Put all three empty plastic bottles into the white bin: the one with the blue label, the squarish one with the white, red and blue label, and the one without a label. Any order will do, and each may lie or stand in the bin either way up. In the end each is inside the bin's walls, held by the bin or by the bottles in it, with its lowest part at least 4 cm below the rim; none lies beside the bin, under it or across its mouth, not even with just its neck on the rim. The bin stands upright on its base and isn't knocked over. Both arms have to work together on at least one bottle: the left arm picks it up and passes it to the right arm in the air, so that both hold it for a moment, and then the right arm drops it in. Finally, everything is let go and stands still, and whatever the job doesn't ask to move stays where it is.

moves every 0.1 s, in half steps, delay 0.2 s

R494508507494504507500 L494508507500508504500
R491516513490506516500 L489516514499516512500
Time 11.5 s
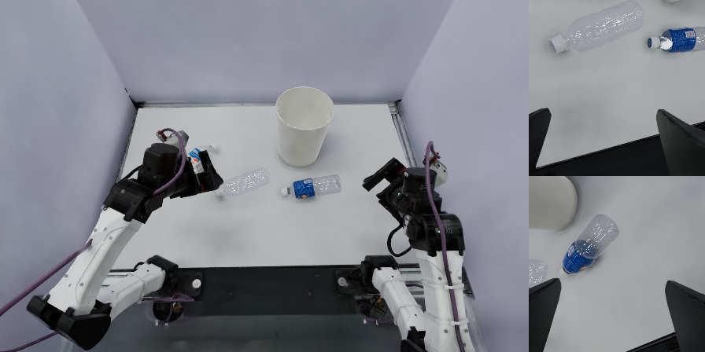C560 R574677342513563577575545451093 L456677351532567567591459498093

R485530525480512524500 L476528529497524517500
R480538533475516531500 L467538539495530522500
R479546540470520536500 L462546546494534525500
R477546541469522538500 L461544549496538524500
R477544541470524540500 L459538550499542522500
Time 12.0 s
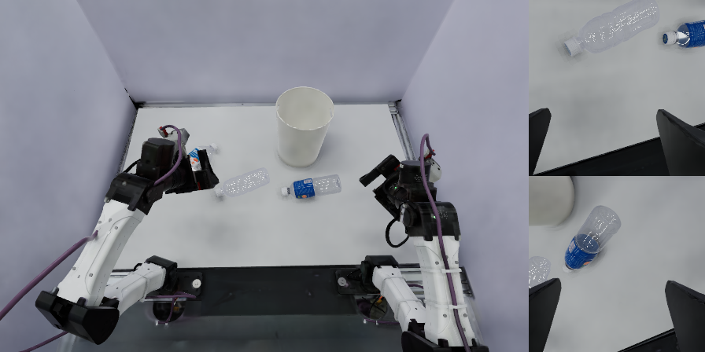C560 R571682346508573568567546442093 L450683356531573561594467492093

R474540543472526539500 L456534553501542522500
R473536546473526541500 L455524556505544520500
R473532547475526540500 L457522559506544517500
R475528551476528540500 L455524560506544517500
R473522556478528539500 L453528557505544515500
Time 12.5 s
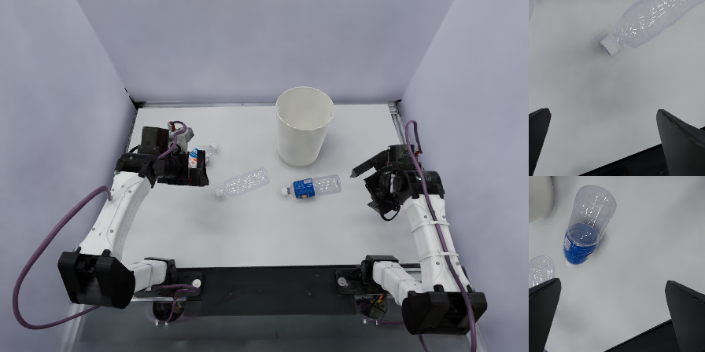C560 R567695352498589546548541422093 L441695365530582548595479475093

R472518559480528538500 L453528555505544515500
R472518559480528538500 L451528556504542514500
R474520558480530538500 L451528556504542514500
R473524556478528539500 L450532554503542512500
R478518552482526533500 L453532546501540513500
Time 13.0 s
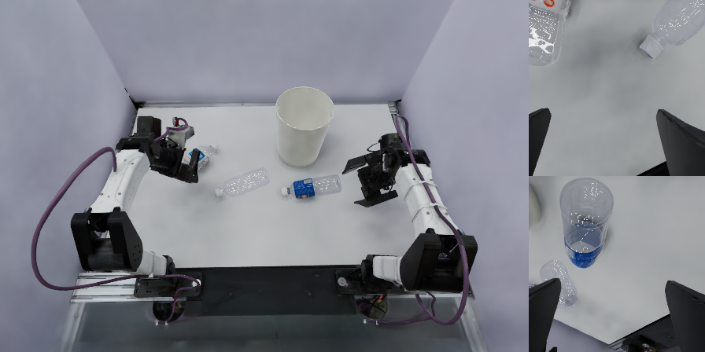C560 R562704360485595526528530409093 L430705374531587538589488456093

R480510547487522528500 L458528539502536510500
R484500538490518522500 L468520530501530506500
R488494532494514516500 L474514525502524504500
R493492528495512513500 L478508523501520502500
R495494522496510511500 L482506519500516500500
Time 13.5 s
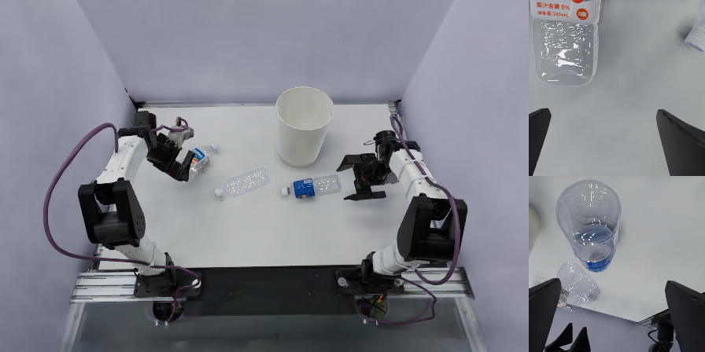C560 R559710366473595516513520403093 L422713382531590531579494439093

R498494519497508508500 L485504516500514500500
R499492516499508507500 L490502511499510498500
R500488515501506506500 L491502509499508498500
R500486515502506504500 L491502509498506496500
R501486513502506504500 L490502511498506496500
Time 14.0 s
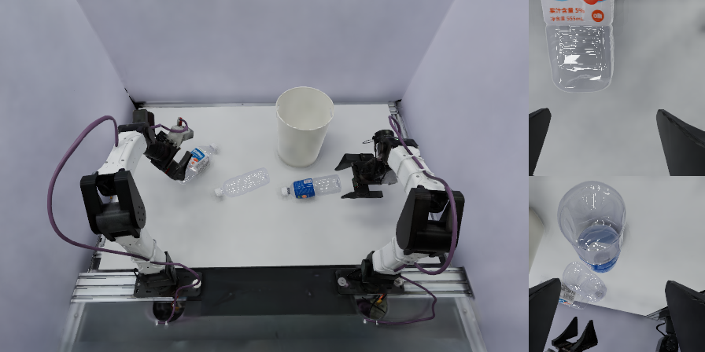C560 R558712367470594514510518402093 L419715384531591529575496434093

R501486513502506504500 L490502511498504496500
R501486513 L494498507
R501488511 L497496503
R500492504 L499492503
L499492503
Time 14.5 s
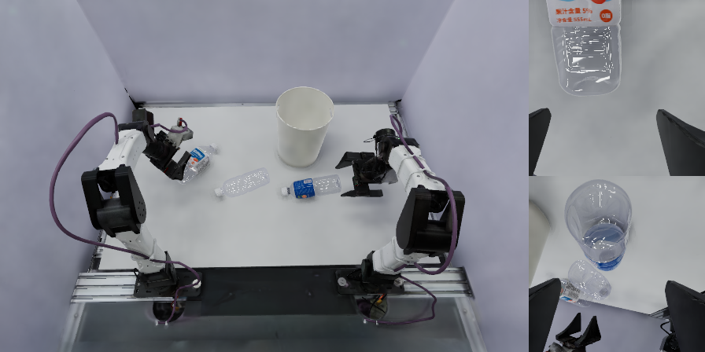C560 R558710369470594516508520402093 L418717385530591528574496433093

L499492503
L499492503
L501494502
hold
L503500497
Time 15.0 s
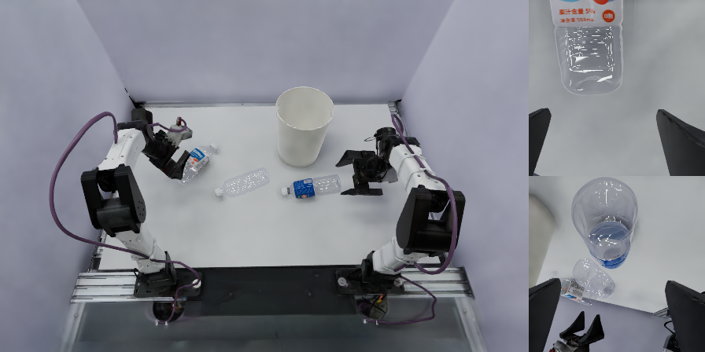C560 R558710369469594516507520402093 L417716386531591528574495433093

hold
hold
hold
hold
R501510511496498500500 L499508516503498503500
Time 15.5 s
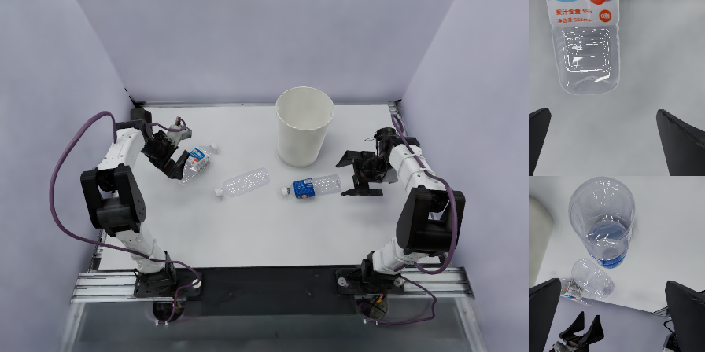C560 R558710369469594516507519402093 L418716385533591527574494433093

R500518520494498501500 L496516530506494504500
R498536534492500502500 L499534545507492506500
R497548541493500503500 L502546556510490507500
R488558536 L510558555510492507500
R480564533 L516566550508492507500
R475560522 L521568536505494506500
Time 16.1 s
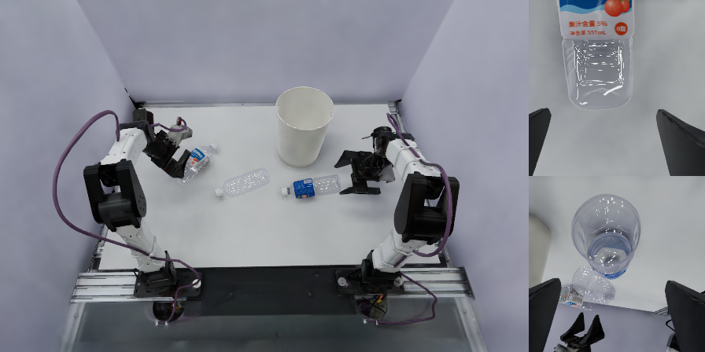C560 R558717373468594508506511401093 L417722391532590529575495434093

R472562511504500500500 L522572523501494506500
R473558499500498500500 L517564512498496505500
R479550497498498501500 L512554508498496505500
R485536496 L508536503500496504500
R489524494 L504524498500496504500
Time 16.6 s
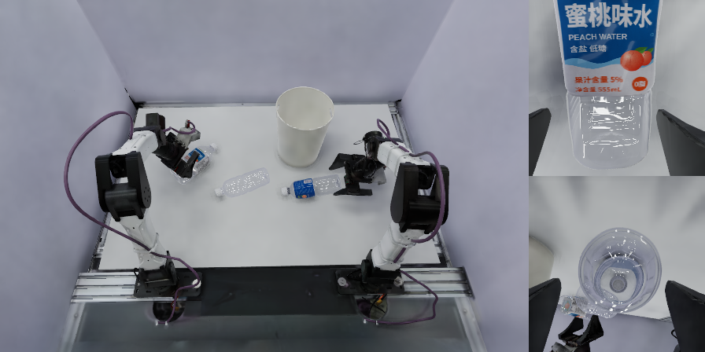C560 R555726376468594510506512401093 L421732396531590530575496434093

R490516492 L503516497500496504500
R489514490 L502514495498496505500
R490514487 L503514492498496505500
R491512489 L503516492498496505500
R495506494500500500460 L503514492497496503460
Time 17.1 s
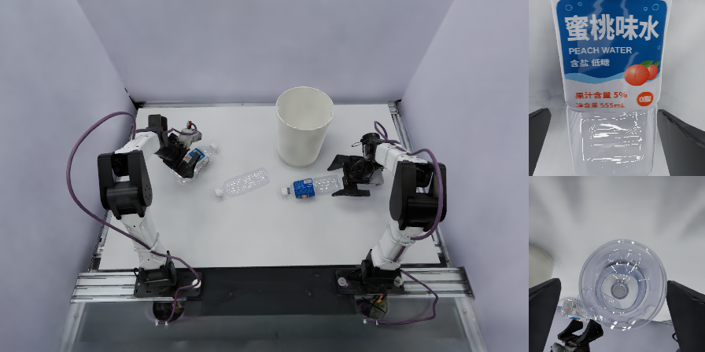C560 R555728376467594510506512401093 L421733397531590531575497434093

R499502498500500500460 L500506496499496503460
R500500500500500500460 L498500501501498502460
R501498502500500500460 L498500501501498502460
R500498500500500500460 L498500501501500502460
R500498500500500500460 L497500499501500502460
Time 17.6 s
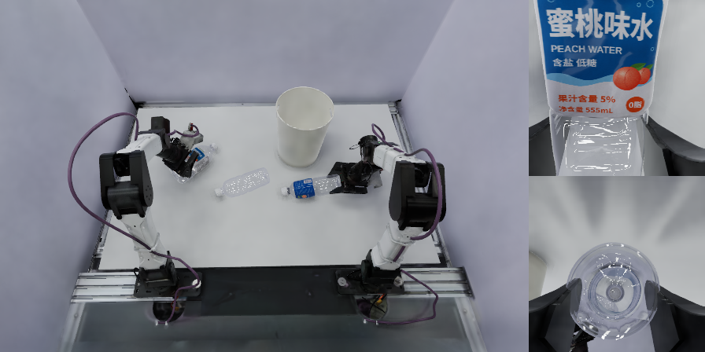C560 R554729375467594509506512401057 L422735396529591530577497436056

R500498500500500500460 L497500499501500502460
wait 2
R505476496499498498490 L500476496501500497490
R509456491499496498490 L503454492502498495490
R507422501510488493490 L524430495511496486490
R507388519526480490490 L548406500523494478490
R504374527538472487490 L569402501529494471490
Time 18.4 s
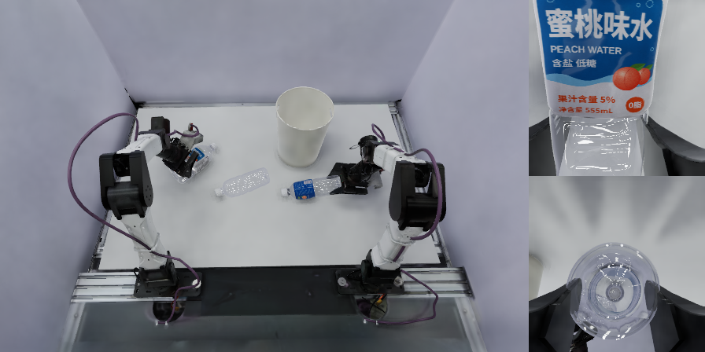C560 R554727374467594506507509401057 L422734395529591531577497436056

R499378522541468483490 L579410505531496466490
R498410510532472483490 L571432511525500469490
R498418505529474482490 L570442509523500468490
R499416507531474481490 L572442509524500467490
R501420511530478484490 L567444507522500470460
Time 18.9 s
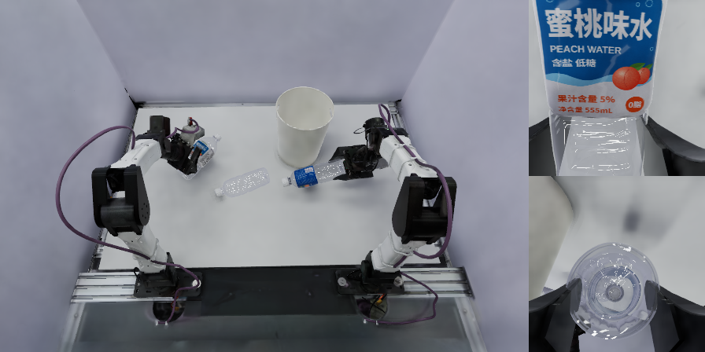C560 R553707378471593523522530407057 L432722394537581545580496440033

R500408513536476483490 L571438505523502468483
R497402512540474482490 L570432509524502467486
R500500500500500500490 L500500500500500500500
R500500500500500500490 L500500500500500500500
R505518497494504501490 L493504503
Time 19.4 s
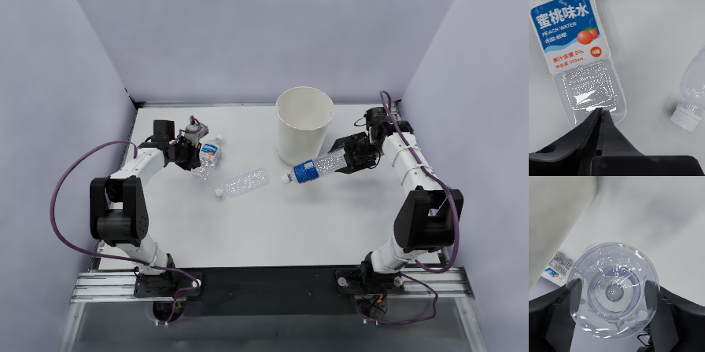C560 R551696380472590534533542416057 L441717392545573551580493440000

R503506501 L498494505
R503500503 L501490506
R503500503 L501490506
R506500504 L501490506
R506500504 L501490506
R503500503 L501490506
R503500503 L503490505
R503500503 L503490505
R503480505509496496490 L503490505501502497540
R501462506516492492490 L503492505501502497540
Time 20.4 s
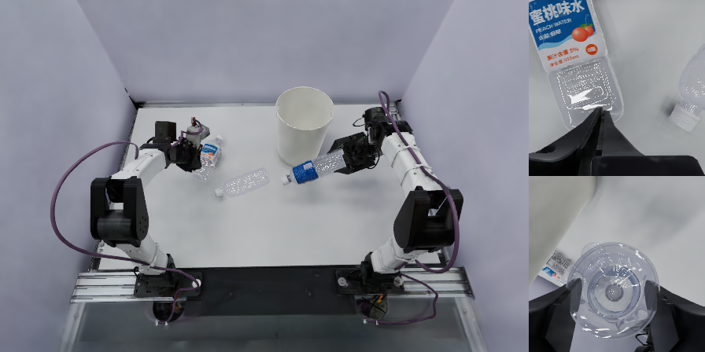C560 R551698379472591531533539414057 L440719392543575550580493440000

R496432511528484489490 L498500501496496500540
R492404512537480485490 L493506494489490505540
R493404514538480487490 L492510493487488506540
R490398511539478484490 L489510494484484508537
R491402509538478482490 L489512494483480510516
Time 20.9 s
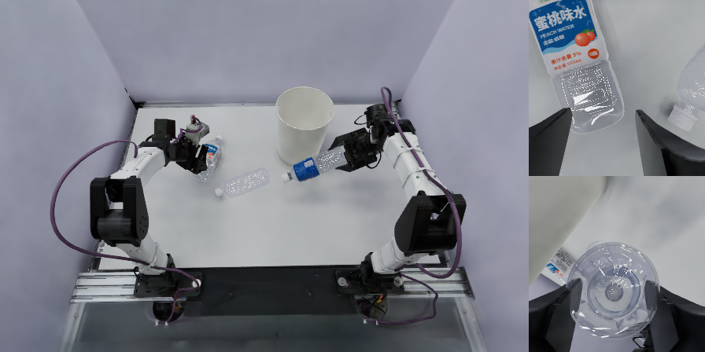C560 R550689381473587541538549422057 L439717393543576549581493441081

R492410510536480483490 L490512493483480510508
R490402511540478482490 L489512490480478514500
R492394510543478483490 L488510488478474515500
R492402510541480483490 L491510489478476515500
R491396513543480483490 L487508486477472517500
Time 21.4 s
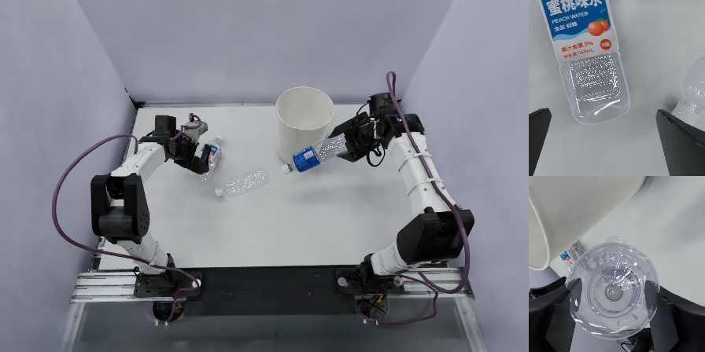C560 R548675383474580555549560437057 L437717393534582546586492450092

R491392513545480479490 L484508483476468520500
R490398518544482480490 L484508483476470520500
R491392519546482481490 L490516498483474516500
R493388523548482480490 L497526512491480513500
R494394525546484481490 L501530517494484511500
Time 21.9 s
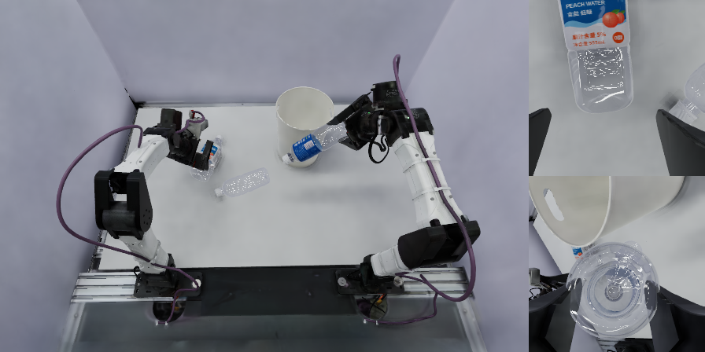C560 R546662384474571565559565452057 L436717393523588542592495461092

R491388533552484478490 L506544522498488510500
R492390539553484476490 L507552530502490508500
R493404538547488478490 L507544530503492505500
R494398549549488473490 L507550530503494505500
R493402556551488468490 L508552527503494505500
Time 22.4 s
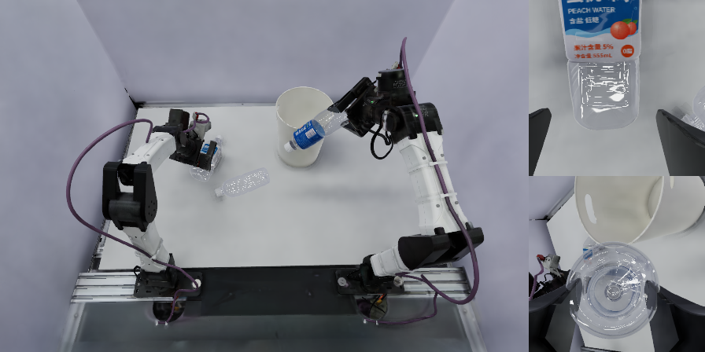C560 R545647387473557577568568473057 L437725396518590538594496465092

R493402567554486460490 L509548524504494505500
R495404571556486454490 L509546520503494505500
R498414572554488451490 L506530513503494505500
R499424573553490447490 L503520507503494505500
R494440573550488446490 L502512504502496504500
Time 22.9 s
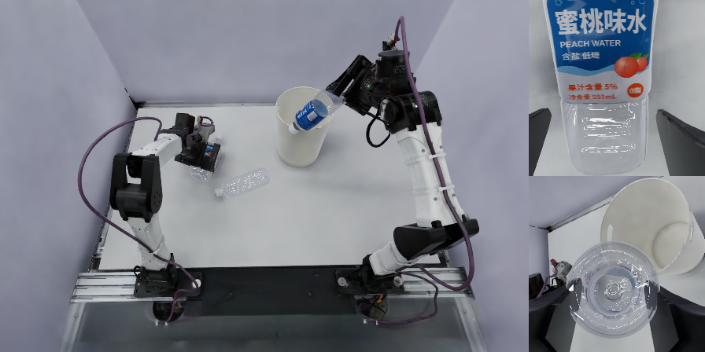C560 R543636397476544586582557494057 L438733399518591538594496465092

R490448575549488444490 L501508502502496504500
R482476570544482451490 L503510501502496504500
R475498565538476458490 L503510501502496504500
R472522555531472468490 L502510499500496504460
R467544548523468474490 L500510496499496503460
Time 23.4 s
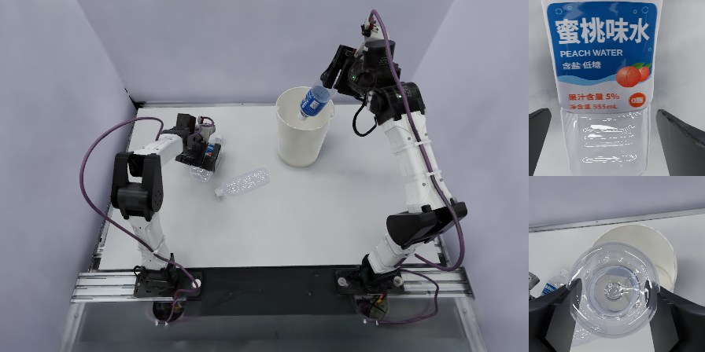C560 R541636408477535591594532511057 L438733400517590539594497466092

R465548543521466479490 L497510493497498503460
R463540539522464481490 L496510491496498502460
R464540541523464483490 L497488479494502501460
R465544543522464485490 L500468467491506500460
R467546544520464486490 L516444458493518494460
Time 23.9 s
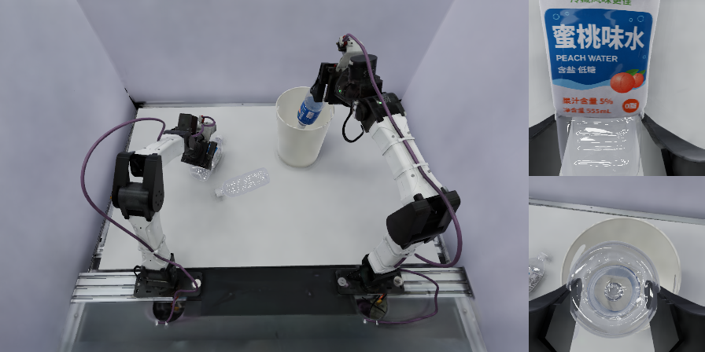C560 R536653413465538586594520529057 L439733401516590540594498467055

R468546541518466487490 L534422449496528491490
R474528534519472489490 L541414459501532488490
R473530532517470490490 L558406464508540483490
R472536535517470490490 L566406465510546480490
R477528532516474491490 L555420472510538482490
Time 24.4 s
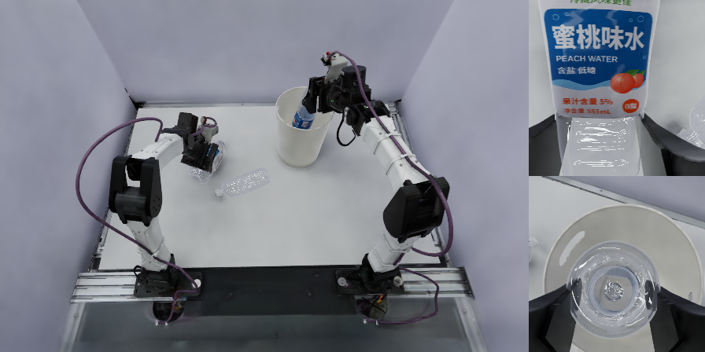C560 R531666417453540579588514545057 L442727394522591535591494458055

R477544532513472490490 L562418472511542482490
R475550531513470490490 L565416470510544480490
R472558535513466490490 L575414463511548477490
R470572536512464488490 L584408461512552474490
R471568533510466489490 L588408462512552474490
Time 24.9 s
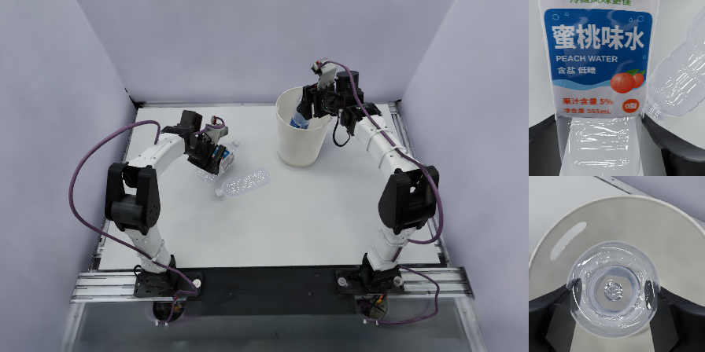C560 R528677421444543571581510557057 L452719387536589529579488440055

R473558532511468491490 L591410463512552474490
R478536528513474494490 L592418462512554473490
R482516528515478495490 L593424459512554473490
R488490526517484499490 L589428459512552473490
R489474525520488500490 L582434462510548473490
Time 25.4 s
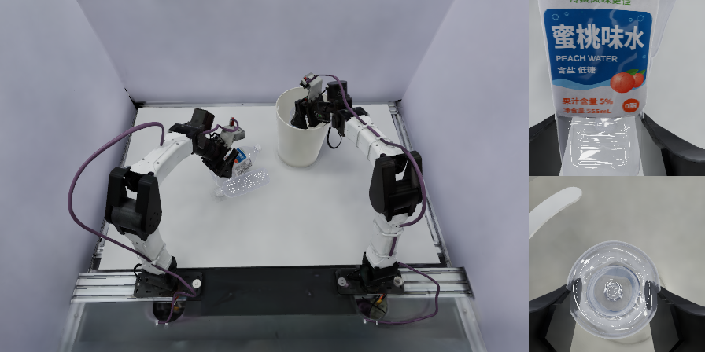C560 R524695423437549560572510568057 L467712380552584519558482421055

R493474523516492501490 L570438470509540476490
R495474522516494501490 L559444475508534479490
R495474522516494501490 L551450481508530479490
R495474522515494500490 L544456482505526482490
R494476520513496500490 L539460484505522482490
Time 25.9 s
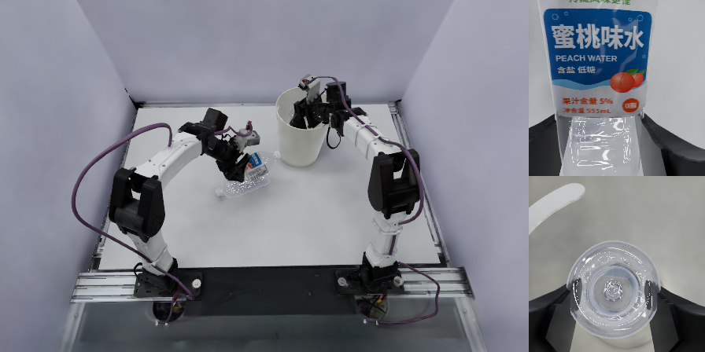C560 R523695424435548559570508571057 L479708375562578509538480410055

R496476515512498501490 L534460489504520485490
R499484507507498501523 L533464489502518486490
R499492503503500501523 L533464491502518486490
R500496500500500500522 L533466489502518486490
L530466488502516486490
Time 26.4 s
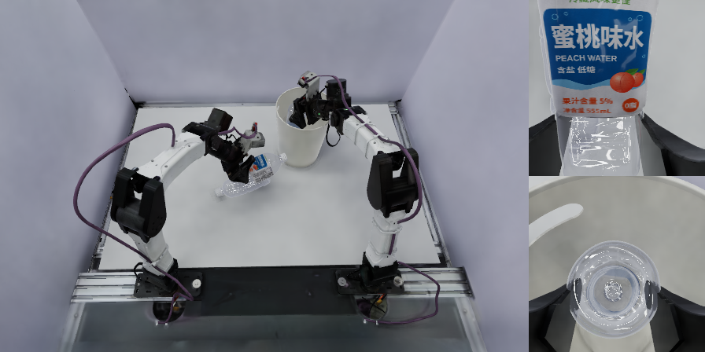C560 R523692427434544560569504573076 L482706374564577506532480407055

L524466491503514488490
R501504497 L519466493503512488490
R500504496 L518468496503510488490
R500504496 L516468497501508488490
R501504497 L516468497501508488490
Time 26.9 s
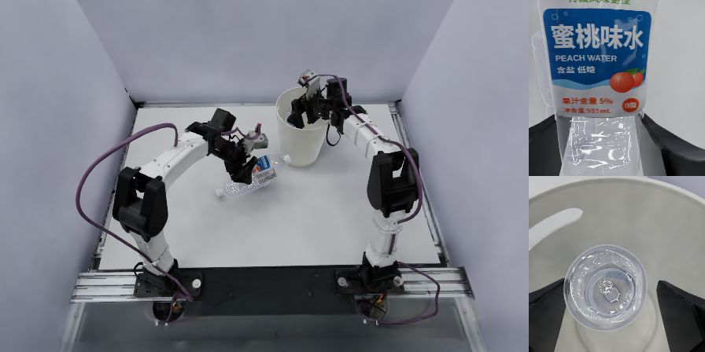C560 R523691427434544561569503573078 L484706372565576504529480406055

R501504497 L516468497502508490490
R501504497 L514470496502508490490
R501504497 L508482494501506493490
R501504497 L504492494
L500496496
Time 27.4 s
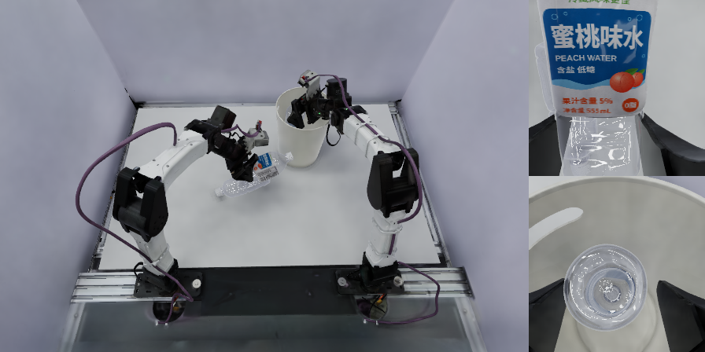C560 R523691427434544560569504573078 L486703373568573503525480405055

hold
hold
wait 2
R507484490497500499500
R512466483493500499500
R519426478493506503500
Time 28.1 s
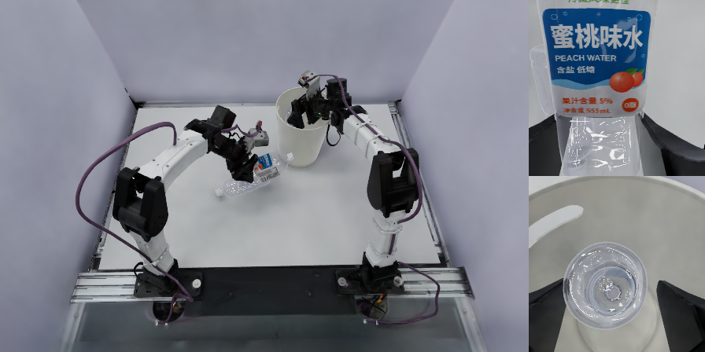C560 R523692426434545560569505573078 L486703372569572501524479405055

R525386478496510511500
R521360473499520522500
R515344471500530533500
R506358466497534541500
R500380467492538545500
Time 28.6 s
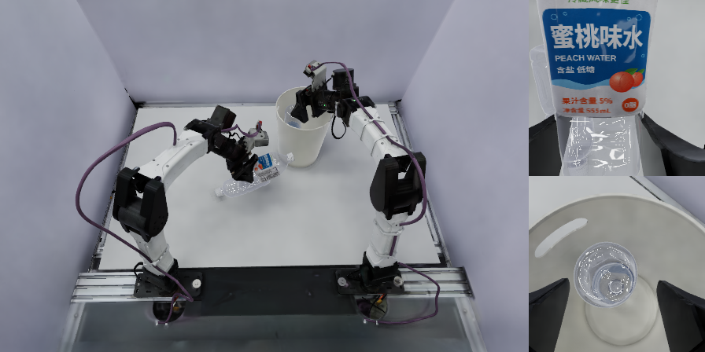C560 R526677424435543563573510568078 L486703372569572501524479405055

R492406464488536550500
R488428459486536551500
R484450446481536550515
R477458436481534549515
R476466425482530546511
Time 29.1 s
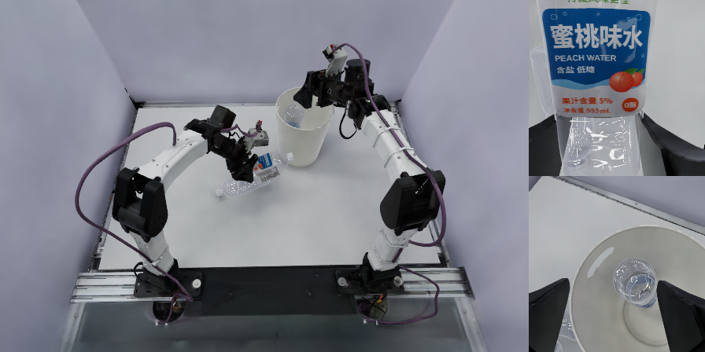C560 R526660416440532573579534550083 L486702372569572502524479405055

R481472421483530543500
R487488420483528539500
R488500422482526537500
R490514425483524534500
R492522429482524533500
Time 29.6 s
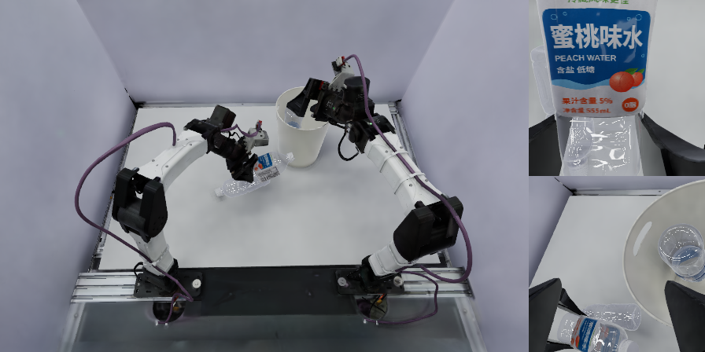C560 R522658399444529578576557533092 L486702372569572502524479405055

R493530433482522533500
R493534437484522532500
R494542443485522534500
R494546448485524534500
R492552455486524537500
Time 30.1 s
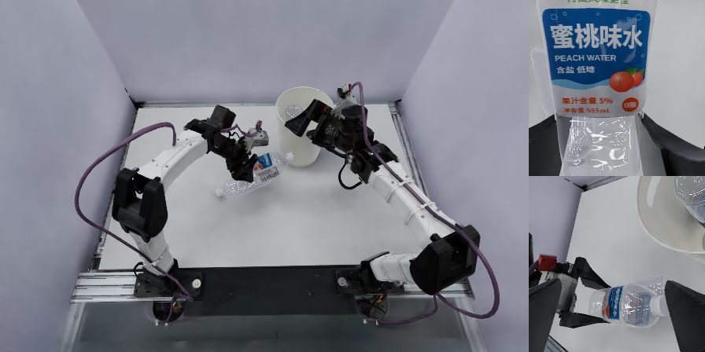C560 R519665383447532579568572517092 L486702372569572502524479405055

R493552461487524539500
R491556467488524541500
R491556471489524543500
R488556475490522544500
R488550479491522542500
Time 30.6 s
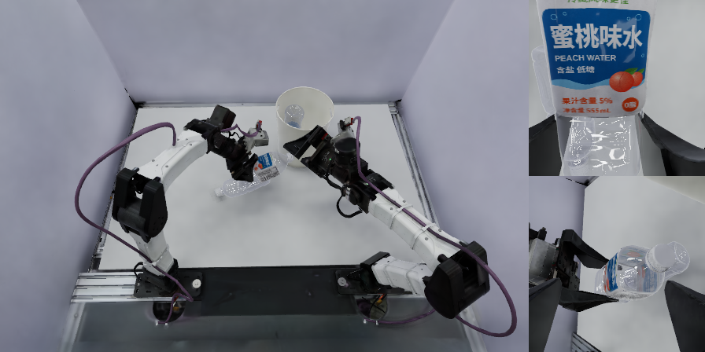C560 R517679372450533580555584500092 L486702372569572502524480405055

R491530489494518536500
R492518493496516530500
R496514495499514527500
R497520493498514521500
R497524493499512516500
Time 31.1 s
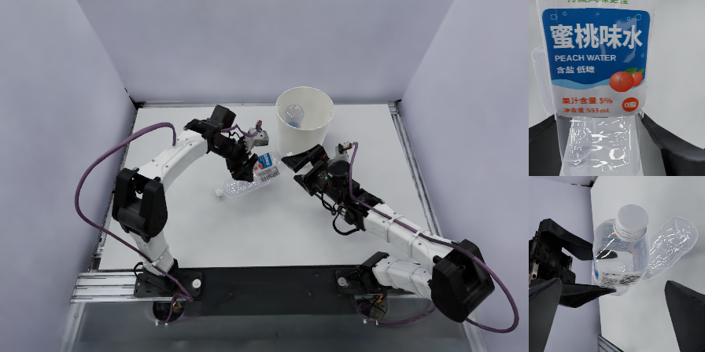C560 R515688368450531581540591490092 L486702372569572502524480405055

R497518495500510513500
R501518497499508512500
R501522497497508508500
R500524496498506505500
R499528494497506503500
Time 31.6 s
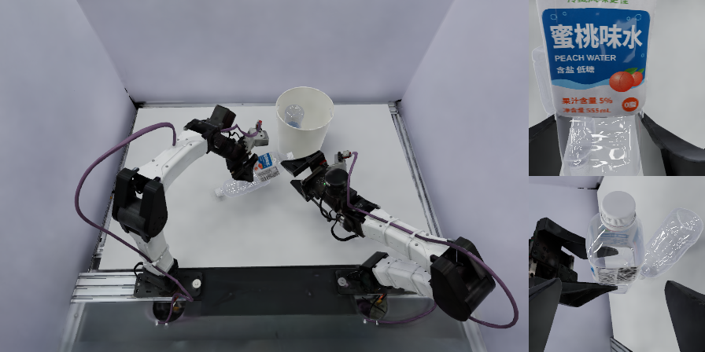C560 R514691366451530582533593486092 L486702372569572502524480405055

R501526493497504503500
R503522497
R504516498
R503514501
R504514500
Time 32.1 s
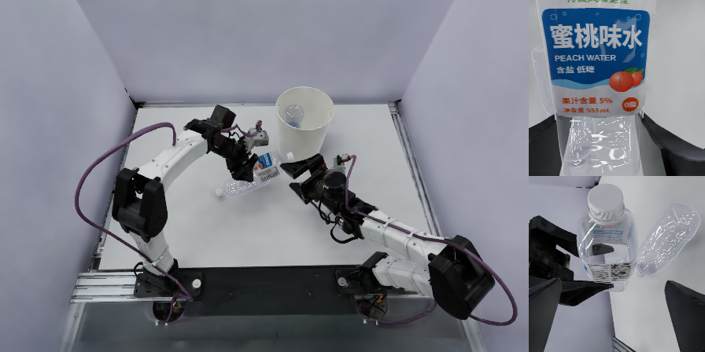C560 R513693365451530582532593485092 L486702372569572502524480405055

R504514498
R504512498
R502506499
R501500502
hold
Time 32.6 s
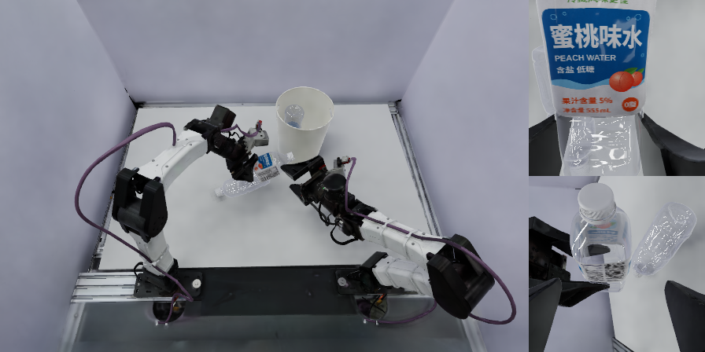C560 R513695365451530582532594484092 L486702372569572502524480405055

hold
hold
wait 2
R487500506500496500500
R476496509498490501500
R462496522499486503500
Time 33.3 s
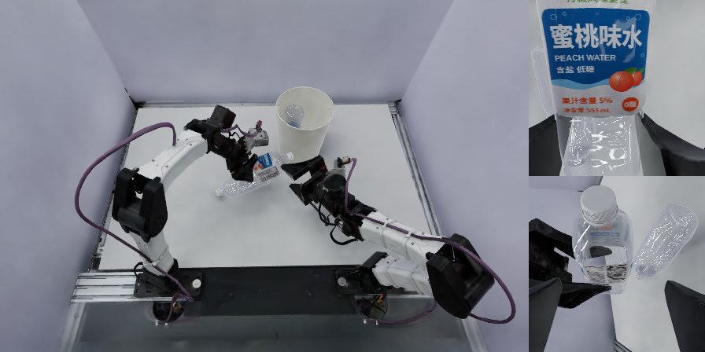C560 R513695365452530583531594484092 L486702372569572502524480405055

R450482534503484505500
R444470550506486508500
R445468558509490509500
R453472557510494508500
R462480555510496507500
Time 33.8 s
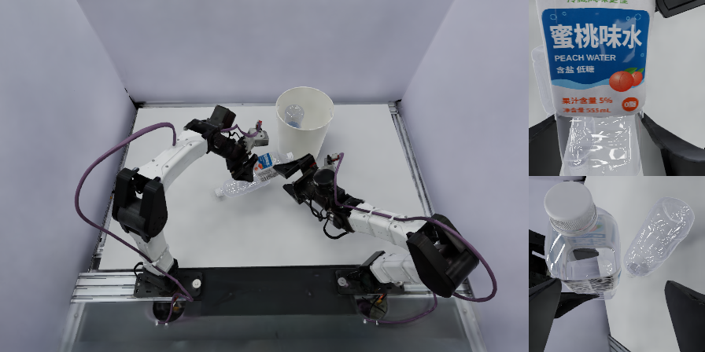C560 R506700370448535578533592481092 L486702372568573503525480405055

R471484546508498503500
R476484540505498502500
R486480526505498502500
R491478519505498502500
R496476515505498502500
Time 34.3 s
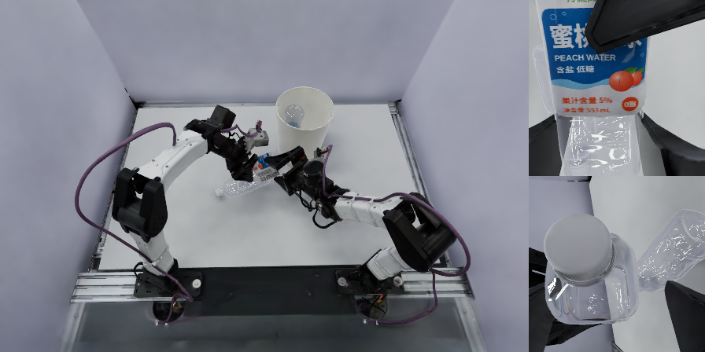C560 R501702377447533578532593482093 L486702372568573503525480405055

R496476515505498502500
R496476515505498502500
R495476513505496502500
R496478511505496502460
R495488504504496500460
R497496499502498499460
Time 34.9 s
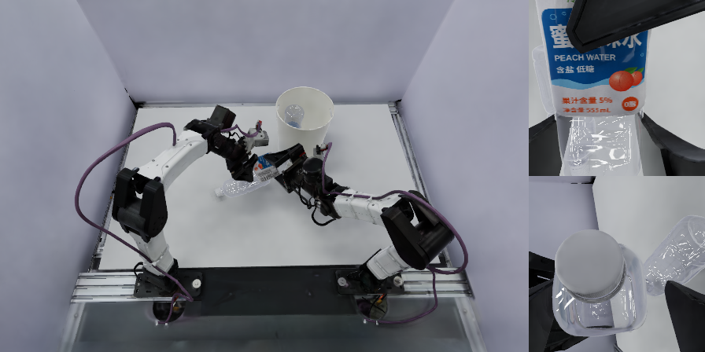C560 R500699379446531578531594484071 L486702372569572502524480405055

R498500496502498499460
R499500498502498499460
R499500498502498499460
R499500498502500499460
hold
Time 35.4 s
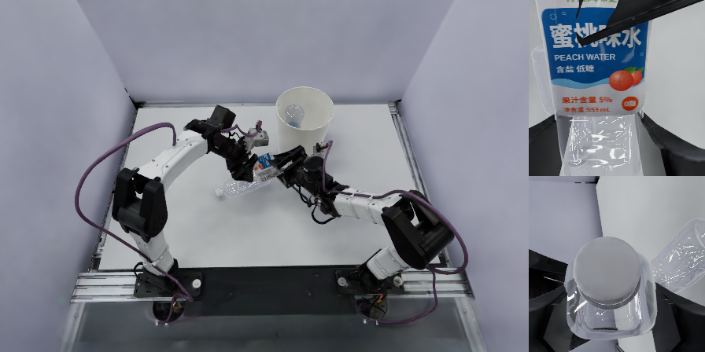C560 R500699379446531578531594484058 L486702372569572502524480405055

hold
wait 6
L500500500500500500539
L500500500500500500539
L500500500500500500536
hold
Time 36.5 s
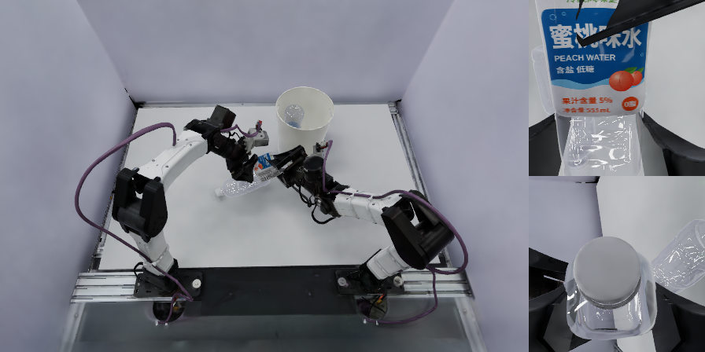C560 R500699379446530579532594486058 L486702372569572502524480405091

R502504499
R502506499
R502506499
R502506499
R502506499
R513504499499500489490 L490492498499500503500
R523502498504500476490 L480486494497502503500
R536482501509500463490 L468474493
R547458502518498452490 L459460497502502504500
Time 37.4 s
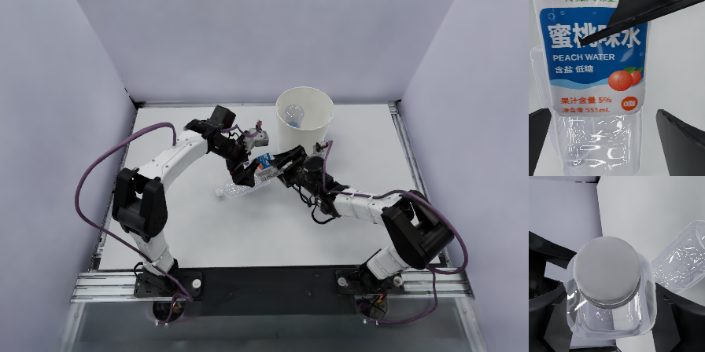C560 R501700379446531578534593486058 L486702371568573500524478405092

R552424513524498452490 L454456501504500505500
R549404521527498453490 L453454499505498506500
R544412519522498457490 L460458499506500508500
R541422517517498461490 L462468498507498510500
R541426517514496463490 L462476500508498512500
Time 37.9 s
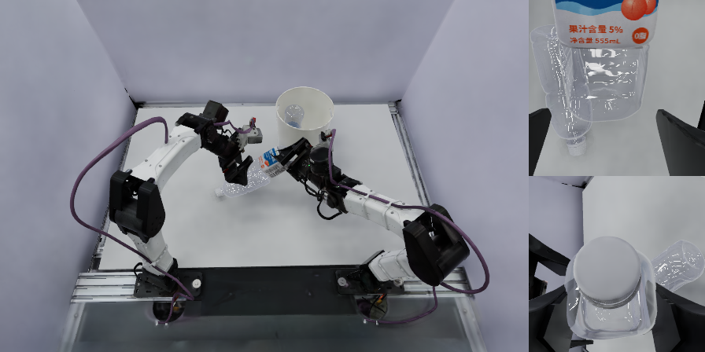C560 R508686381452532582555583500058 L480696370567574500524478405092

R540420519515496466490 L460480499508496516500
R530430513512496474490 L466484502509496514500
R524424509513494476490 L468484506509496516500
R522420510511492477490 L467486504509496516500
R525404515513492476490 L465484505510496517500
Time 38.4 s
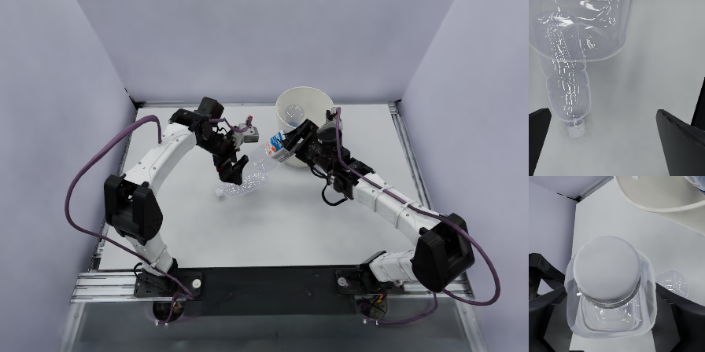C560 R512675385456532584566575506058 L476694369563577501525480405092

R521422512511492482490 L469486505509496514500
R519436513510492478490 L472484506510498513500
R518448516505490473490 L474486505510498513500
R520432524506488471490 L474486505511498515500
R516440517507490477490 L477488506510496513500
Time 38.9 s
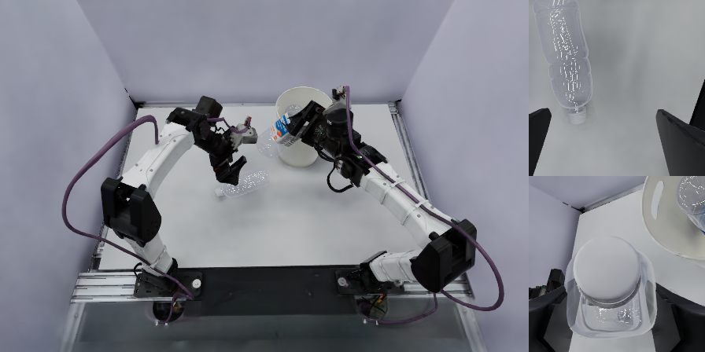C560 R516661389457529585573567514058 L473692368559581502526483405092

R518440516508490474490 L479488507509498511500
R520446519506488471490 L483488506509498509500
R524434533509488467490 L485488505509498509500
R532430545514490463490 L487496510508496518500
R533440548515490456490 L488506517509494524500
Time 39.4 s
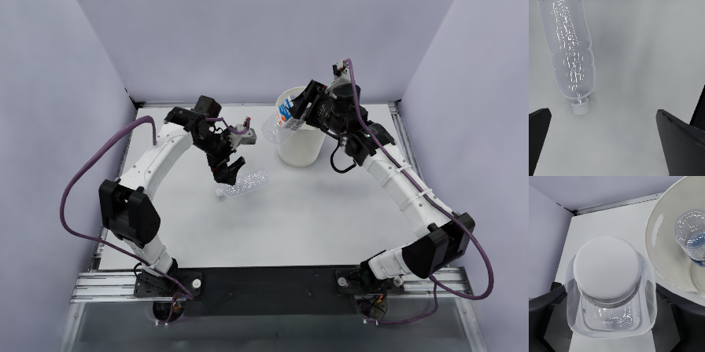C560 R519645397457528586580555522058 L471692368555583504528486405092

R528462538510490460490 L489508518509492524500
R530482546510490456490 L495526522505488535500
R535496552511492451490 L497542528504484542500
R536500558512494450490 L507556534504482551500
R535504557513494452490 L507564534504480556500
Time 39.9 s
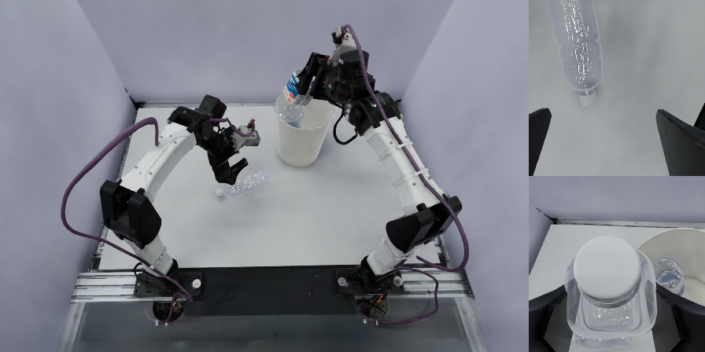C560 R524638408460529587589536529058 L472693369545589508530494405092

R532510540508496459490 L506564537507478558500
R527504529507496468490 L502562539510478559500
R523496516505498478490 L499558536512478559500
R520490504504500485490 L497552532512480554500
R516486497505500491490 L490540527512482545500
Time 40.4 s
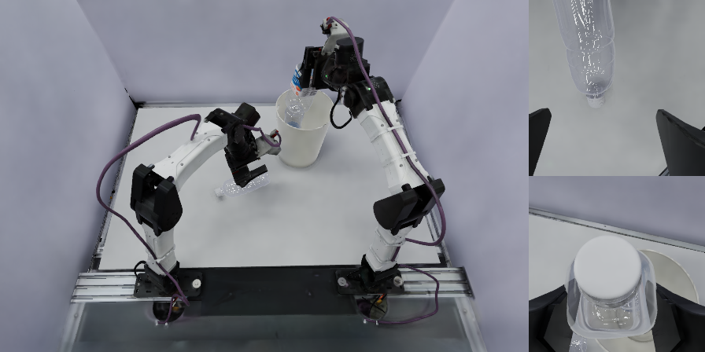C560 R527641418464532587593516533058 L478705373517598511535504406092

R514484496504502494490 L487530524511484539500
R514484496 L485524520511486533500
R514484496 L490520520512488530500
R511484495 L490522516510490526500
R509488496 L486516513508490523500
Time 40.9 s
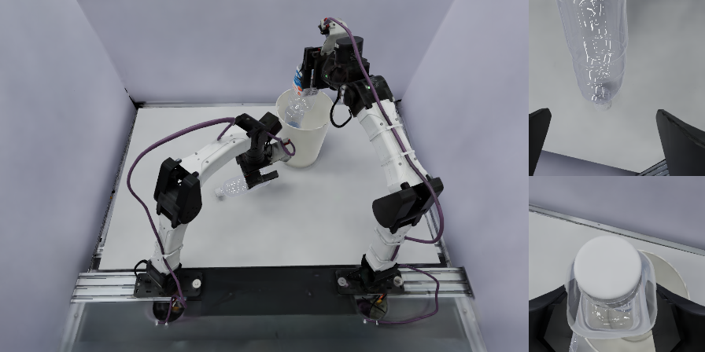C560 R528640418464533587593512533058 L481711375498599514538514409092

R505494497 L490514511507492519500
R504498498 L493514514507494519500
R501496497 L494516516507494519500
R499496498 L494518511507496519500
R499494498 L491514509505496515500
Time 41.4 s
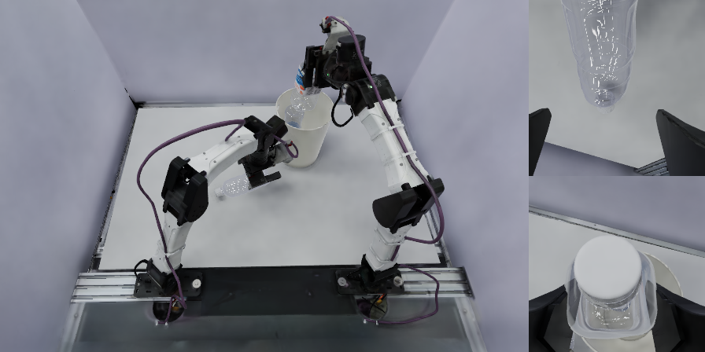C560 R529640418466533588594511533058 L482714377492598517539518410092

R499494498 L486508509504496514500
R499496498 L485504511506494513500
L485504511506496513500
L487506510505496511500
L484506509505496511500
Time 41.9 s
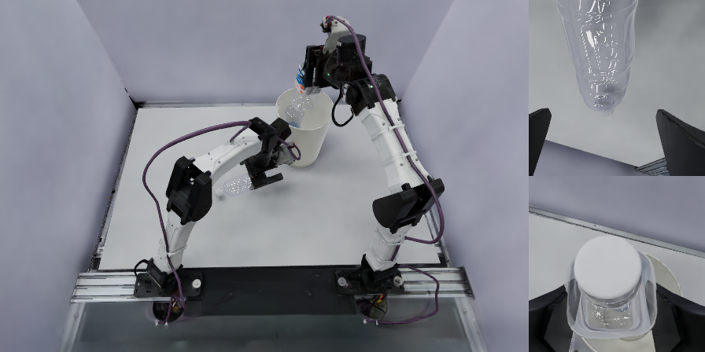C560 R529639418466533588594511533058 L482715377490598517538519410092

L486506509504496509500
L492502506503498507500
L495500503
hold
hold
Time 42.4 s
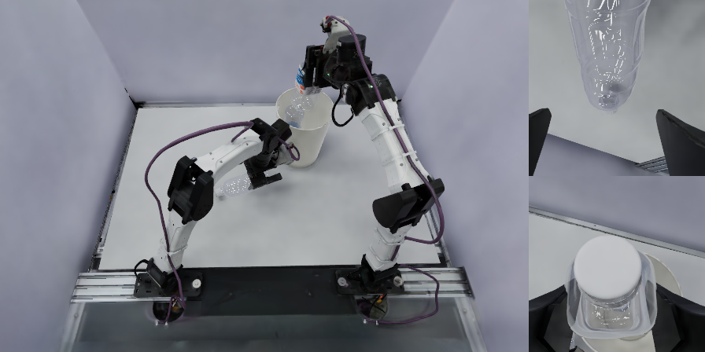C560 R529639418466533588594511533058 L481716378485597518539523411092

hold
hold
R503508501502506495490 L501512502
R507518501504512489490 L501524506502500499500
R503542501503514488490 L499544507
R498556501503514488490 L494564507
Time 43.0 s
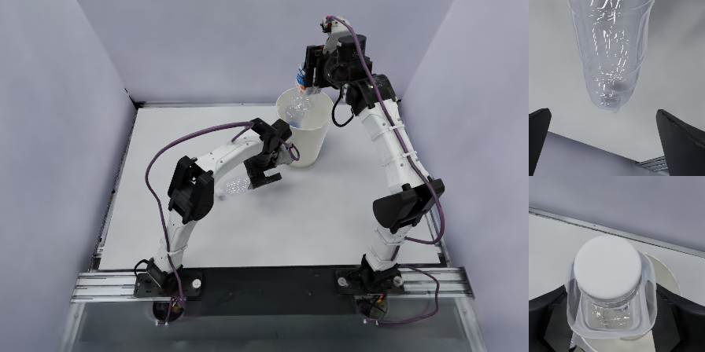C560 R530640418468533589595510530058 L480716378485597519539524411092

R489568501502510490490 L492578510
R488570503502508495490 L490580518
R489570505503508497490 L490578520
R489570505504508498490 L486574522502500499500
R486568504504506500490 L487560519
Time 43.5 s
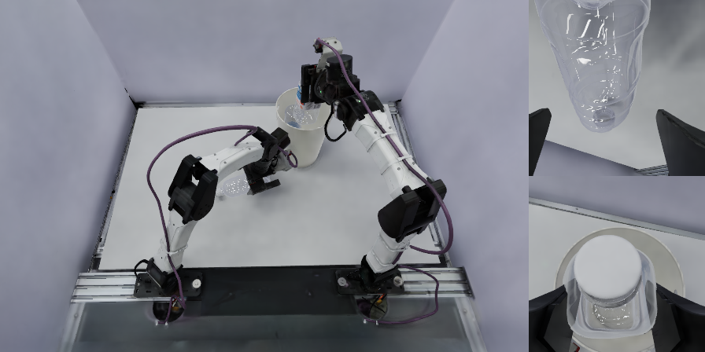C560 R530656416476539589597505524058 L479727378483597518539523411092

R485568505503506501490 L488550517500500500500
R486560504503506503490 L490536511
R486554504502506504490 L491524509
R487544501502506504490 L489518505
R488534499 L488516503
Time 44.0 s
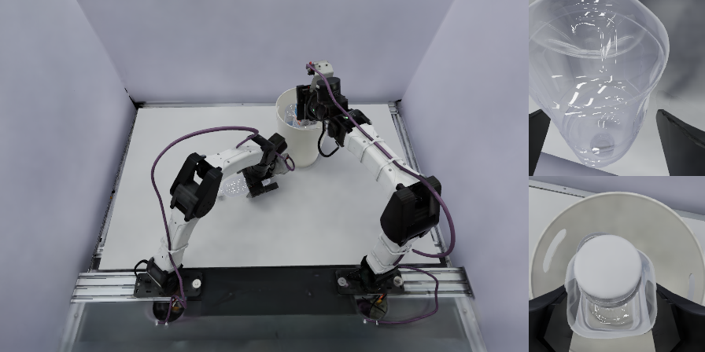C560 R529674415480542588598502521058 L478734380483597518540523411092

R489518501 L487514501
R491508500 L487514501
R490496502 L490512502498502501460
R492494502 L495506503500502500460
R491498500 L499504503500502500460
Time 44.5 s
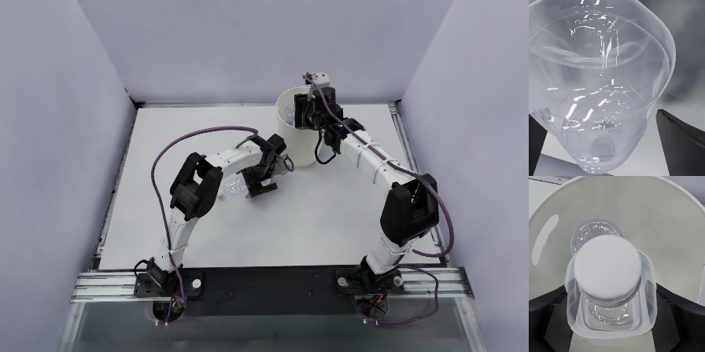C560 R529677415481542589598502520058 L477736380483597517540523411081

R490500498 L502502499500502500460
R492500497 L502502499500502500460
R495502498 L502502499500500500460
R500502500498500501522
R503502501497500499522
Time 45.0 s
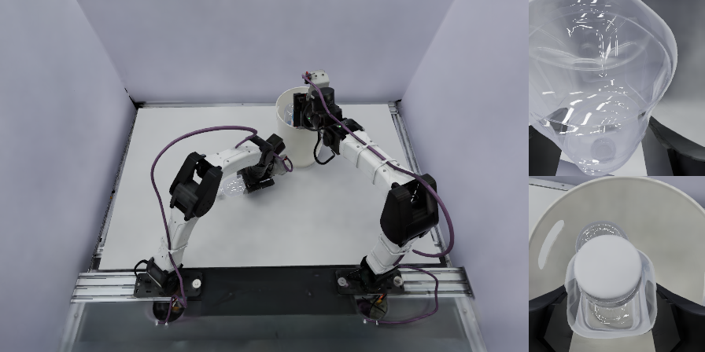C560 R528677415480541589598504520058 L477736380483597518539523411060

R502500499497500499521
hold
hold
hold
hold
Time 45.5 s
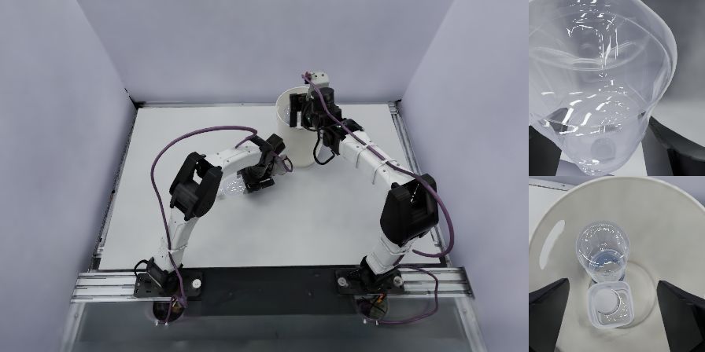C560 R528677415480541589598504520079 L477736380483597518539523411060

L503480497
L506460493501500497490
R503484488 L512432492509504487490
R506474475499498498500 L522404494519506478490
R507474472 L522400496520506476490
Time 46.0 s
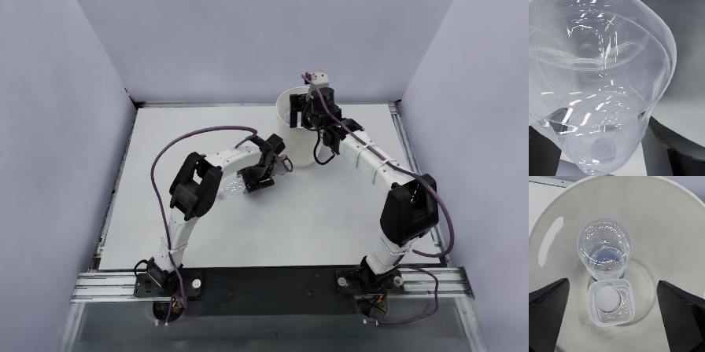C560 R528677414481542589598503520079 L477736380483597518539523411060

R513440461507494501500 L524382495527508468490
R516416453517490503500 L524382491531510462490
R529404443528484504500 L521384484532510459490
R539404436535478504500 L528378489535510455490
R547440439535478499500 L539374504536510450490
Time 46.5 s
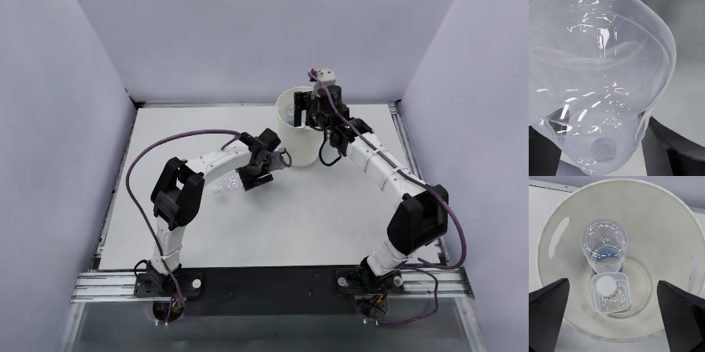C560 R530664407478535591597505522079 L476721377497595530540529413060

R551464452532478498500 L544376509535508451490
R527492477522482496500 L539406508526508461490
R524506480517482494500 L542408514523504465490
R524510480517484494500 L541406518522504466490
R529518478514486496500 L539408517518502467490
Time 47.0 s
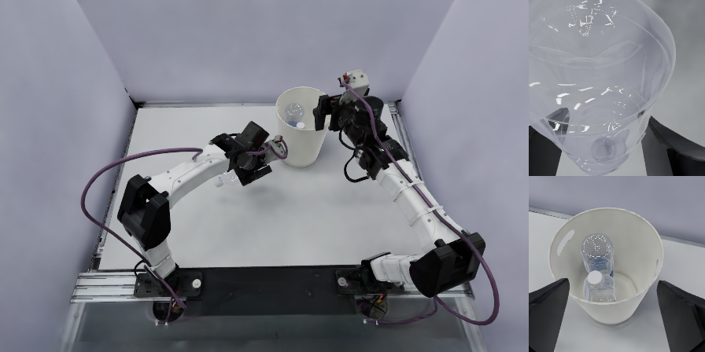C560 R541652396471517594596503529079 L481704378518587546545534418060

R539516471514488498515 L542390525521500464490
R536514473513488499515 L546376527524500462490
R533524476508488498511 L544378528523498465490
R525530482505490497500 L536390525523498468490
R516534488501490497500 L529404520518498472490
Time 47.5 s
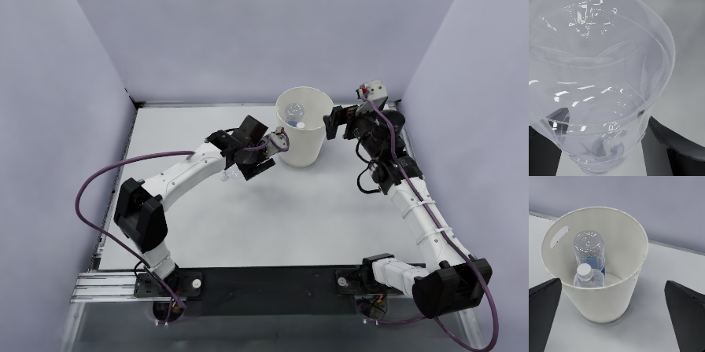C560 R551653390469511594595503531093 L485696380527582550548534419060

R514538491501492497500 L525414515517498475490
R513534494499492498500 L522416514515498475490
R509532496499494498500 L520420515514498478490
R505528497499494498500 L518426511514500478490
R505530497 L516432510513500481490
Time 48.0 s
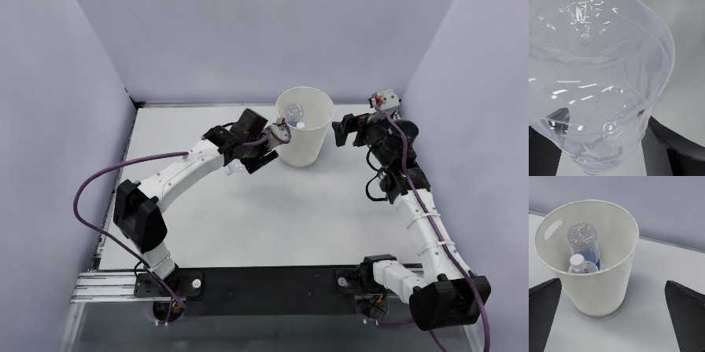C560 R555655387468509594595504532093 L488691382531579554550534421060

R508534498 L512440508511500482490
R511534499497498497500 L512442508512500483490
R507532501 L512440508512498483490
R502528504 L510442508510498484490
R500530504 L508452507509498487490
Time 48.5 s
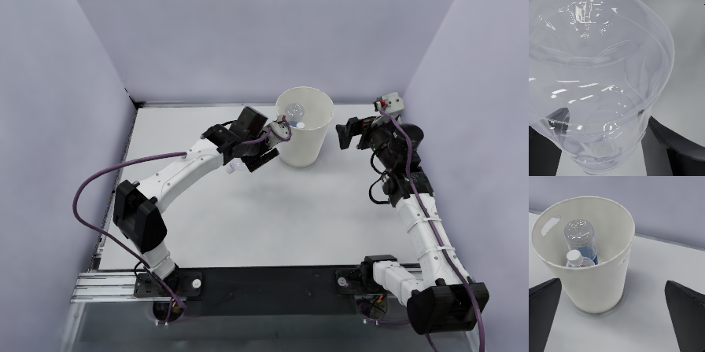C560 R558655386468509594595504532093 L489689383533577554551534421060

R498532505 L504472505505500491490
R498532505497496497500
R499532507 L500512500
R500528504 L500514500
R498514505 L500514500
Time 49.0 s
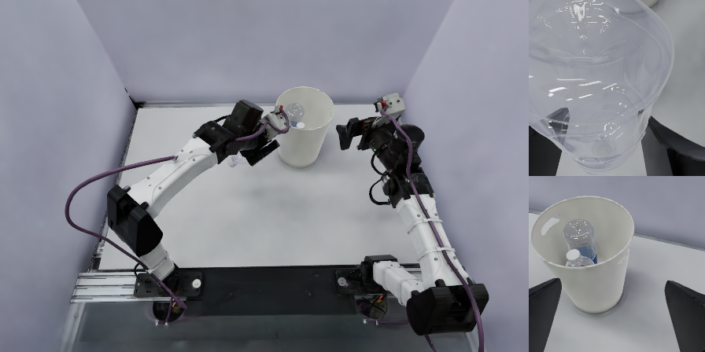C560 R558658385468510594595504532093 L490681384538572559554534423060

R498504505 L500514500
R500500504 L500514500
L500514500
L500512500
L500512500
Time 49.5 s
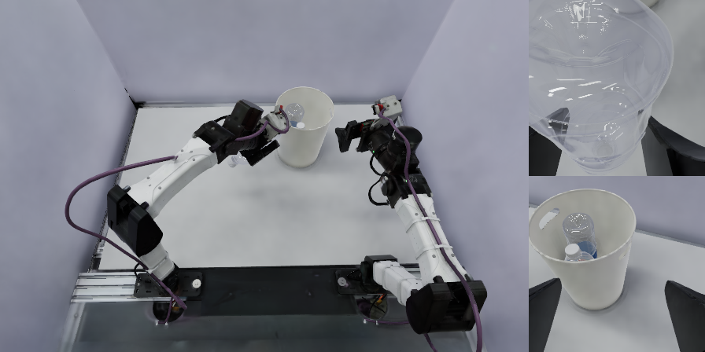C560 R557659386466510594594503533093 L490681384538572558554534423060

L499508498
L499504498
hold
hold
hold
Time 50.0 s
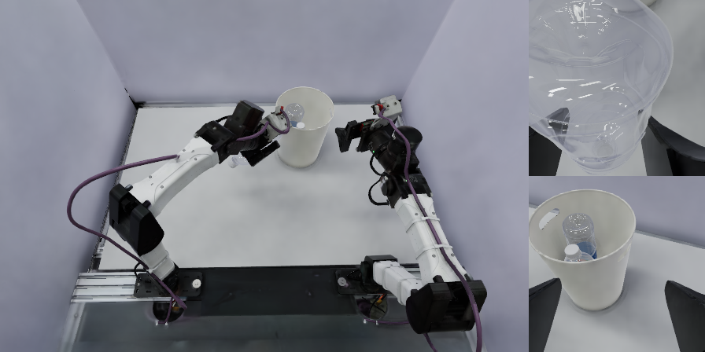C560 R558659386467510594594503533093 L490682384537573558554534423060

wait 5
L511482506503500492490
L525464515506502484490
L542430529513504470490
L555398543517504457490
L564372552524504447490
L568358557526504442490
L571356558527506439490
L573354559527508439490
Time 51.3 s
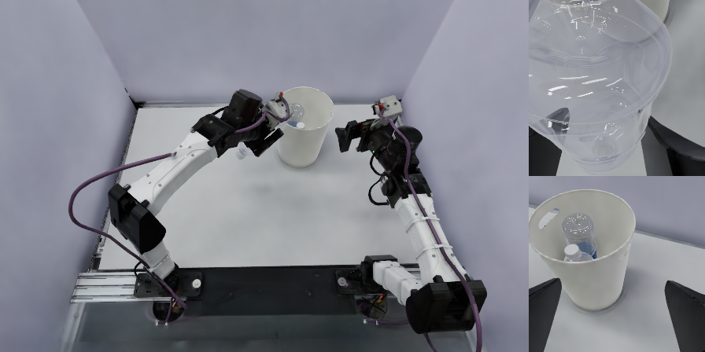C560 R558659386467510594594503533093 L498666390553557563559528424060

L574362561525510440490
L575364562526510442490
L576382560522512443490
L573396559521512446490
L571416558519512450490
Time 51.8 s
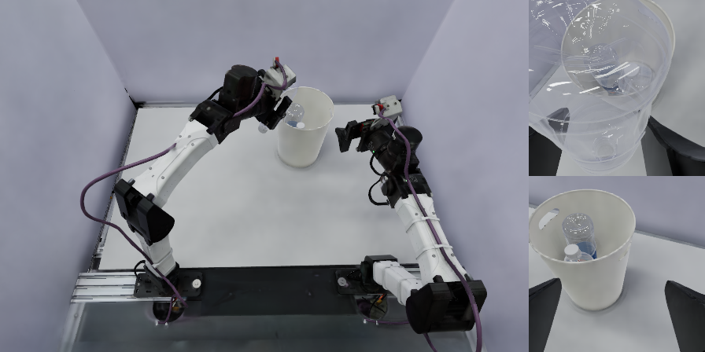C560 R558659386467510594594503533093 L509649400568534566563519425059

L571426560519512451490
L569448559518512454490
L567464555517512459490
L559486548514514467490
L553500544512514473490
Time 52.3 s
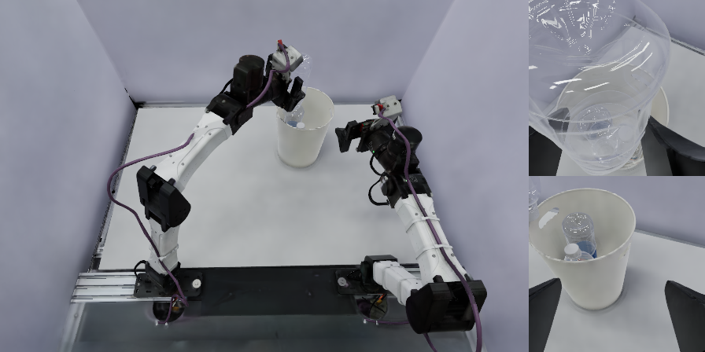C560 R558659386467510594594503533093 L524647413577514562562507422059

L547510536512516479490
L541514532510516484490
L539518528509516487490
L539522526508516490490
L536526525508516490490
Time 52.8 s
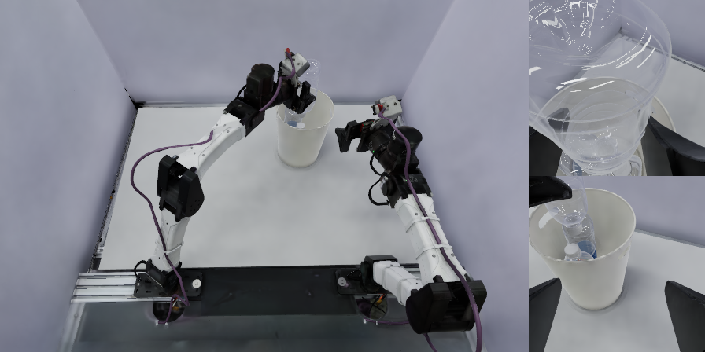C560 R558659386467510594594503533093 L531659419582512556557502418059

L536532525507516492490
L534554526503514497490
L533574529498514501490
L529568529498512501490
L524540524503512497490
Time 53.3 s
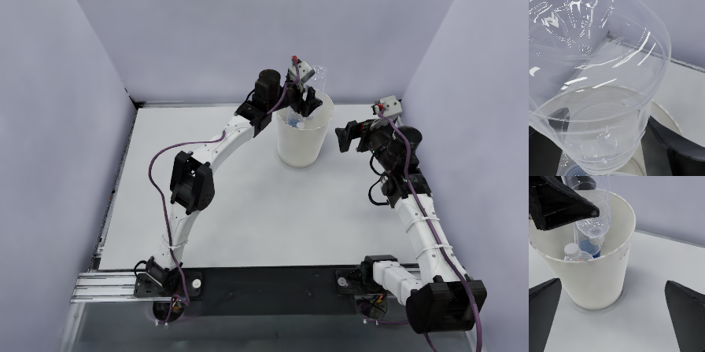C560 R558659386467510594594503533093 L539671423587511549549501413059

L517510518506510495490
L513496514508508494490
L508482507508506494490
L504480505506504495490
L502476504506504495490
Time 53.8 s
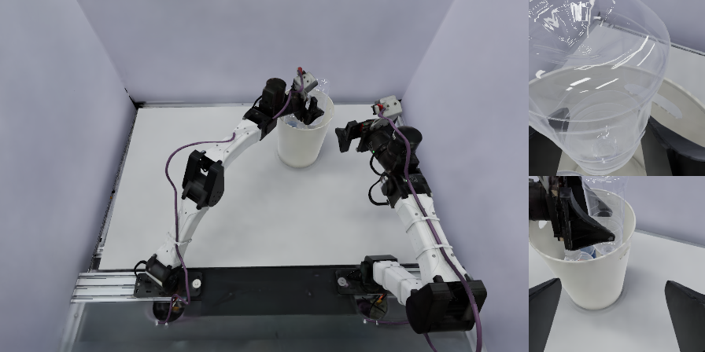C560 R558659386467510594594503533093 L542682427589513545545499411059

L502474504508502494490
L499478503506502495520
L499480503506502495520
L499482503505502496519
L500482504505502497500
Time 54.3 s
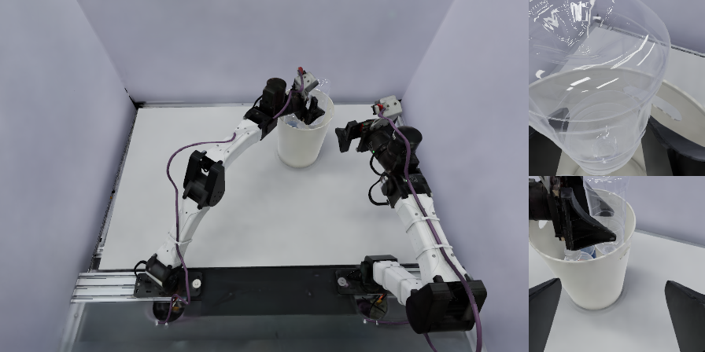C560 R558659386467510594594503533093 L543681427589512544544500410076

L499486503
L501492502
L500506500
L500510500
L500510500
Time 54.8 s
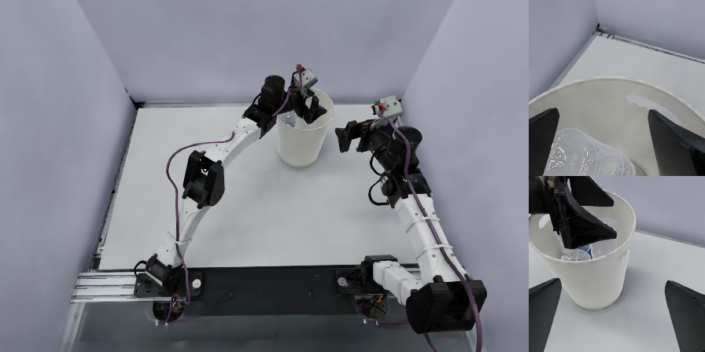C560 R558659386467510594594503533093 L543677427590508543543501410078

L487492495498498501500
L474478488
L461446474499488503500
L452400458505478502500
L457342436514470498500
L471344443518474496500
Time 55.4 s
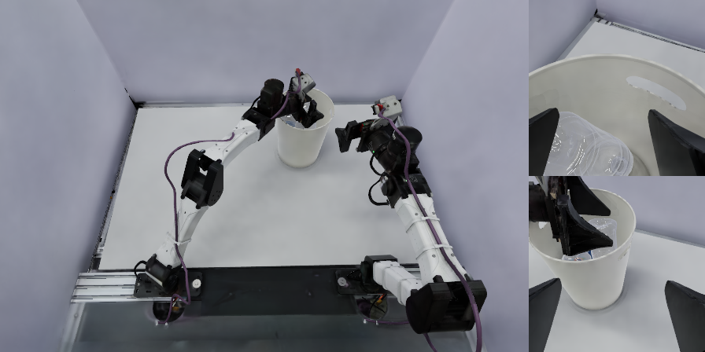C560 R558659386467510594594503533093 L539683426588515545546498411078

L482354431518472496500
L487396424512472501500
L480432419505466506500
L467438418505466506500
L453430422508466503500
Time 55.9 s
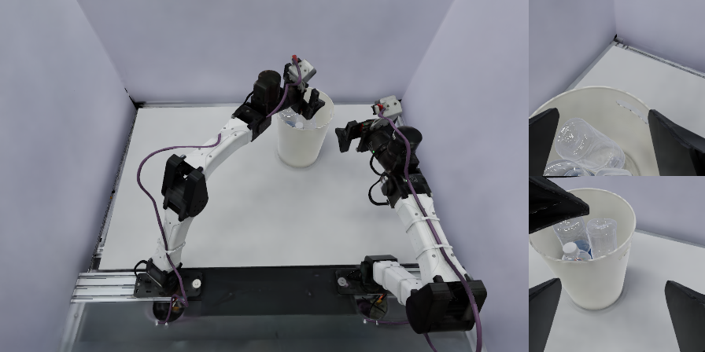C560 R558659386467510594594503533093 L536658414581508558558505419078

L439438425511472499515
L432450428512476497515
L426484444509484496510
L430504457508494494500
L438524471508502494500
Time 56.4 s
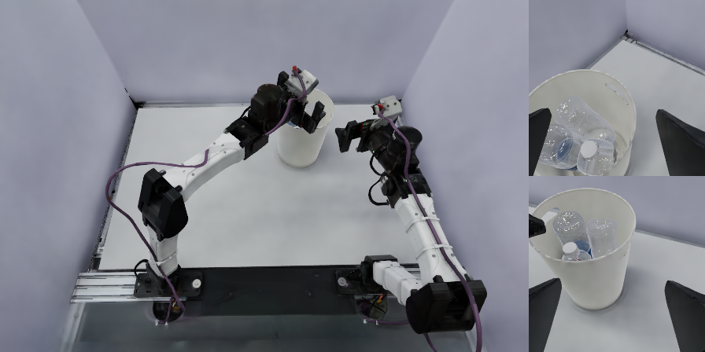C560 R558659386467510594594503533093 L528652399573508568568509427092

L441530483507506492500
L456518490507508492500
L466506487507510492500
L477492484509512491500
L476490482509510491500
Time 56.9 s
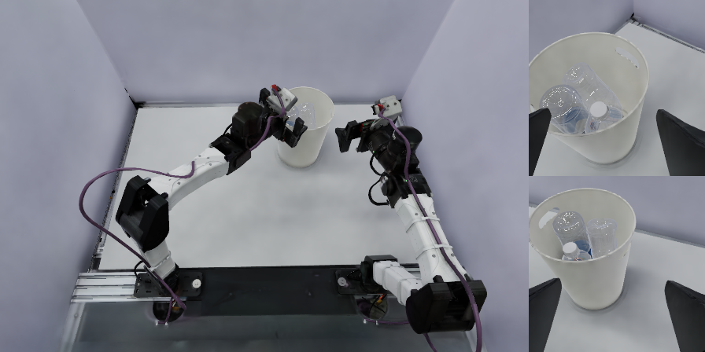C560 R558659386467510594594503533093 L518663398573509567567508426092

L477490484507508492500
L484484483506506495500
L486484484506504495500
L486486484505504496500
L483490486
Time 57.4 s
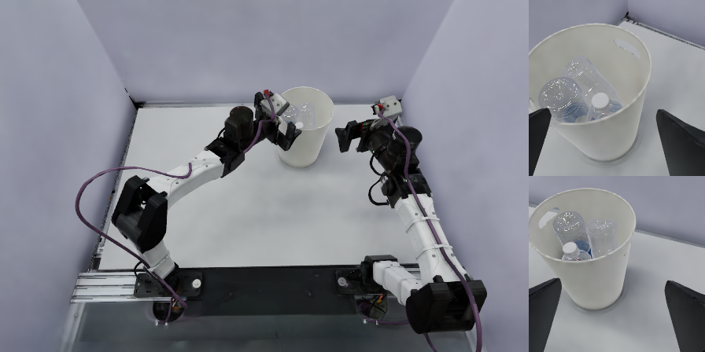C560 R558659386467510594594503533093 L516666397576508564564507423092

L480494490
L480496490
L483492488
L487486486
L490480487
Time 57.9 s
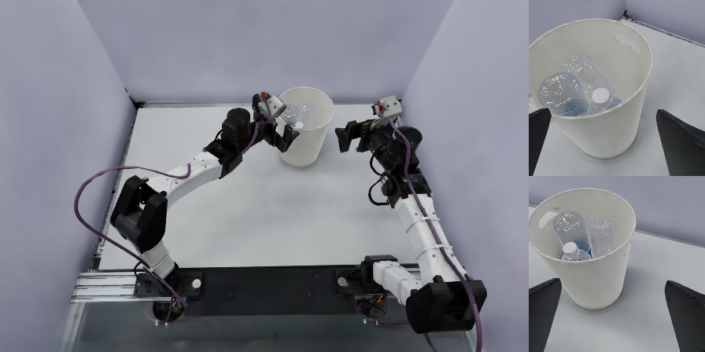C560 R558659386467510594594503533093 L514668397577508563563507423092

L490478487
L490478487
L490482487
L491482489
L493488494
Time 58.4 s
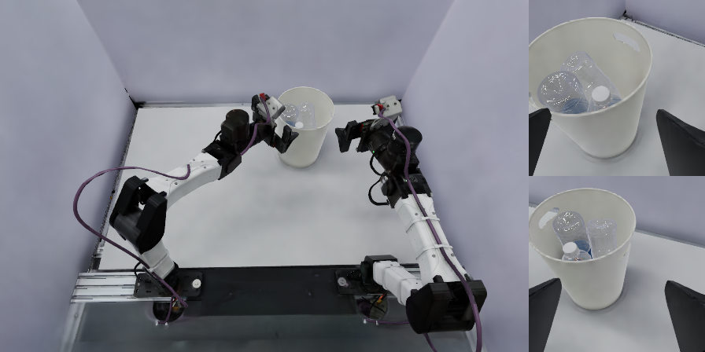C560 R558659386467510594594503533093 L513667396577507563563507423092

hold
L501508502
L501510502
L501508502
L501508502
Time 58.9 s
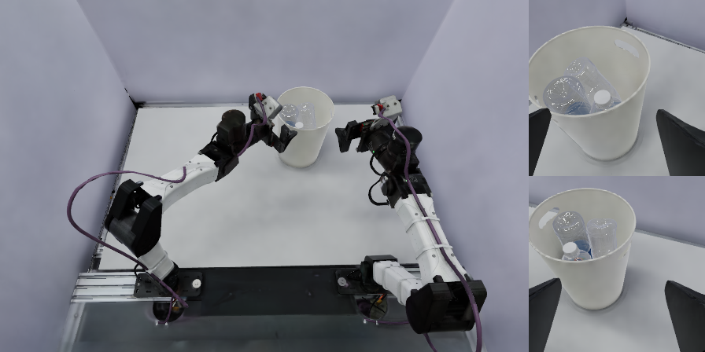C560 R558659386467510594594503533093 L512665395577504563563508423092

L501508502
L501508502
L501508502
L501508502
L501506502
L501508502
L501506502
L503506501
L503506501
L501506502
L500506500
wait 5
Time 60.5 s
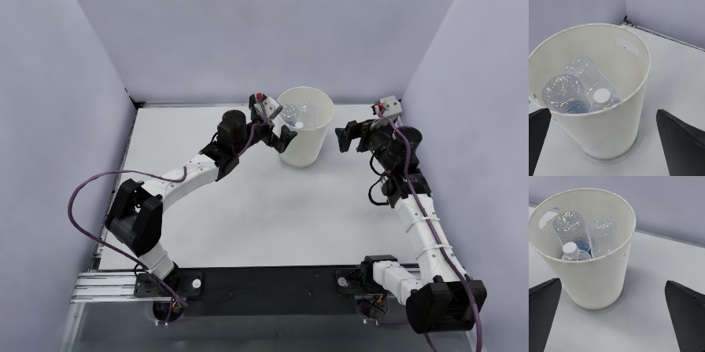C560 R558659386467510594594503533093 L512666395577505563563508423092

hold
hold
hold
hold
hold
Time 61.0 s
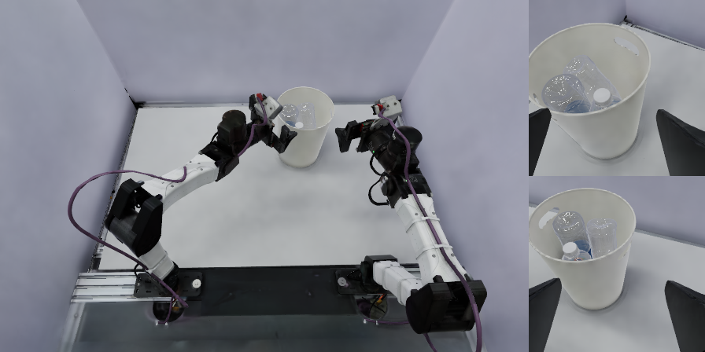C560 R558659386467510594594503533093 L512666395577505563563508423092

hold
hold
hold
hold
hold
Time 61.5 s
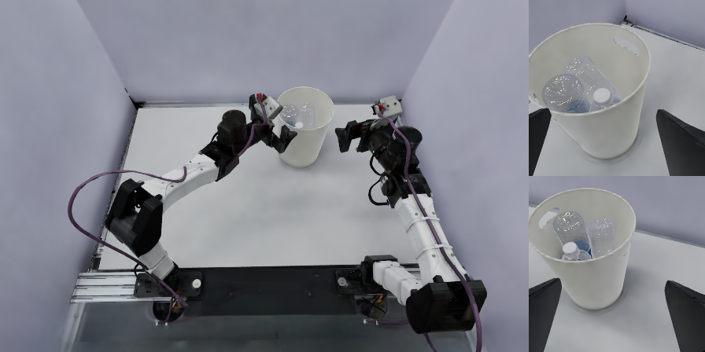C560 R558659386467510594594503533093 L512666395577505563563508423092

done
